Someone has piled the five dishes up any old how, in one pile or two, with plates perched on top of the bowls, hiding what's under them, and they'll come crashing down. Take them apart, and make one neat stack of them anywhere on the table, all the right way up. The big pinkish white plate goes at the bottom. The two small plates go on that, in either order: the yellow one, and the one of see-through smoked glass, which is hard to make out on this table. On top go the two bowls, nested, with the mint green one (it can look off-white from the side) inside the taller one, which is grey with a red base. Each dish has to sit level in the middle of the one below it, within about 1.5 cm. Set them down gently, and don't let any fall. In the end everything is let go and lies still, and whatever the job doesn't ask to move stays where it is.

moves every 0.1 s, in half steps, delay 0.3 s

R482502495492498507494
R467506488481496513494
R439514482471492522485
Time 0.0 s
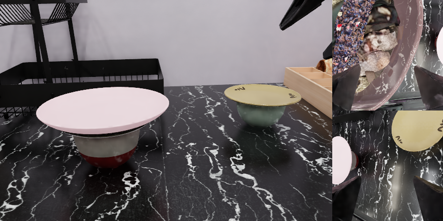C519 R549512363452555569585550519087 L404501345510575565598481508088

R419518477464490528489
R407512478462488534482
R403508478462488536489
R403508478462486538482
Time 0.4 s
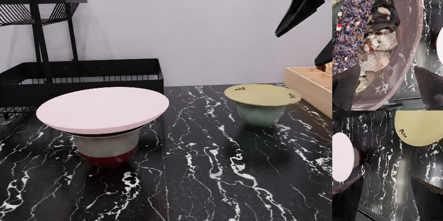C519 R545515361449559562582556515075 L404501345510575565598481508088

R401506478462486538489
R399504480462486538482
R399504482463486540489
R405508486468488538483
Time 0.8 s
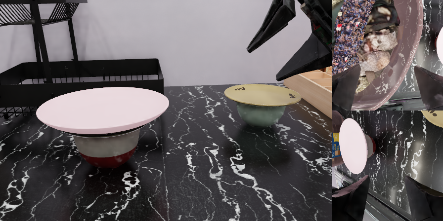C519 R531520357437563546572569506055 L404501345510575565598481508088

R416508491472490534489
R428508493478490529492
R446500497486492523500
R460502497493494518500
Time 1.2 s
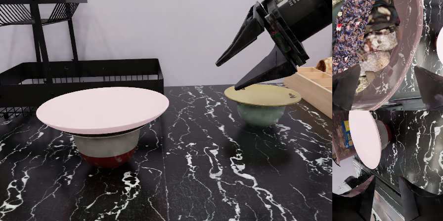C519 R518524354426560529562579495036 L404501345510575565598481508088

R470504498495494514500
R474508498495494512500
R476510498495494510500
R478508495497494510500
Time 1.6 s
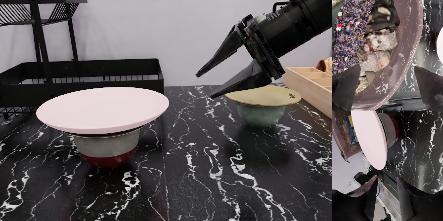C519 R511527353420556522555582489032 L404501345510575565598481508088

R478506495497494508500
R478506495497494508500
R480506497497494508500
R484502497499494508500
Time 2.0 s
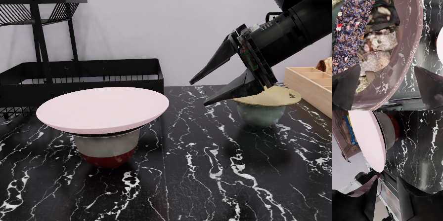C519 R509529353419556520554583487032 L404501345510575565598481508088

R488498495499494508500
R488494495502494506500
R490494495502494506500
R490494495502494506500
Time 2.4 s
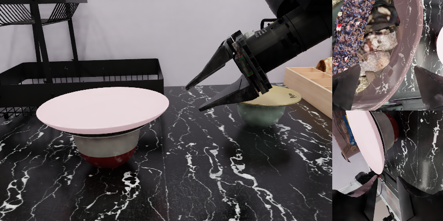C519 R507531353419556519554583486032 L404501345510575565598481508088

R490494495502496506500
R492494495500496506500
R494496496
R498498498
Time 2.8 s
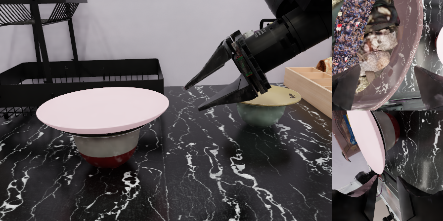C519 R507531353418555518553584486032 L404501345510575565598481508088

hold
hold
hold
hold
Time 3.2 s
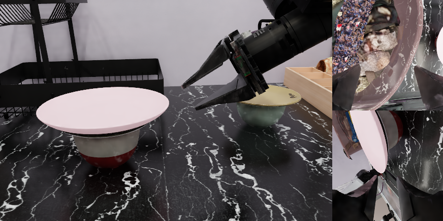C519 R506530353417553517551585487032 L404501345510575565598481508088

R486506505502502498500
R469512508502504500500
R455520509
R453526511502504498500
R469520518504508496500
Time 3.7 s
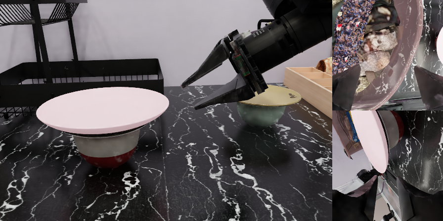C519 R505530352416552516551585487032 L404501345510575565598481508088

R473518522506508496500
R478514525506510496500
R477516523506508496500
R483514519504508494500
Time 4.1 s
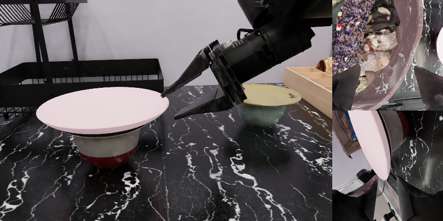C519 R498533351415551514550586487032 L404501345510575565598481508088

R487512519504506494500
R489510517504506494500
R487510517504506494500
R485508519506506496500
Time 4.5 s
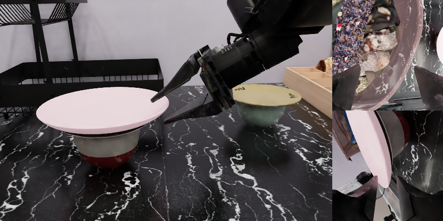C519 R494535352415551514550586487032 L404501345510575565598481508088

R483506519506506496500
R489504521508506497500
R493500520508506497500
R497496522508506497500
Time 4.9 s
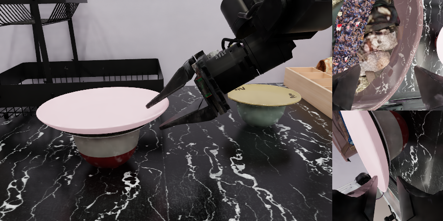C519 R493538352416552513551585486032 L404501345510575565598481508088

R499496520508506497500
R499496520506506496500
R499496520506506496500
R499496518506504496500
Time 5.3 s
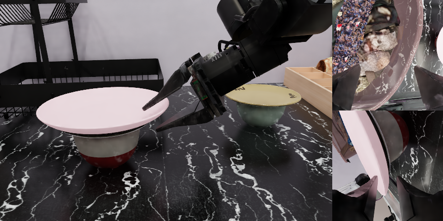C519 R492538352416552513551585486032 L404501345510575565598481508088

R497494516506504498500
R497492512
R498496506
R498496502
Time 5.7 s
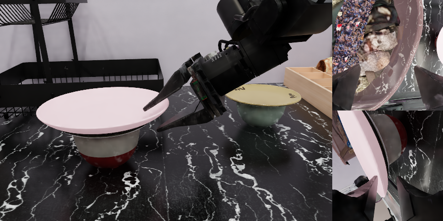C519 R492539353417554516552584486032 L404501345510575565598481508088

hold
hold
hold
hold
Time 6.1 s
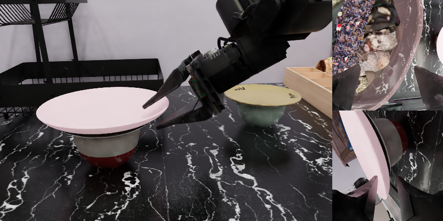C519 R492538354417554517552584487032 L404501345510575565598481508088

R500498498500498502468
R500498498500498502468
R500498498500498500479
R500496498500500502494
R500496498500500502494
R500496498500500502494
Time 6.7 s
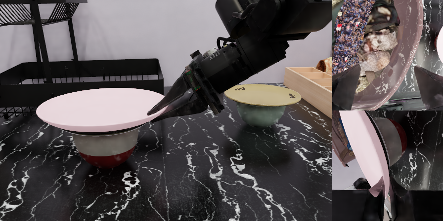C519 R491538354418554517553584487006 L404501345510575565598481508088

R494452500503498508494
R490408501507496512494
R500372496509500513494
R512342493511504515494
R539354484513508515494
R562388476511510513494
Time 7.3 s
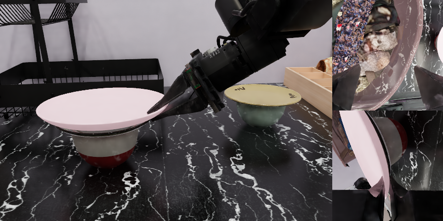C519 R492537354418555517553584486006 L404501345510575565598481508088

R570430476505512508494
R576466467500510506494
R577490453498506504494
R578498447498504504494
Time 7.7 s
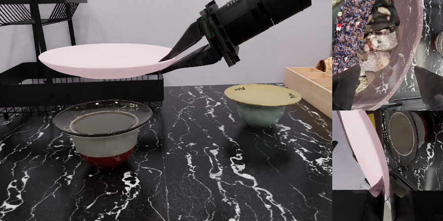C519 R497518353417550525549586489006 L404501345509575565598481508088

R580496447502504506494
R577490449505502508494
R573492449505500508494
R571502452507500508494
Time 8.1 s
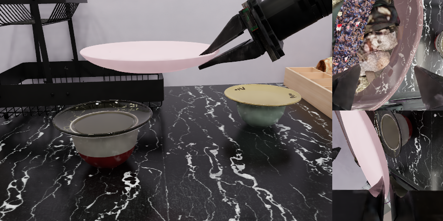C519 R511518350422553533549585480006 L404501345509575565598481508088

R567514454507500508494
R559522456507498510494
R551536461507498510494
R542544469509498511494
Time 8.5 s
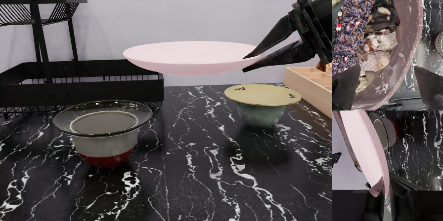C519 R525519347426553542548585477006 L404501345509575565598481508088

R532546472511496511494
R519554479513496511494
R509556489517494511494
R500554496517492513494
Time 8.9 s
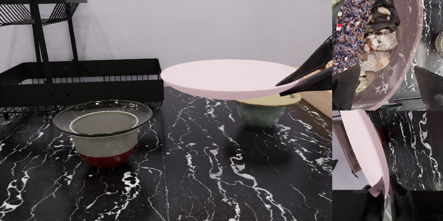C519 R536528344431555548547584471006 L404501345509575565598481508088

R494556498515492513494
R490552501517492513494
R488528501519492513494
R486520501517492513494
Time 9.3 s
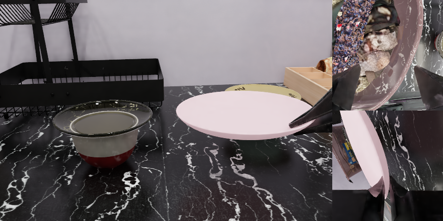C519 R541540342434556550546583468006 L404501345509575565598481508088

R486514503517492515494
R486520499513492515494
R483524491507490516494
R483508489507490516494
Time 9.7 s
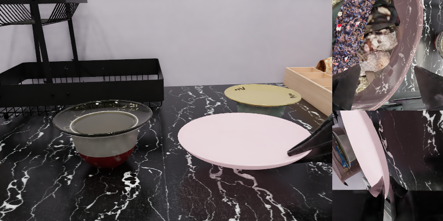C519 R541550342435556551546583469006 L404501345509575565598481508088

R485498491509492515494
R485496489507494512494
R485498483503494512494
R485502481499494512494
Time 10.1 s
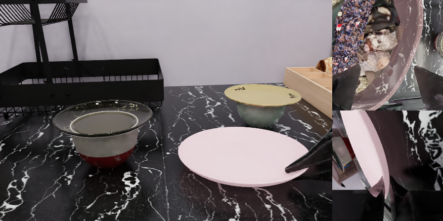C519 R541556342434556550546583467006 L404501345509575565598481508088

R487504479497494510494
R487508479497496510494
R487512477495496510494
R490510475495496508494
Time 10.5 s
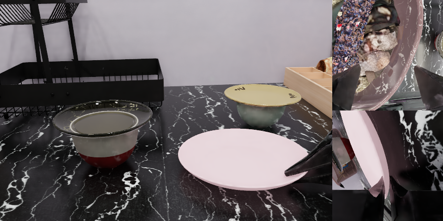C519 R541557342434556550546583468006 L404501345509575565598481508088

R490508475494496508494
R490508475494498508494
R490508475494498508494
R490508475494498508494
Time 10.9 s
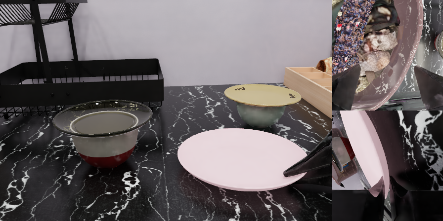C519 R541557342434555551545583469006 L404501345509575565598481508088

R490506475494498508494
R490506475492498507494
R489504477492496505494
R493504484494496504494
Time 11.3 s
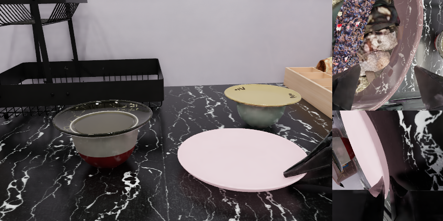C519 R541558342434555551545584469006 L404501345509575565598481508088

R495502488496498504494
R495502490
R497500492
R496500494
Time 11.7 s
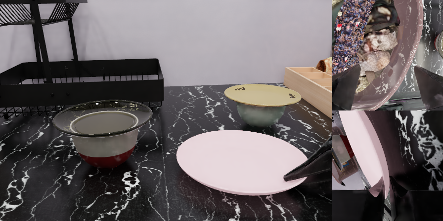C519 R540558340433554550544584468006 L404501345509575565598481508088

R498500496
hold
hold
hold
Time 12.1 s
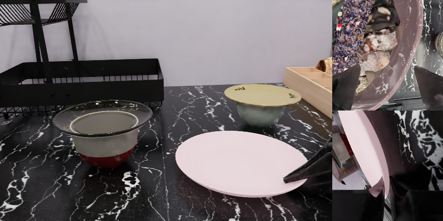C519 R540558340432554549543584468006 L404501345509575565598481508088

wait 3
R496490506500500498536
R489478509500500498536
R491480511500500498532
R503500512497504490505
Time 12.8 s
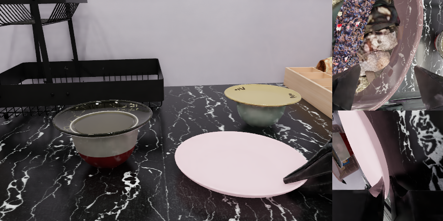C519 R539558339431554548543584467008 L404501345509575565598481508088

R520510505497506490500
R530508498499504488500
R538506494503504486500
R545502493507500486500
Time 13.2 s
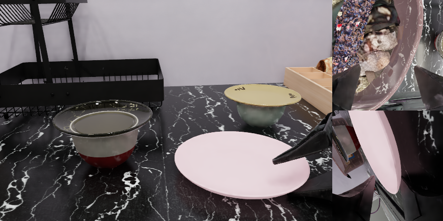C519 R536554337427550546539586468041 L404501345509575565598481508088

R545500493509498485500
R545500491509496485500
R545492487509496489500
R547484485509496491500
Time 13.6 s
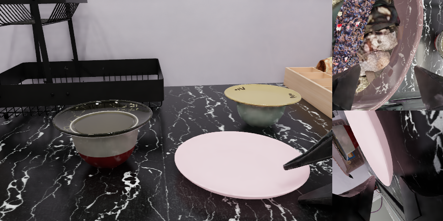C519 R540555334428552546538585463041 L404501345509575565598481508088

R559460512510508495500
R566440536512518497500
R562436562514524497495
R553440578516526495495
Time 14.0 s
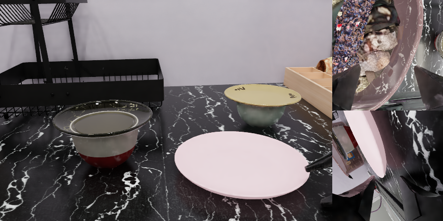C519 R546554332430552549537585463041 L404501345509575565598481508088

R547446587516530497500
R541458577512526497500
R540458591516528495500
R536458600516530495500
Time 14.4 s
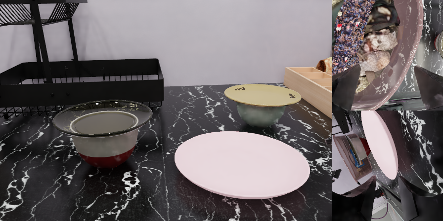C519 R553546338435548559531587462037 L404501345509575565598481508088

R535456608520532493500
R537458615520538493500
R538462621520544493500
R539464615519542491500
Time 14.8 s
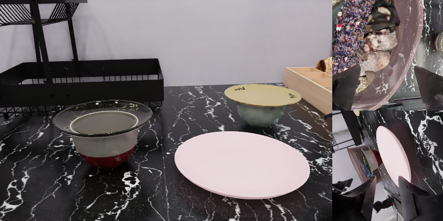C519 R555541347440544567524590462037 L404501345509575565598481508088

R537470613519542491500
R537474607519540491500
R536478598521538491500
R535478586521534491500
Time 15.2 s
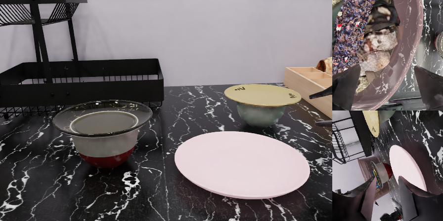C519 R555538358446540574517591463037 L404501345509575565598481508088

R532484570519528489500
R526488558517524489500
R523494548515518487500
R521496541513516489500
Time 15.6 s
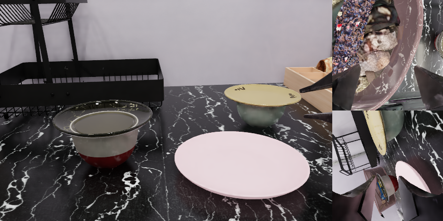C519 R556538367453539579512592463037 L404501345509575565598481508088

R520498537513516489500
R518498537511516489500
R516498535511514487500
R520492535513514487500
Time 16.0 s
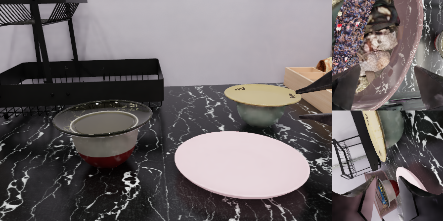C519 R556540370454538580511592462037 L404501345509575565598481508088

R524488534515514487500
R526484534515514487500
R524484532515514487500
R524484532513514489500
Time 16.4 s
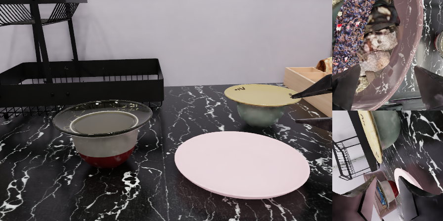C519 R555542370454539580511591461037 L404501345509575565598481508088

R524484532513514489500
R522484527513514489500
R519486523511510491500
R513488519508508493500
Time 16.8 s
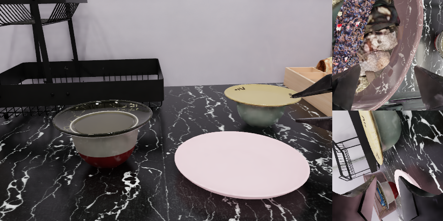C519 R555542371456539581511592462037 L404501345509575565598481508088

R509492511504504496500
R504494506
R502496504
R500496502
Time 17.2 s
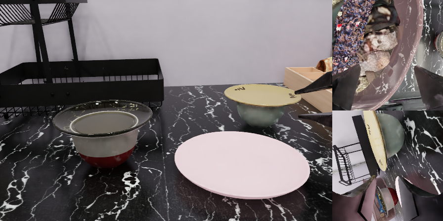C519 R558541373461537584513593465037 L404501345509575565598481508088

R500496502
R500496502
R500496502
hold
hold
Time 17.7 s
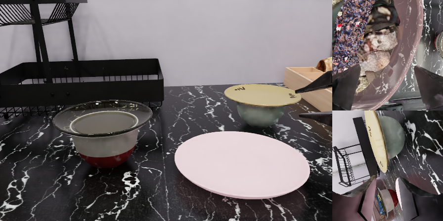C519 R558541374462537585514593466037 L404501345509575565598481508088

R498502496
R498502496
R498502498
hold
hold
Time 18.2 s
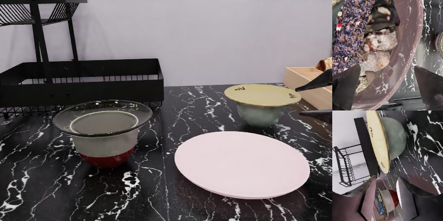C519 R558540374462537585514593466037 L404501345509575565598481508088

hold
R493502514502500500500
R490504527504502498500
R490504525
R492504532504504498500
R498500532506506498500
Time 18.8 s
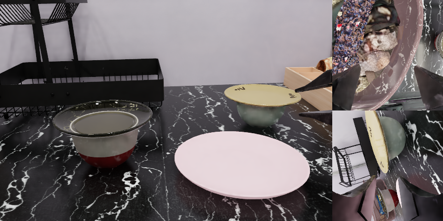C519 R558541374461537584513593465037 L404501345509575565598481508088

R498502536506506496500
R500502528504506496500
R500502524504506496500
R502502524504506496500
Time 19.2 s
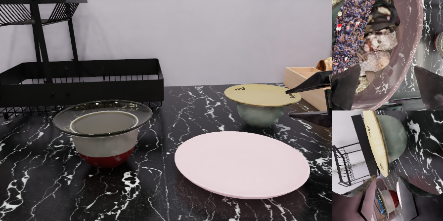C519 R555542377459537583513593465037 L404501345509575565598481508088

R498506524504506498500
R496508524
R497506522504504498500
R501500520504504496500
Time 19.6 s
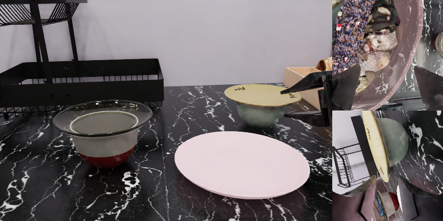C519 R554543380459537583513593465037 L404501345509575565598481508088

R505496516504506496500
R507494512504506496500
R505498508504506496500
R505498508504506498500
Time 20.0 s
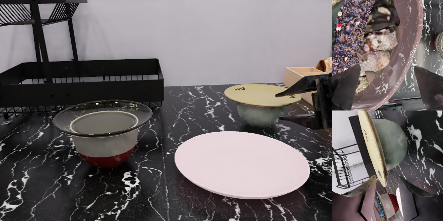C519 R552545382459538583513593464037 L404501345509575565598481508088

R505498508504506498500
R506498506
R504500504
hold
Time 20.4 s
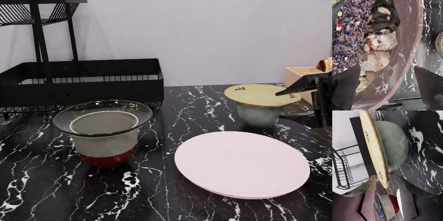C519 R553544382460537584513593465037 L404501345509575565598481508088

R500504498
R498504498
R498504496
R498504496
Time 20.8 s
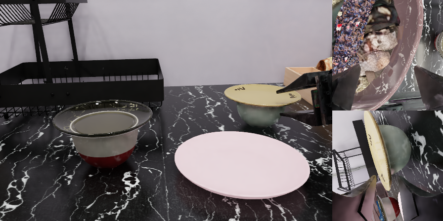C519 R553543383462536585513593467037 L404501345509575565598481508088

R498504496
R498504496
R498504496
R498504496
R498504496
R498504496
R500502498
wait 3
R500502500500500498463
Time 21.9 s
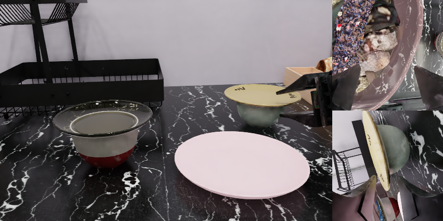C519 R553544383462536585513593466037 L404501345509575565598481508088

R500500500500500498463
R500500500500500500475
hold
hold
hold
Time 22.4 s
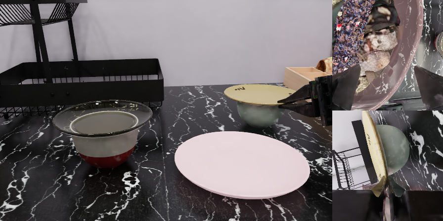C519 R553544383462537585513593466004 L404501345509575565598481508088

R498480498498494500497
R494460494496490500497
R487434479496482498497
R480408467498472498497
R469410446502462496497
R464424430504456496497
R468456432502460498497
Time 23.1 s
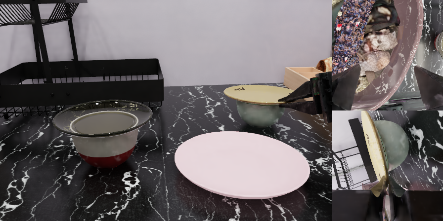C519 R552542381460541582514591462004 L404501345509575565598481508088

R463478421498458500497
R461482417500458500497
R463478419502460500497
R460476411506458500497
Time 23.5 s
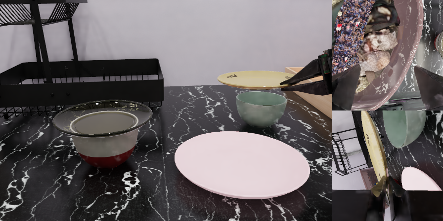C519 R549533373450542575522591464004 L404501345509575565598481508088

R458484401504456500497
R464492410502460502497
R462506407502458502497
R462516409502456504497
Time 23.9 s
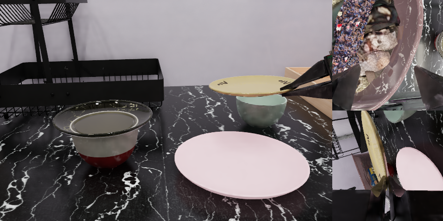C519 R545532363440545567530589467004 L404501345509575565598481508088

R467512426502464506497
R472518438502468506497
R475520452505472508497
R477524458505474508497
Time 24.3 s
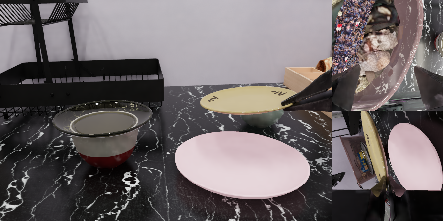C519 R541535352433548556538588471004 L404501345509575565598481508088

R478520465503476510497
R483510477505482510497
R487500487507486510497
R487498487505488512497
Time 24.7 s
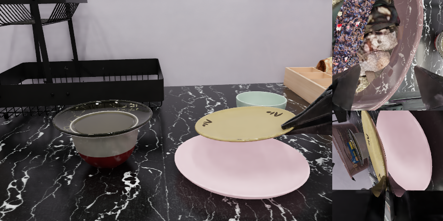C519 R539542346429551549542586472004 L404501345509575565598481508088

R487498489503490512497
R487498491503490512497
R487498491503492512497
R489498491503492512497
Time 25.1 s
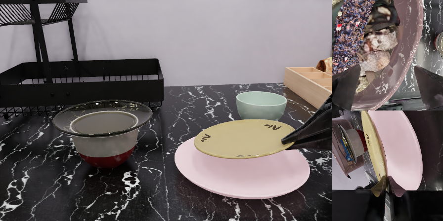C519 R539546344428552546544585473004 L404501345509575565598481508088

R489494491503492512497
R488488493505492512497
R488484495505492512497
R488480495505492512497
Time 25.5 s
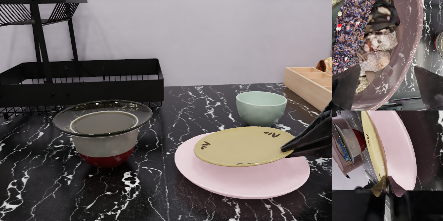C519 R539548343428553545544585471004 L404501345509575565598481508088

R488480493505494512497
R488480493505494512497
R488480493505494512497
R488482493505494512497
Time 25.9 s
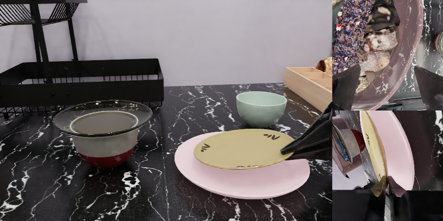C519 R539549344428553544544585472004 L404501345509575565598481508088

R492486495503494508497
R494490498504496506497
R498494498
hold
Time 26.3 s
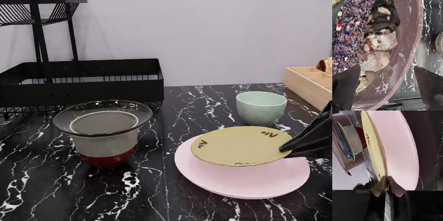C519 R538548343425549544542587474004 L404501345509575565598481508088

hold
hold
hold
R502510502
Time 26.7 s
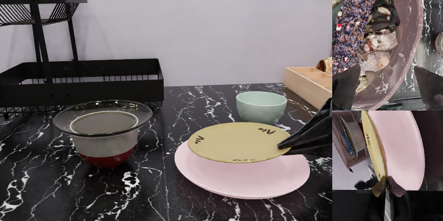C519 R537546342423547543540588476004 L404501345509575565598481508088

R504520504500502496497
R504526504
R504530504
R504530504500500494497
R504528504
R504528502498500494497
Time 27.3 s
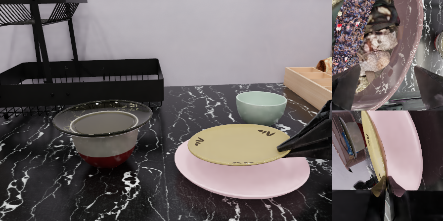C519 R537548342423547543540588476004 L404501345509575565598481508088

R504530500496500494497
R504528500496502496497
R504522500498502496497
R504516502
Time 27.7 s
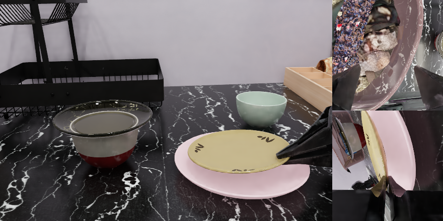C519 R537550343423547543541588476004 L404501345509575565598481508088

R504512502
R504512502
R504512502496502496497
R504512500496502496497
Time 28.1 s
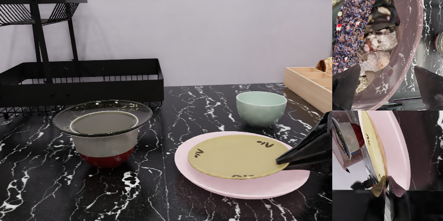C519 R537552342422547542541588476004 L404501345509575565598481508088

R504510500496502496497
R504506502
R502506502
R502504502
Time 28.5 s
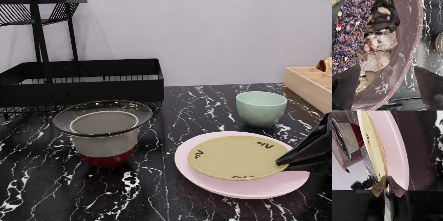C519 R537553342423547542541588476004 L404501345509575565598481508088

hold
hold
hold
hold
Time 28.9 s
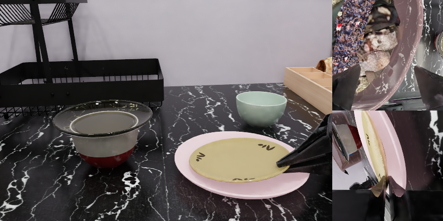C519 R537553343424549542542587475004 L404501345509575565598481508088

R500498500500500500515
R498496502500500500515
R498496502500500500513
R500496502
R509494491498500500500
R517490477498498500500
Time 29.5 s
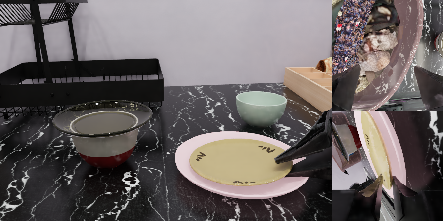C519 R537553343424549542542587475017 L404501345509575565598481508088

R526486470
R530482464496496500500
R534472464496494502500
R538464464494496504500
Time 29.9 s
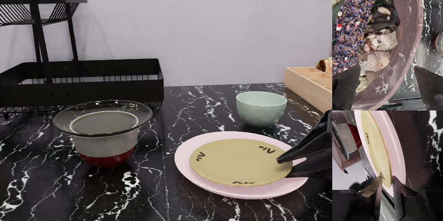C519 R539553342424549543542587475017 L404501345509575565598481508088

R502444476496490506509
R461428487496484506509
R420428497498478506515
R409434510497480508509
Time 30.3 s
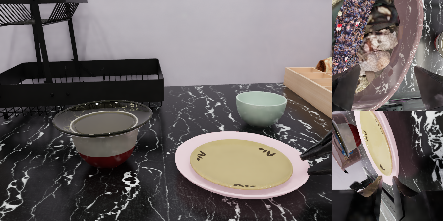C519 R546550340426551544543586473018 L404501345509575565598481508088

R415446521495486508506
R444464525494496506500
R445468539498496502500
R443468546500494500500
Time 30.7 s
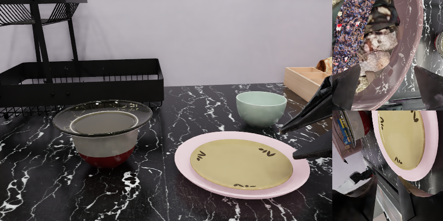C519 R535541338420549534546587481033 L404501345509575565598481508088

R430468554502490498500
R420470557502486498500
R424474561502488498500
R426474563502488498500
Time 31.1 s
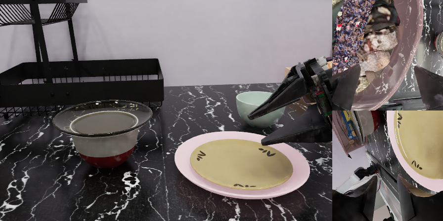C519 R525537340416548526545588483033 L404501345509575565598481508088

R426478561504490498500
R432482556504490498500
R441486548504492498500
R451490545504494498500
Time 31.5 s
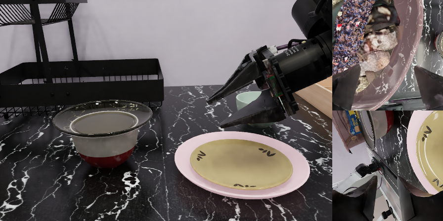C519 R512534347414548516546588488033 L404501345509575565598481508088

R464492538
R472500526504500498500
R477508519502500498500
R479510517
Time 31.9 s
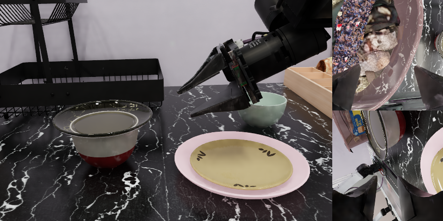C519 R503532353412547510547588492033 L404501345509575565598481508088

R481512519
R481508519504502498500
R483506521
R481508519504500498500
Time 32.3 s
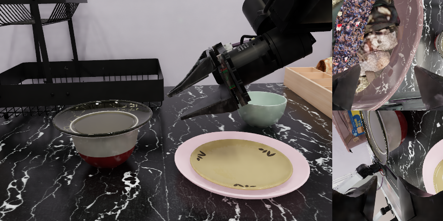C519 R500534353412547508547588491033 L404501345509575565598481508088

R485504519
R489500517
R493496516506502498500
R495494516506504498500
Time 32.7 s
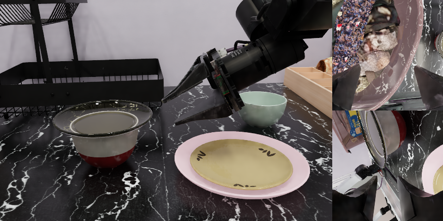C519 R498536354412548506547588491033 L404501345509575565598481508088

R495494516506502498500
R495494516506504498500
R495496514
R495498508
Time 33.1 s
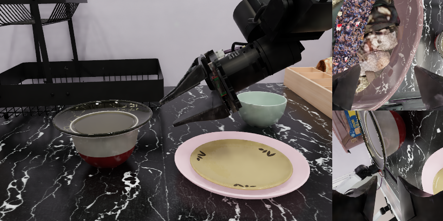C519 R498537354412548506547588492033 L404501345509575565598481508088

R498500504
hold
hold
hold
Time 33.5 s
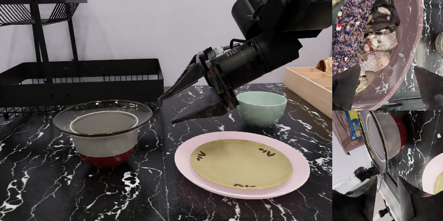C519 R497536356413548509548588493033 L404501345509575565598481508088

hold
R488504503
R476508506
R476508506
R476514506
R478514507
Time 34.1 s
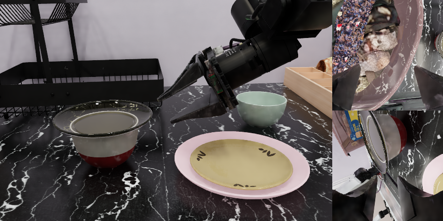C519 R496536356413548509548588493033 L404501345509575565598481508088

R478514507
R482510505
R484508505
R486508505
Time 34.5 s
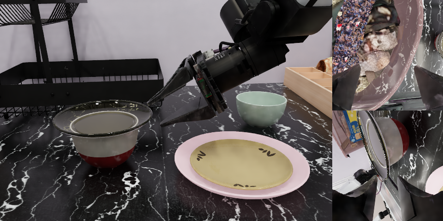C519 R492538356413548508548588493033 L404501345509575565598481508088

R484510503
R484514501
R486512501
R492510501
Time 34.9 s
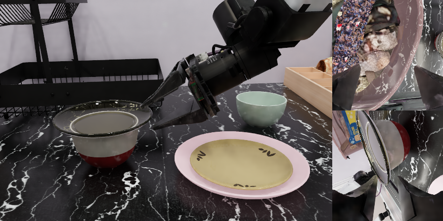C519 R490539357413548508548588493033 L404501345509575565598481508088

R498506502
R500504500
R500504500
R500506500
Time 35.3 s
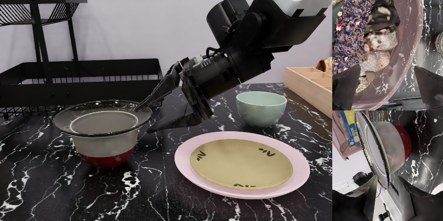C519 R488541357413548509548588494033 L404501345509575565598481508088

R502506498
R502506498
R502504498
R502504496
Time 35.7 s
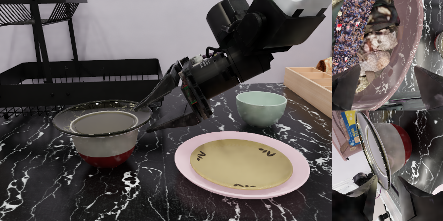C519 R488540357413548509547588494033 L404501345509575565598481508088

R502504496
R502504496
R502504498
R502504496
R502504496
R502504498
R502504498
R502504498
R502504496
R500502498
R500502498
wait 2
R500500500500498500466
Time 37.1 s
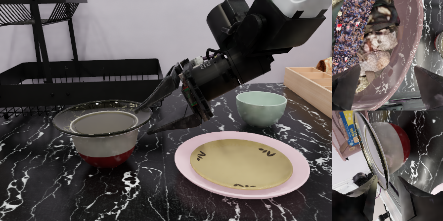C519 R488541357413548509548588493033 L404501345509575565598481508088

R500500500500498500466
R500500500500498500477
hold
hold
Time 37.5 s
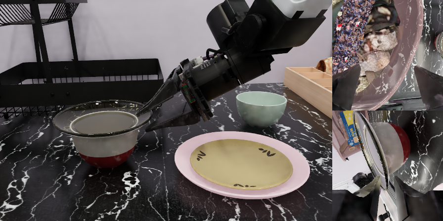C519 R488541357413548509548588493014 L404501345509575565598481508088

hold
R500474498498500500496
R498450498
R512420493498504500496
R525392490500508500496
R549390483506514502496
R567402484510516505496
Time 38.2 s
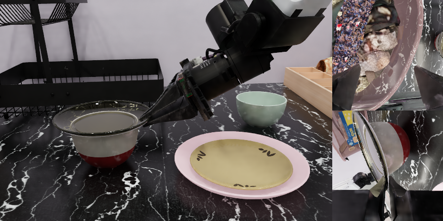C519 R488541356414550508549587491005 L404501345509575565598481508088

R567432490508516505496
R576472479502516500496
R576492467498514498496
R577494463498512500496
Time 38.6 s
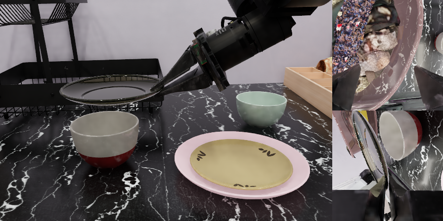C519 R494528354414549514549587490005 L404501345509575565598481508088

R582486465502512500496
R582480467506512502496
R575484463504508502496
R575490459504508504496
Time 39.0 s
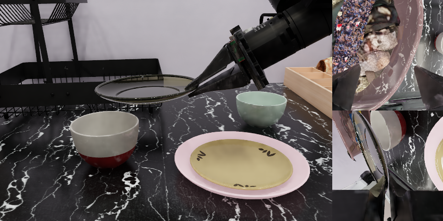C519 R507528351417553521550585483005 L404501345509575565598481508088

R575494459504506506496
R567498460504506506496
R564512464506508506496
R556524468508506506496
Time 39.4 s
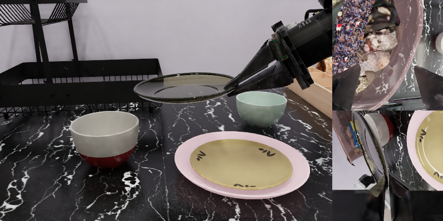C519 R520528349422555530551584480005 L404501345509575565598481508088

R544524473507504508496
R533530480507504508496
R517530485509500509496
R511532489509500509496
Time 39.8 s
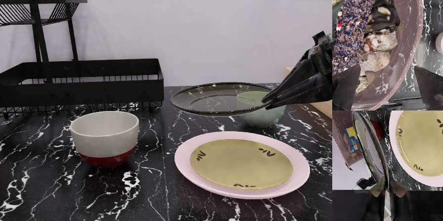C519 R533532346426556537550583475005 L404501345509575565598481508088

R508526497509500509496
R502516500509500509496
R498510502509500509496
R494508498507498508496
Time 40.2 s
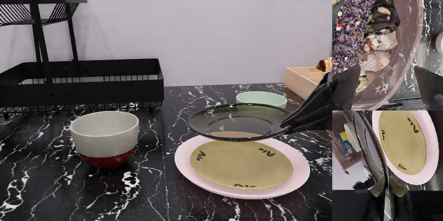C519 R538540343428557539550582471005 L404501345509575565598481508088

R494506498505498508496
R494504498503500508496
R494504498503500508496
R494506498503500508496
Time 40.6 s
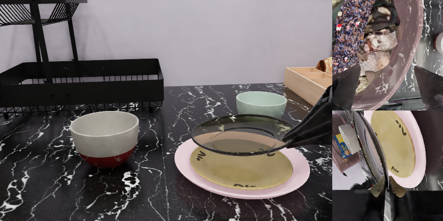C519 R538544343429558540550582471005 L404501345509575565598481508088

R496504500503500508496
R496498500503500508496
R496492502505500508496
R494488502505500508496
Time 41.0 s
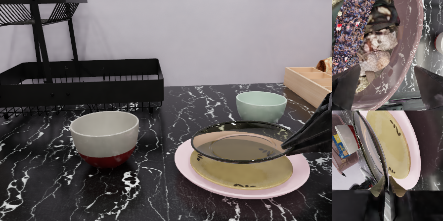C519 R538547342429558540550582470005 L404501345509575565598481508088

R494488500505500508496
R494488500503500508496
R494488498503500508496
R494486500503500508496
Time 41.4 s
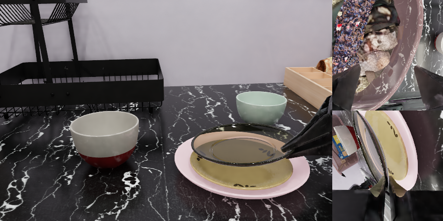C519 R538548342429558540550582470005 L404501345509575565598481508088

R494488500504500506496
R496490502
R498494502
hold
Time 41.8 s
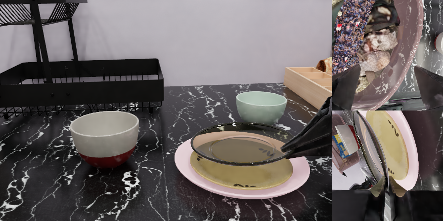C519 R538547342428556541548583471005 L404501345509575565598481508088

hold
hold
hold
R502512502
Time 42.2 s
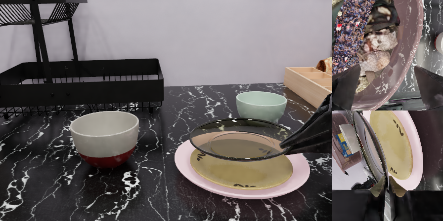C519 R538546342427554541546584472005 L404501345509575565598481508088

R502520504500500498496
R504526506502500496496
R502530502
R502528500498500498496
R502528500
R500528498
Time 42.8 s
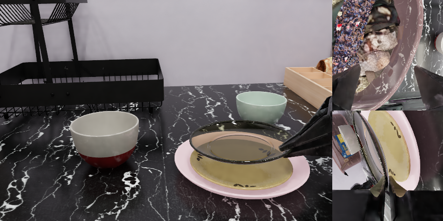C519 R538548343427554541546584472005 L404501345509575565598481508088

R500526496496500498496
R500520498
R502514500
R502510500
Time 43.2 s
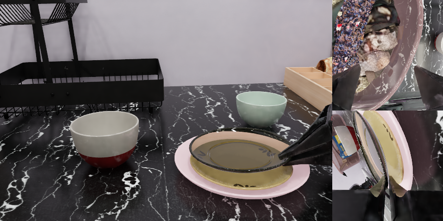C519 R538551342427554541546584472005 L404501345509575565598481508088

R502508498
R500508498
R500508498
R500508498
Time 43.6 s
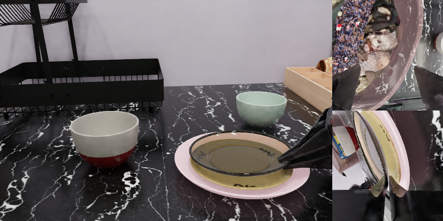C519 R538552342427554541546584472005 L404501345509575565598481508088

R502508498
R502506500
R502506500
R502504500
R504504500
R504504500
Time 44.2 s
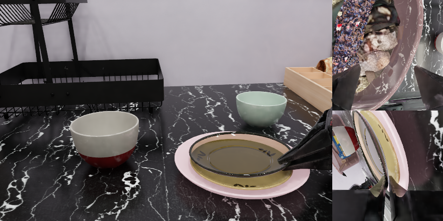C519 R538552342427554541546584471005 L404501345509575565598481508088

hold
hold
hold
hold
hold
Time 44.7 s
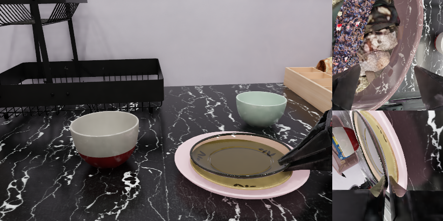C519 R538553342427555541547583470005 L404501345509575565598481508088

R498498500500500500514
R496496500500500500514
R498496500500500500512
hold
R507494490498498500500
R515490479
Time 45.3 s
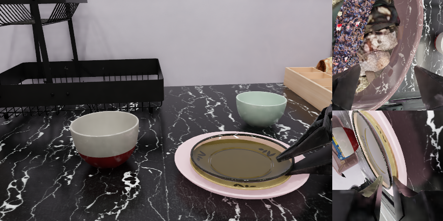C519 R538553342427555541547583470017 L404501345509575565598481508088

R524486471
R530484470
R536478470496496498500
R540470472496496498500
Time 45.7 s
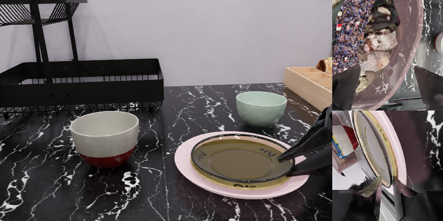C519 R539553341427555540547583471017 L404501345509575565598481508088

R544458495493504488500
R545450513489508477500
R535454542488512467500
R534462566488516461500
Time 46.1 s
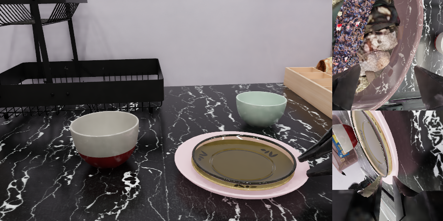C519 R545551338428556541547582468017 L404501345509575565598481508088

R521482553484516469500
R522486560482520467507
R526486568482524463507
R529480584483526457508
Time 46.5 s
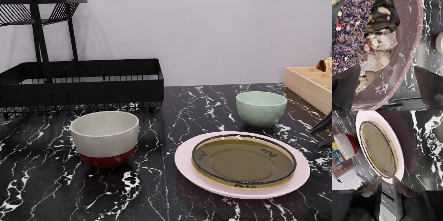C519 R550543345438565543557576468017 L404501345509575565598481508088

R530476592485526455500
R536478590483530453500
R537480587481530453500
R539480585481530451505
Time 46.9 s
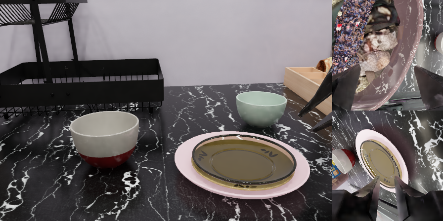C519 R551541355451576542566564461025 L404501345509575565598481508088

R539478583483530451505
R541476583485530449506
R539476577485530451500
R537482554488526461500
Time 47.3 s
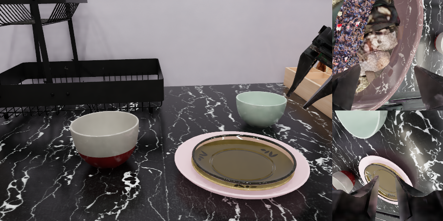C519 R553537370470586541574548453029 L404501345509575565598481508088

R533492544490524465500
R532502532492520469500
R526502538494518470500
R522500537498516474500
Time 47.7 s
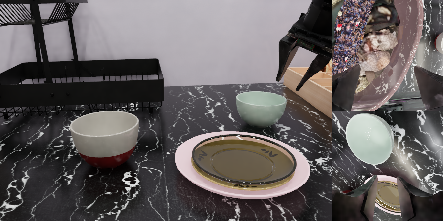C519 R555535383489592538578532446033 L404501345509575565598481508088

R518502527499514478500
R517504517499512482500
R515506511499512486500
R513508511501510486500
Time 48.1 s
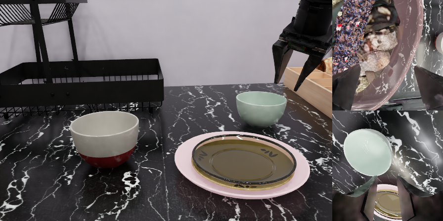C519 R556537387499594535578523442033 L404501345509575565598481508088

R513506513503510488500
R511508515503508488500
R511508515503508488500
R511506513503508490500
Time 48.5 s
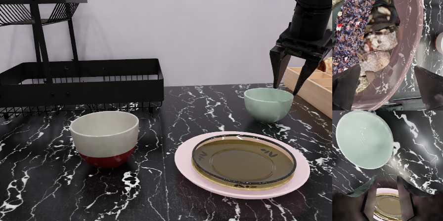C519 R556539388503594533578519440033 L404501345509575565598481508088

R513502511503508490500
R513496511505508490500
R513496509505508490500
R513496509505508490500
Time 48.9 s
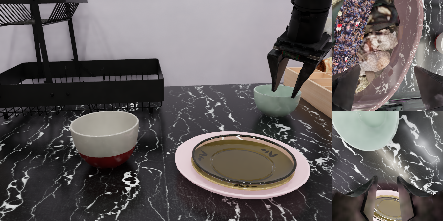C519 R556540388503594533578518440033 L404501345509575565598481508088

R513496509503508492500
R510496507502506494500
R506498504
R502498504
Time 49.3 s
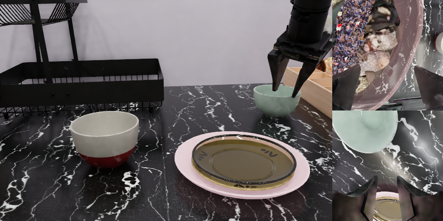C519 R556540389506594534578517439033 L404501345509575565598481508088

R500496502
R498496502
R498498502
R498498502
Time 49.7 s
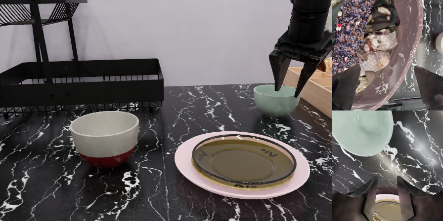C519 R558540389509594534576515437033 L404501345509575565598481508088

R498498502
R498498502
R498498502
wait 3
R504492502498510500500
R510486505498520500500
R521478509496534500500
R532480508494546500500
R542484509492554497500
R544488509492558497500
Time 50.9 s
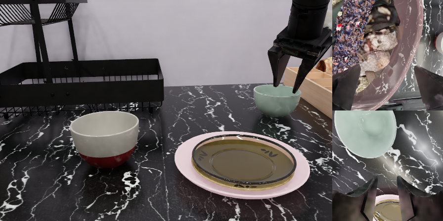C519 R558538392510593536574517435033 L404501345509575565598481508088

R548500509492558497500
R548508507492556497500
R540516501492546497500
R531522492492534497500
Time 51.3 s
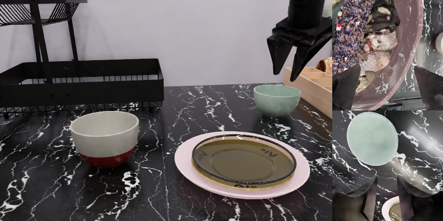C519 R560534397516593535559519422033 L404501345509575565598481508088

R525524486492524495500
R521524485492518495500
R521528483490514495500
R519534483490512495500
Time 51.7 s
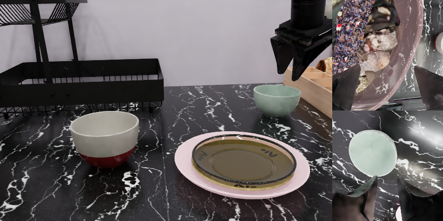C519 R563535400521593531543519412033 L404501345509575565598481508088

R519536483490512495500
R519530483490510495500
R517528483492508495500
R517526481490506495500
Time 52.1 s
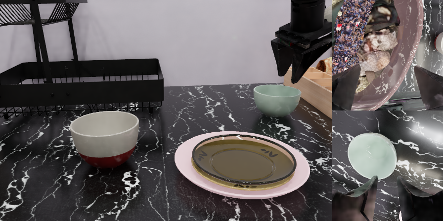C519 R563536400522593529539519410033 L404501345509575565598481508088

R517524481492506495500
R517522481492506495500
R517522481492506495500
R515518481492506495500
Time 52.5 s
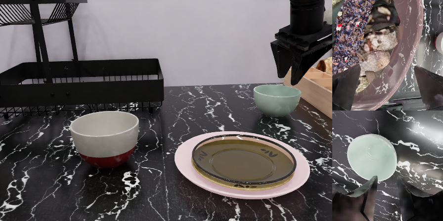C519 R563537401522593529538519409033 L404501345509575565598481508088

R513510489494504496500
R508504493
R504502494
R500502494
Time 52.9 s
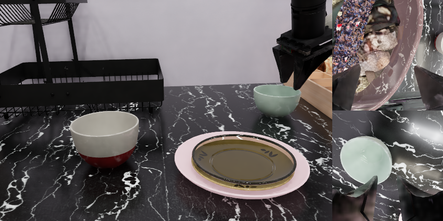C519 R565540399524593526536517408033 L404501345509575565598481508088

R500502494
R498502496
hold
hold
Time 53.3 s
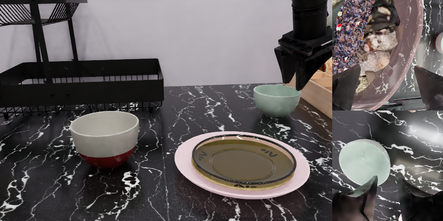C519 R566540399526593526536516408033 L404501345509575565598481508088

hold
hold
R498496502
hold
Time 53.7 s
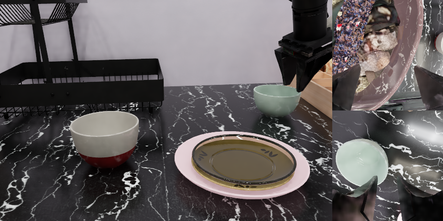C519 R566540398526594524536514408033 L404501345509575565598481508088

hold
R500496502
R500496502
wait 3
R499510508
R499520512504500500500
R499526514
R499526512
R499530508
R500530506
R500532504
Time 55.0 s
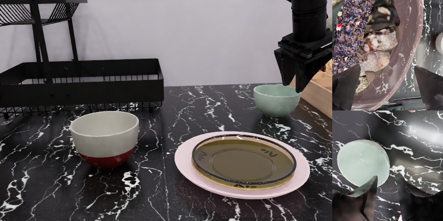C519 R566541399526593525536515408033 L404501345509575565598481508088

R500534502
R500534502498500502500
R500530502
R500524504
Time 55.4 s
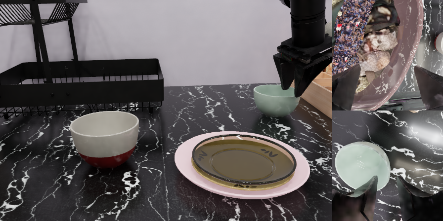C519 R566544399526593526536516408033 L404501345509575565598481508088

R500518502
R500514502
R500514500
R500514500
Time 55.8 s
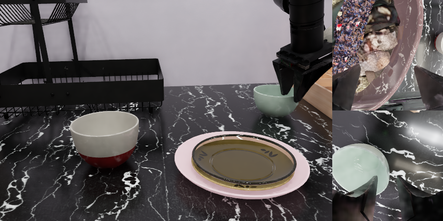C519 R566546399526593525536515408033 L404501345509575565598481508088

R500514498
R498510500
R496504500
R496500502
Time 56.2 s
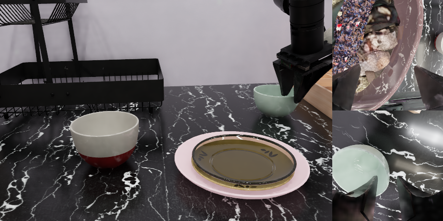C519 R566547399526593525535515408033 L404501345509575565598481508088

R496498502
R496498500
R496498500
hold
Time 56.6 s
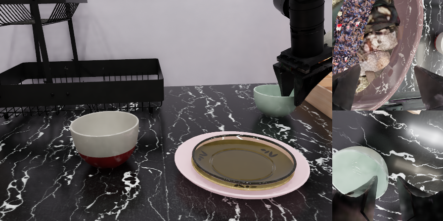C519 R566548399526593525535515408033 L404501345509575565598481508088

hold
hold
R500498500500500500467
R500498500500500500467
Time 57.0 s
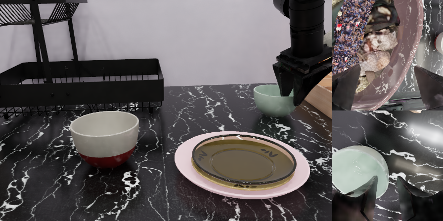C519 R566548399525594525535515408033 L404501345509575565598481508088

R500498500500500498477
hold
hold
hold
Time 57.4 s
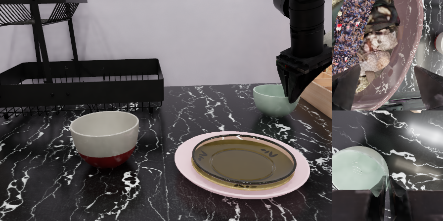C519 R566548399525594525535515408005 L404501345509575565598481508088

R502470498500498500496
R500442494
R497402490500496500496
R490366493504494500496
R472342498512490501496
R456334493516488501496
R435358476516484501496
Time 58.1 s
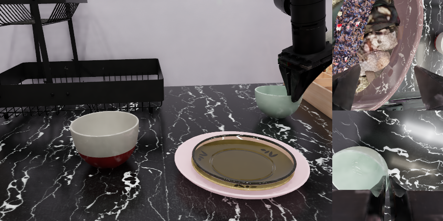C519 R566545396525595519535510407005 L404501345509575565598481508088

R420374463516482501496
R426390463518486501496
R428406465520488503496
R428418469522492503496
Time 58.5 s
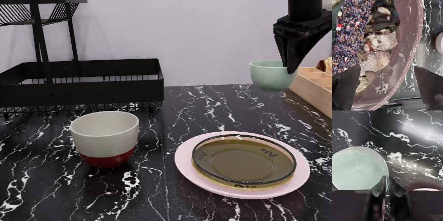C519 R560531396524595521540510409005 L404501345509575565598481508088

R430428473522494503496
R424440465520494503496
R424450459518494503496
R432456460516494501496
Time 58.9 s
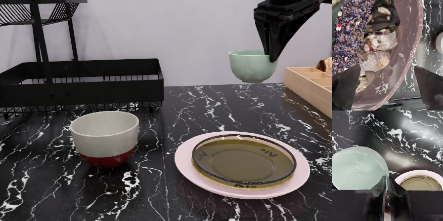C519 R548524389522595524549510413005 L404501345509575565598481508088

R432454460516494501496
R430452463518496501496
R434452464518496503496
R432454460518496503496
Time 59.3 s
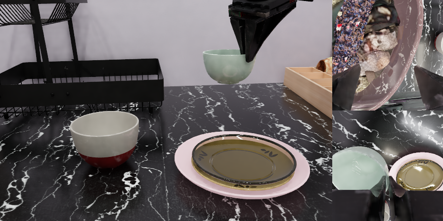C519 R535523382519595525555511417005 L404501345509575565598481508088

R432456460518496503496
R434456462518496503496
R432456462518496503496
R432456462518494505496
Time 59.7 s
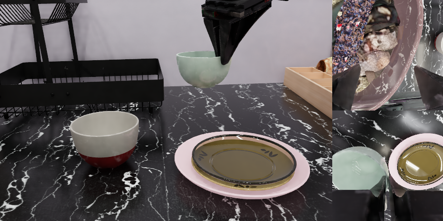C519 R523523375517595526561511421005 L404501345509575565598481508088

R436456464516496505496
R432454466518496505496
R428454469518496505496
R425454475518494507496
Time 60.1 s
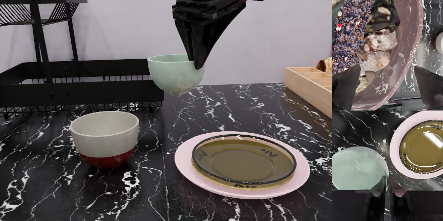C519 R510523367516595527566510426005 L404501345509575565598481508088

R419464479518494507496
R419476481516494507496
R425482483516494505496
R431492486516494507496
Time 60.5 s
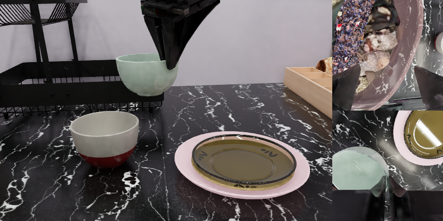C519 R499521359513595530571512430005 L404501345509575565598481508088

R442496494516496507496
R452496501515498509496
R461494512517500509496
R473500514516502507496
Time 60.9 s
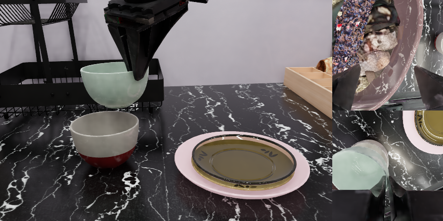C519 R488524353511595530576511436005 L404501345509575565598481508088

R485504515514502505496
R493508516512502503496
R495506516512502503496
R493500516512502503496
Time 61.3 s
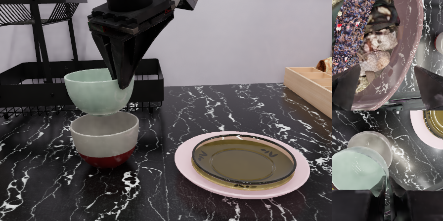C519 R484526351509595531577513437005 L404501345509575565598481508088

R491498517512502503496
R491498515512502503496
R491500515512502503496
R493498514512502503496
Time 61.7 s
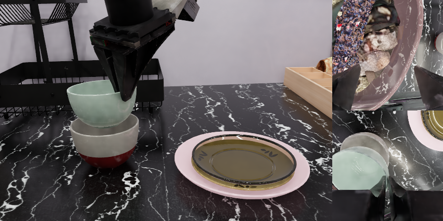C519 R485530350511595530577511437005 L404501345509575565598481508088

R491492515512502503496
R491486515514502505496
R489484517514502505496
R491482517514502505496
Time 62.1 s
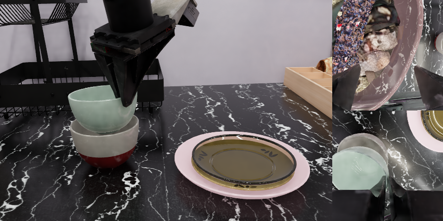C519 R485532350512595529577509437005 L404501345509575565598481508088

R491482515514502505496
R491482515512502505496
R493482512510502505496
R497484508506500504496
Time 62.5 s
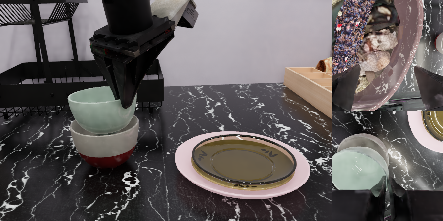C519 R484532350512595530577510437005 L404501345509575565598481508088

R498484506
R498486502
R500486502
R500486500
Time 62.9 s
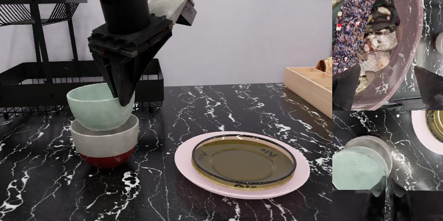C519 R484532352512594533577513437005 L404501345509575565598481508088

R500486500
R500488502
R500490500
R500494500
R498498500
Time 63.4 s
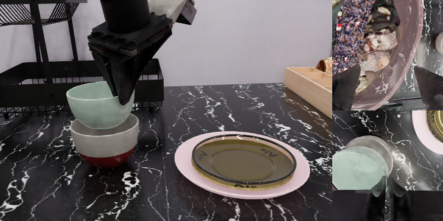C519 R484531352511593534577514437005 L404501345509575565598481508088

hold
hold
R496512502
R494522504500500502496
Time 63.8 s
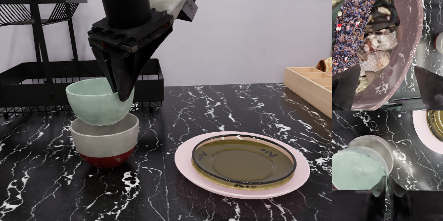C519 R484530352510593534577515438005 L404501345509575565598481508088

R494534504
R496546504
R502554500
R504550498
R502544498
R502538498
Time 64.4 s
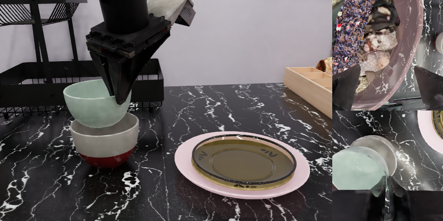C519 R482532353509593535576517438005 L404501345509575565598481508088

R506538498496500500496
R508538497
R510538495494500498496
R508532497494500498496
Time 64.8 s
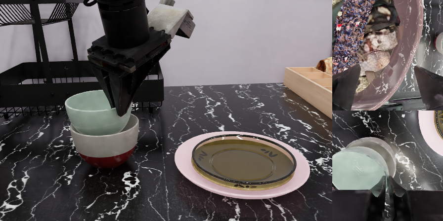C519 R482536353509593536576517438005 L404501345509575565598481508088

R506524496
R506522496
R506522496
R506522496
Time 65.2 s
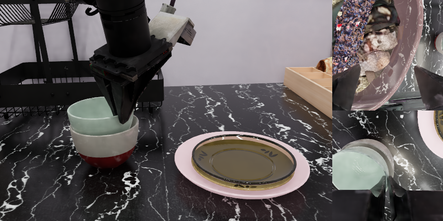C519 R483539353509593535577516438005 L404501345509575565598481508088

R506522496
R504520496
R502514494
R500510494
R500508496
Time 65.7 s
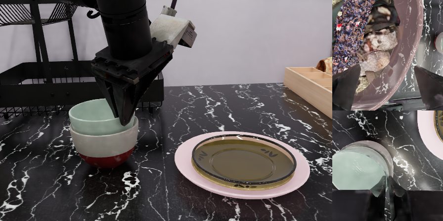C519 R483540353509593535577516438005 L404501345509575565598481508088

R502506496
R502504498
R502504498
R502504498
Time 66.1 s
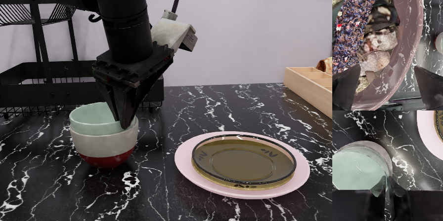C519 R483541352509594534577515438005 L404501345509575565598481508088

R502504498
R502504498
R502504498
R502504498
hold
R502504498
R502504498
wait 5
R500502498500500500540
R500502500500500500540
R500502498500500500534
R502502498
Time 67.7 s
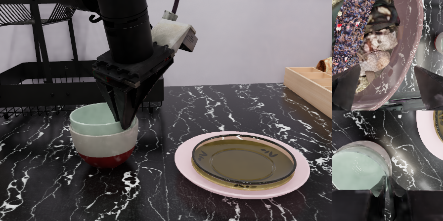C519 R483541352509594533577515437007 L404501345509575565598481508088

R504502496
R504502496
R504502496
R498508494490496505500
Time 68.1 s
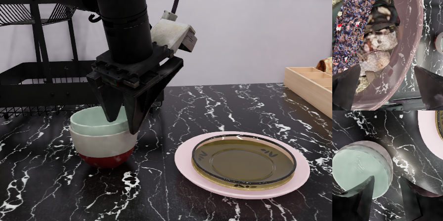C519 R483541353508594534576516438043 L404501345509575565598481508088

R495514492481494513500
R493518492475492518500
R492520494473492520500
R488518493471490522500
R485518491471488522500
R487516489477490519500
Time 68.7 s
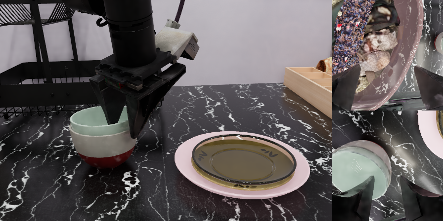C519 R484543352504596527576514437043 L404501345509575565598481508088

R491522491479492515500
R495528492479492511500
R496526496481494509500
R496524496486496507500
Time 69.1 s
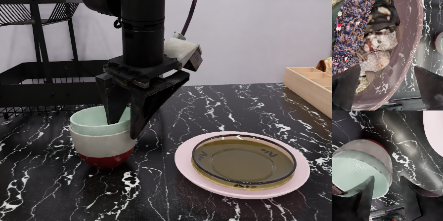C519 R483544352494598516576515437043 L404501345509575565598481508088

R496520496490496503500
R494514494494496502500
R494514494494496502500
R496514496
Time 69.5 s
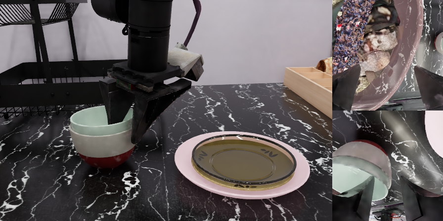C519 R483546352490599510576514437043 L404501345509575565598481508088

R496514496
R498512498
R500508498
hold
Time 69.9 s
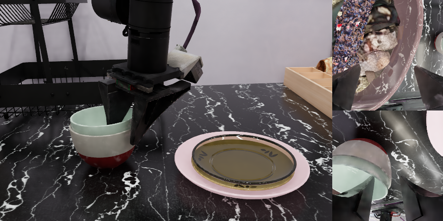C519 R482546352489599509577514437043 L404501345509575565598481508088

hold
hold
R502498502502500500460
R500498500502500500460
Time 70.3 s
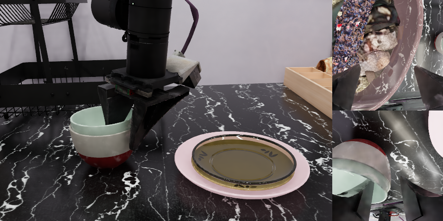C519 R482548351489599507577513438043 L404501345509575565598481508088

R500498500502500500468
R502498500502502498487
R502498500502502498487
R502498500500502498487
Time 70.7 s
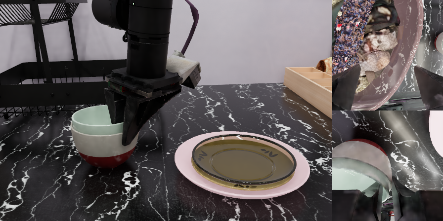C519 R482548351489599507577513438014 L404501345509575565598481508088

R500484500502502500490
R498468502504502502490
R492442503506500506490
R488414507509500511490
R481400513513500515490
R473388518515500521490
R462392526518500525490
R458396527520500527490
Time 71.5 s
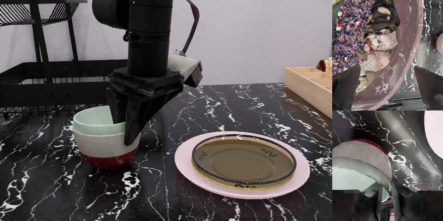C519 R484547350491599505578510438014 L404501345509575565598481508088

R458404527520500527490
R462410524518500527490
R462410524518500527490
R460410524518500527490
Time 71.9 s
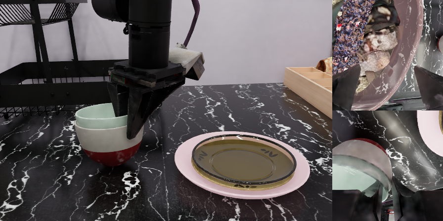C519 R484545350493600505578508438014 L404501345509575565598481508088

R462412524518500525490
R469426520517500521490
R477452513509500517490
R488486503501500508490
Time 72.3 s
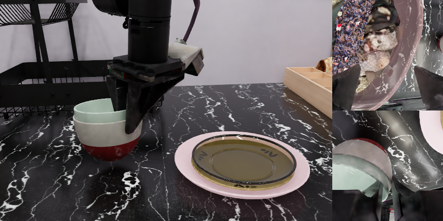C519 R483541351490599507577512438014 L404501345509575565598481508088

R492514499
R494522500
R496522502
R496522502
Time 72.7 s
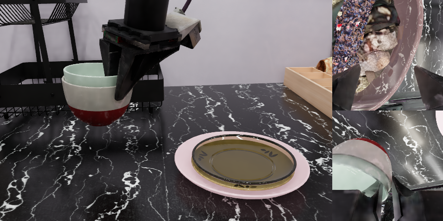C519 R480531353481597514576524439014 L404501345509575565598481508088

R496522502
R498520502
R500516502
R500508500
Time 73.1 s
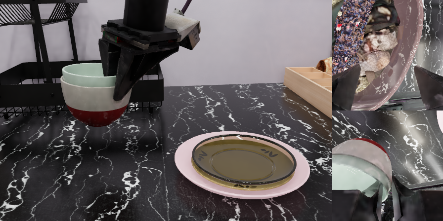C519 R480531353481597514576523439013 L404501345509575565598481508088

hold
R502502498
R504502498
R504502496
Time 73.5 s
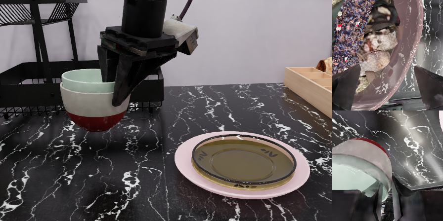C519 R479533354481597513576523439013 L404501345509575565598481508088

R512490495498502498490
R523476491498504496490
R551476485498508496490
R579478479496510496490
R577476481498510496490
R585470479500510496490
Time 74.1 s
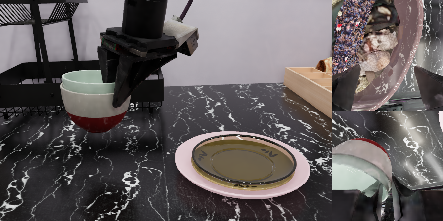C519 R480533353482598512576522438013 L404501345509575565598481508088

R579466481502510498490
R578474477502508498490
R590480474500508496490
R594482474500508496490
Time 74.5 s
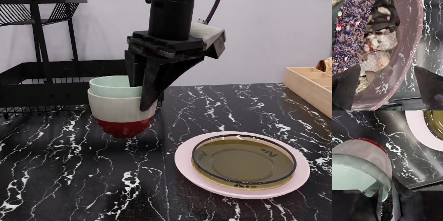C519 R490534351486599510572517433013 L404501345509575565598481508088

R588486472498506496490
R590486470498504496490
R590486468496504496490
R584490465496502494490
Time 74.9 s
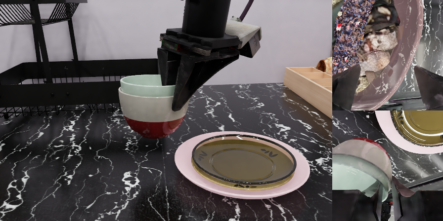C519 R503534348488599509568515428013 L404501345509575565598481508088

R587492463494502494490
R581494463494500494490
R577498463492500494490
R562498466492498494490
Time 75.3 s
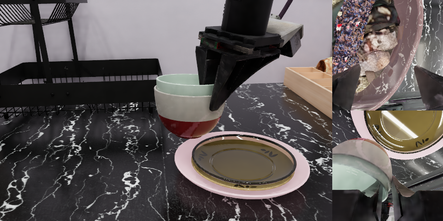C519 R515533346489599510563515424013 L404501345509575565598481508088

R552500467492498494490
R542504469492496495490
R540506470492498495490
R536506472492498495490
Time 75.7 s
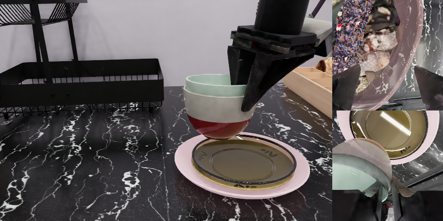C519 R524533344490599510560514421013 L404501345509575565598481508088

R532504474494498496490
R528502476494496498490
R523506479498496498490
R521508487502498500490
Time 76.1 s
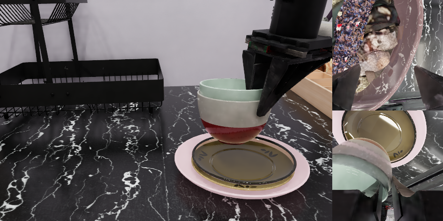C519 R529534342491599509558512419013 L404501345509575565598481508088

R515508487
R511502489
R507498490
R506496492
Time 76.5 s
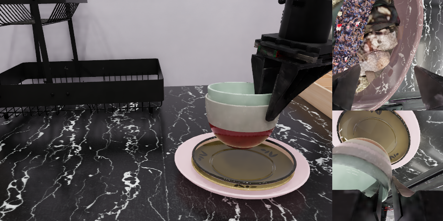C519 R531535341492599509557512419013 L404501345509575565598481508088

R507496490
R507498488
R507498488
R505498488
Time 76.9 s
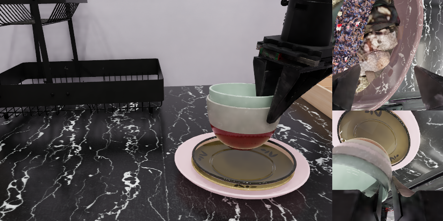C519 R532536341491599511557514419013 L404501345509575565598481508088

R505500488
R505502490
R503502492
R500502496
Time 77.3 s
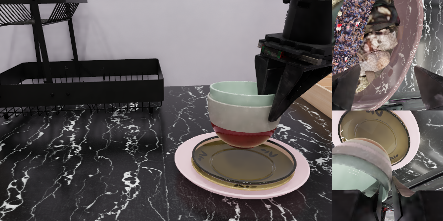C519 R532535341491599511558514420013 L404501345509575565598481508088

hold
hold
hold
R498510504504500500490
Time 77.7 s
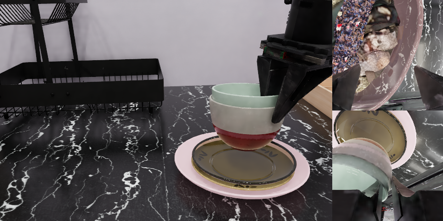C519 R533535340492599510559513420013 L404501345509575565598481508088

R495520508506500500490
R495518510506500500490
R493518516510500501490
R493514522512502501490
R493516522512502501490
R495516518510502501490
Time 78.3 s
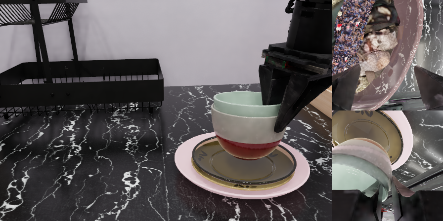C519 R533538339492599508559511420013 L404501345509575565598481508088

R495516516510502501490
R495516516510500499490
R493512516510500499490
R493506516510500499490
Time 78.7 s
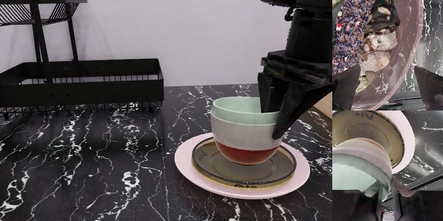C519 R533541339492599509559513420013 L404501345509575565598481508088

R495506516508502499490
R499504514506502498490
R499504512506502498490
R499504512504502498490
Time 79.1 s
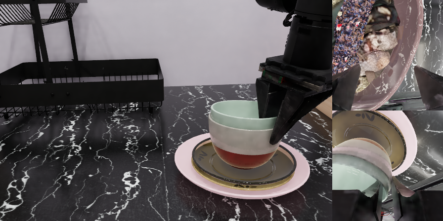C519 R532542339491599511559514421013 L404501345510575565598481508088

R499504512504502498490
R501504510
R501502510
R501502508
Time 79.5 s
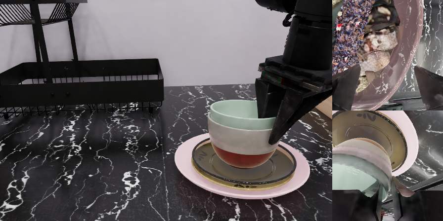C519 R532543340490599512559515421013 L404501345510575565598481508088

R502502506
hold
hold
hold
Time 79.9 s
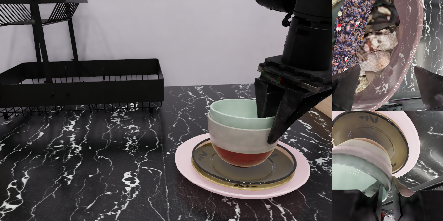C519 R532543341491599513559516421013 L404501345510575565598481508088

hold
hold
hold
hold
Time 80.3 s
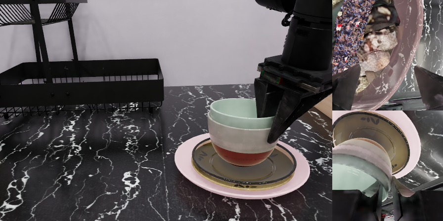C519 R532543341491599514558516421013 L404501345510575565598481508088

R500504496
R500508494
R500508494
R500508494
R502508494
R503508492
R503508492
R503508492
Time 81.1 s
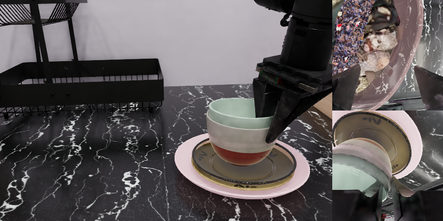C519 R532543342491599515558517421013 L404501345510575565598481508088

R505508492
R505508492
R505508492
R505506492
R505506492
R505506490
R505506490
R505506490
R505506492
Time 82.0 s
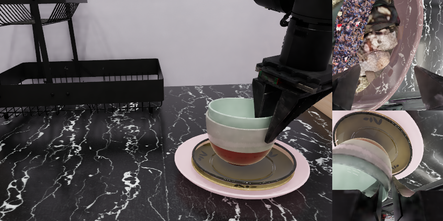C519 R532543342491598515558518421013 L404501345510575565598481508088

R505506492
R505504492
R502502496498500498531
R500500500500500500531
R500500500500500500528
R500496504
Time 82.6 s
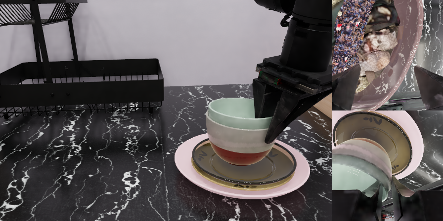C519 R532543342490598515558518421014 L404501345510575565598481508088

R502476498500500500500
R507458488496500498500
R509436485
R511412485
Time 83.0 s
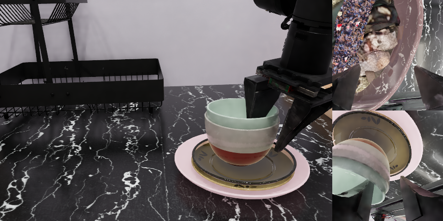C519 R532544341490598515558518421043 L404501345510575565598481508088

R511386487
R515374479
R525396461
R532426446
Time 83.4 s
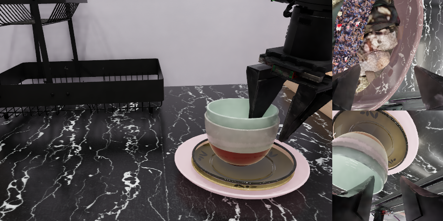C519 R532538340490599513558516421043 L404501345510575565598481508088

R538456436494498496500
R536466444496496498500
R529474454
R522482465496496498500
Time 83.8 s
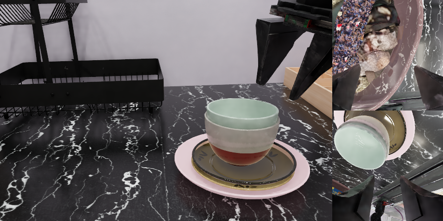C519 R534525337489598515558519421043 L404501345510575565598481508088

R520486469496496498500
R520488471
R522488473498498498500
R520486471
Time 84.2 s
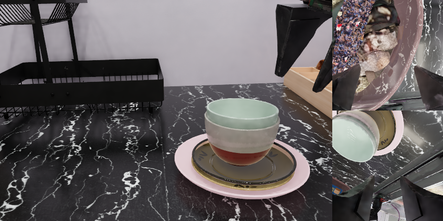C519 R536521332489598515558519421043 L404501345510575565598481508088

R520486471
R518488475500498498500
R515492481
R511494485
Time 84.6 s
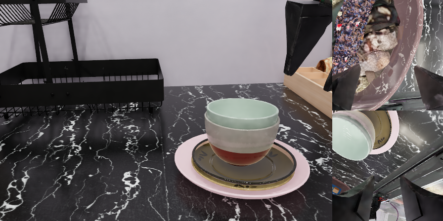C519 R538520330489598516558519421043 L404501345510575565598481508088

R509494489
R509494491
R509494491
R509494491
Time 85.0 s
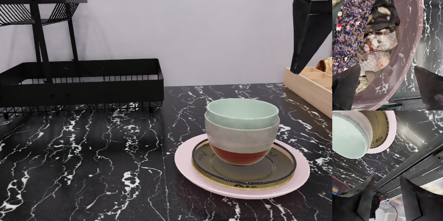C519 R539520328489598516557520420043 L404501345510575565598481508088

R506494494
R502494498
R500494502
R500496504
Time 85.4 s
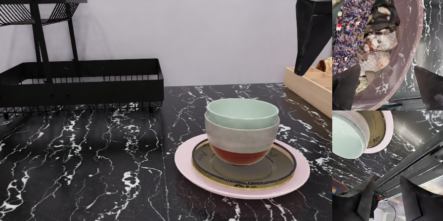C519 R540520327489598515558518421043 L404501345510575565598481508088

R500496506
R500496506
R500496506
R500496506
R500498504
hold
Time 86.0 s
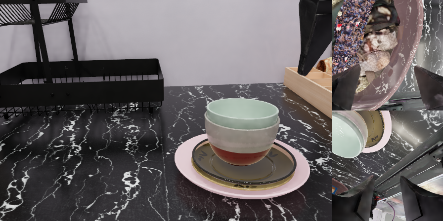C519 R540519326489598514559518421043 L404501345510575565598481508088

hold
hold
hold
hold
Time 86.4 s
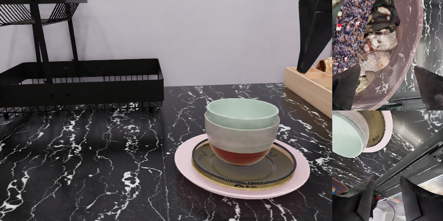C519 R540519326489598515559518421043 L404501345510575565598481508088

hold
hold
hold
hold
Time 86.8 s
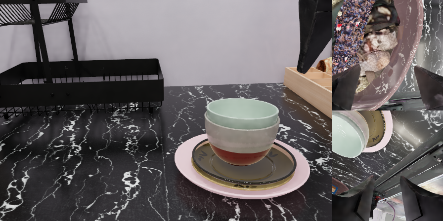C519 R540519326489598515559518421043 L404501345510575565598481508088

hold
hold
hold
hold
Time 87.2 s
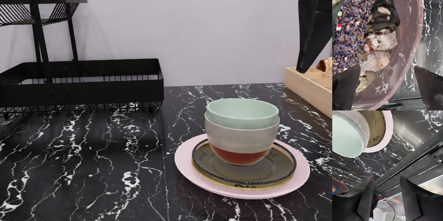C519 R540519327489598515558519421043 L404501345510575565598481508088

done
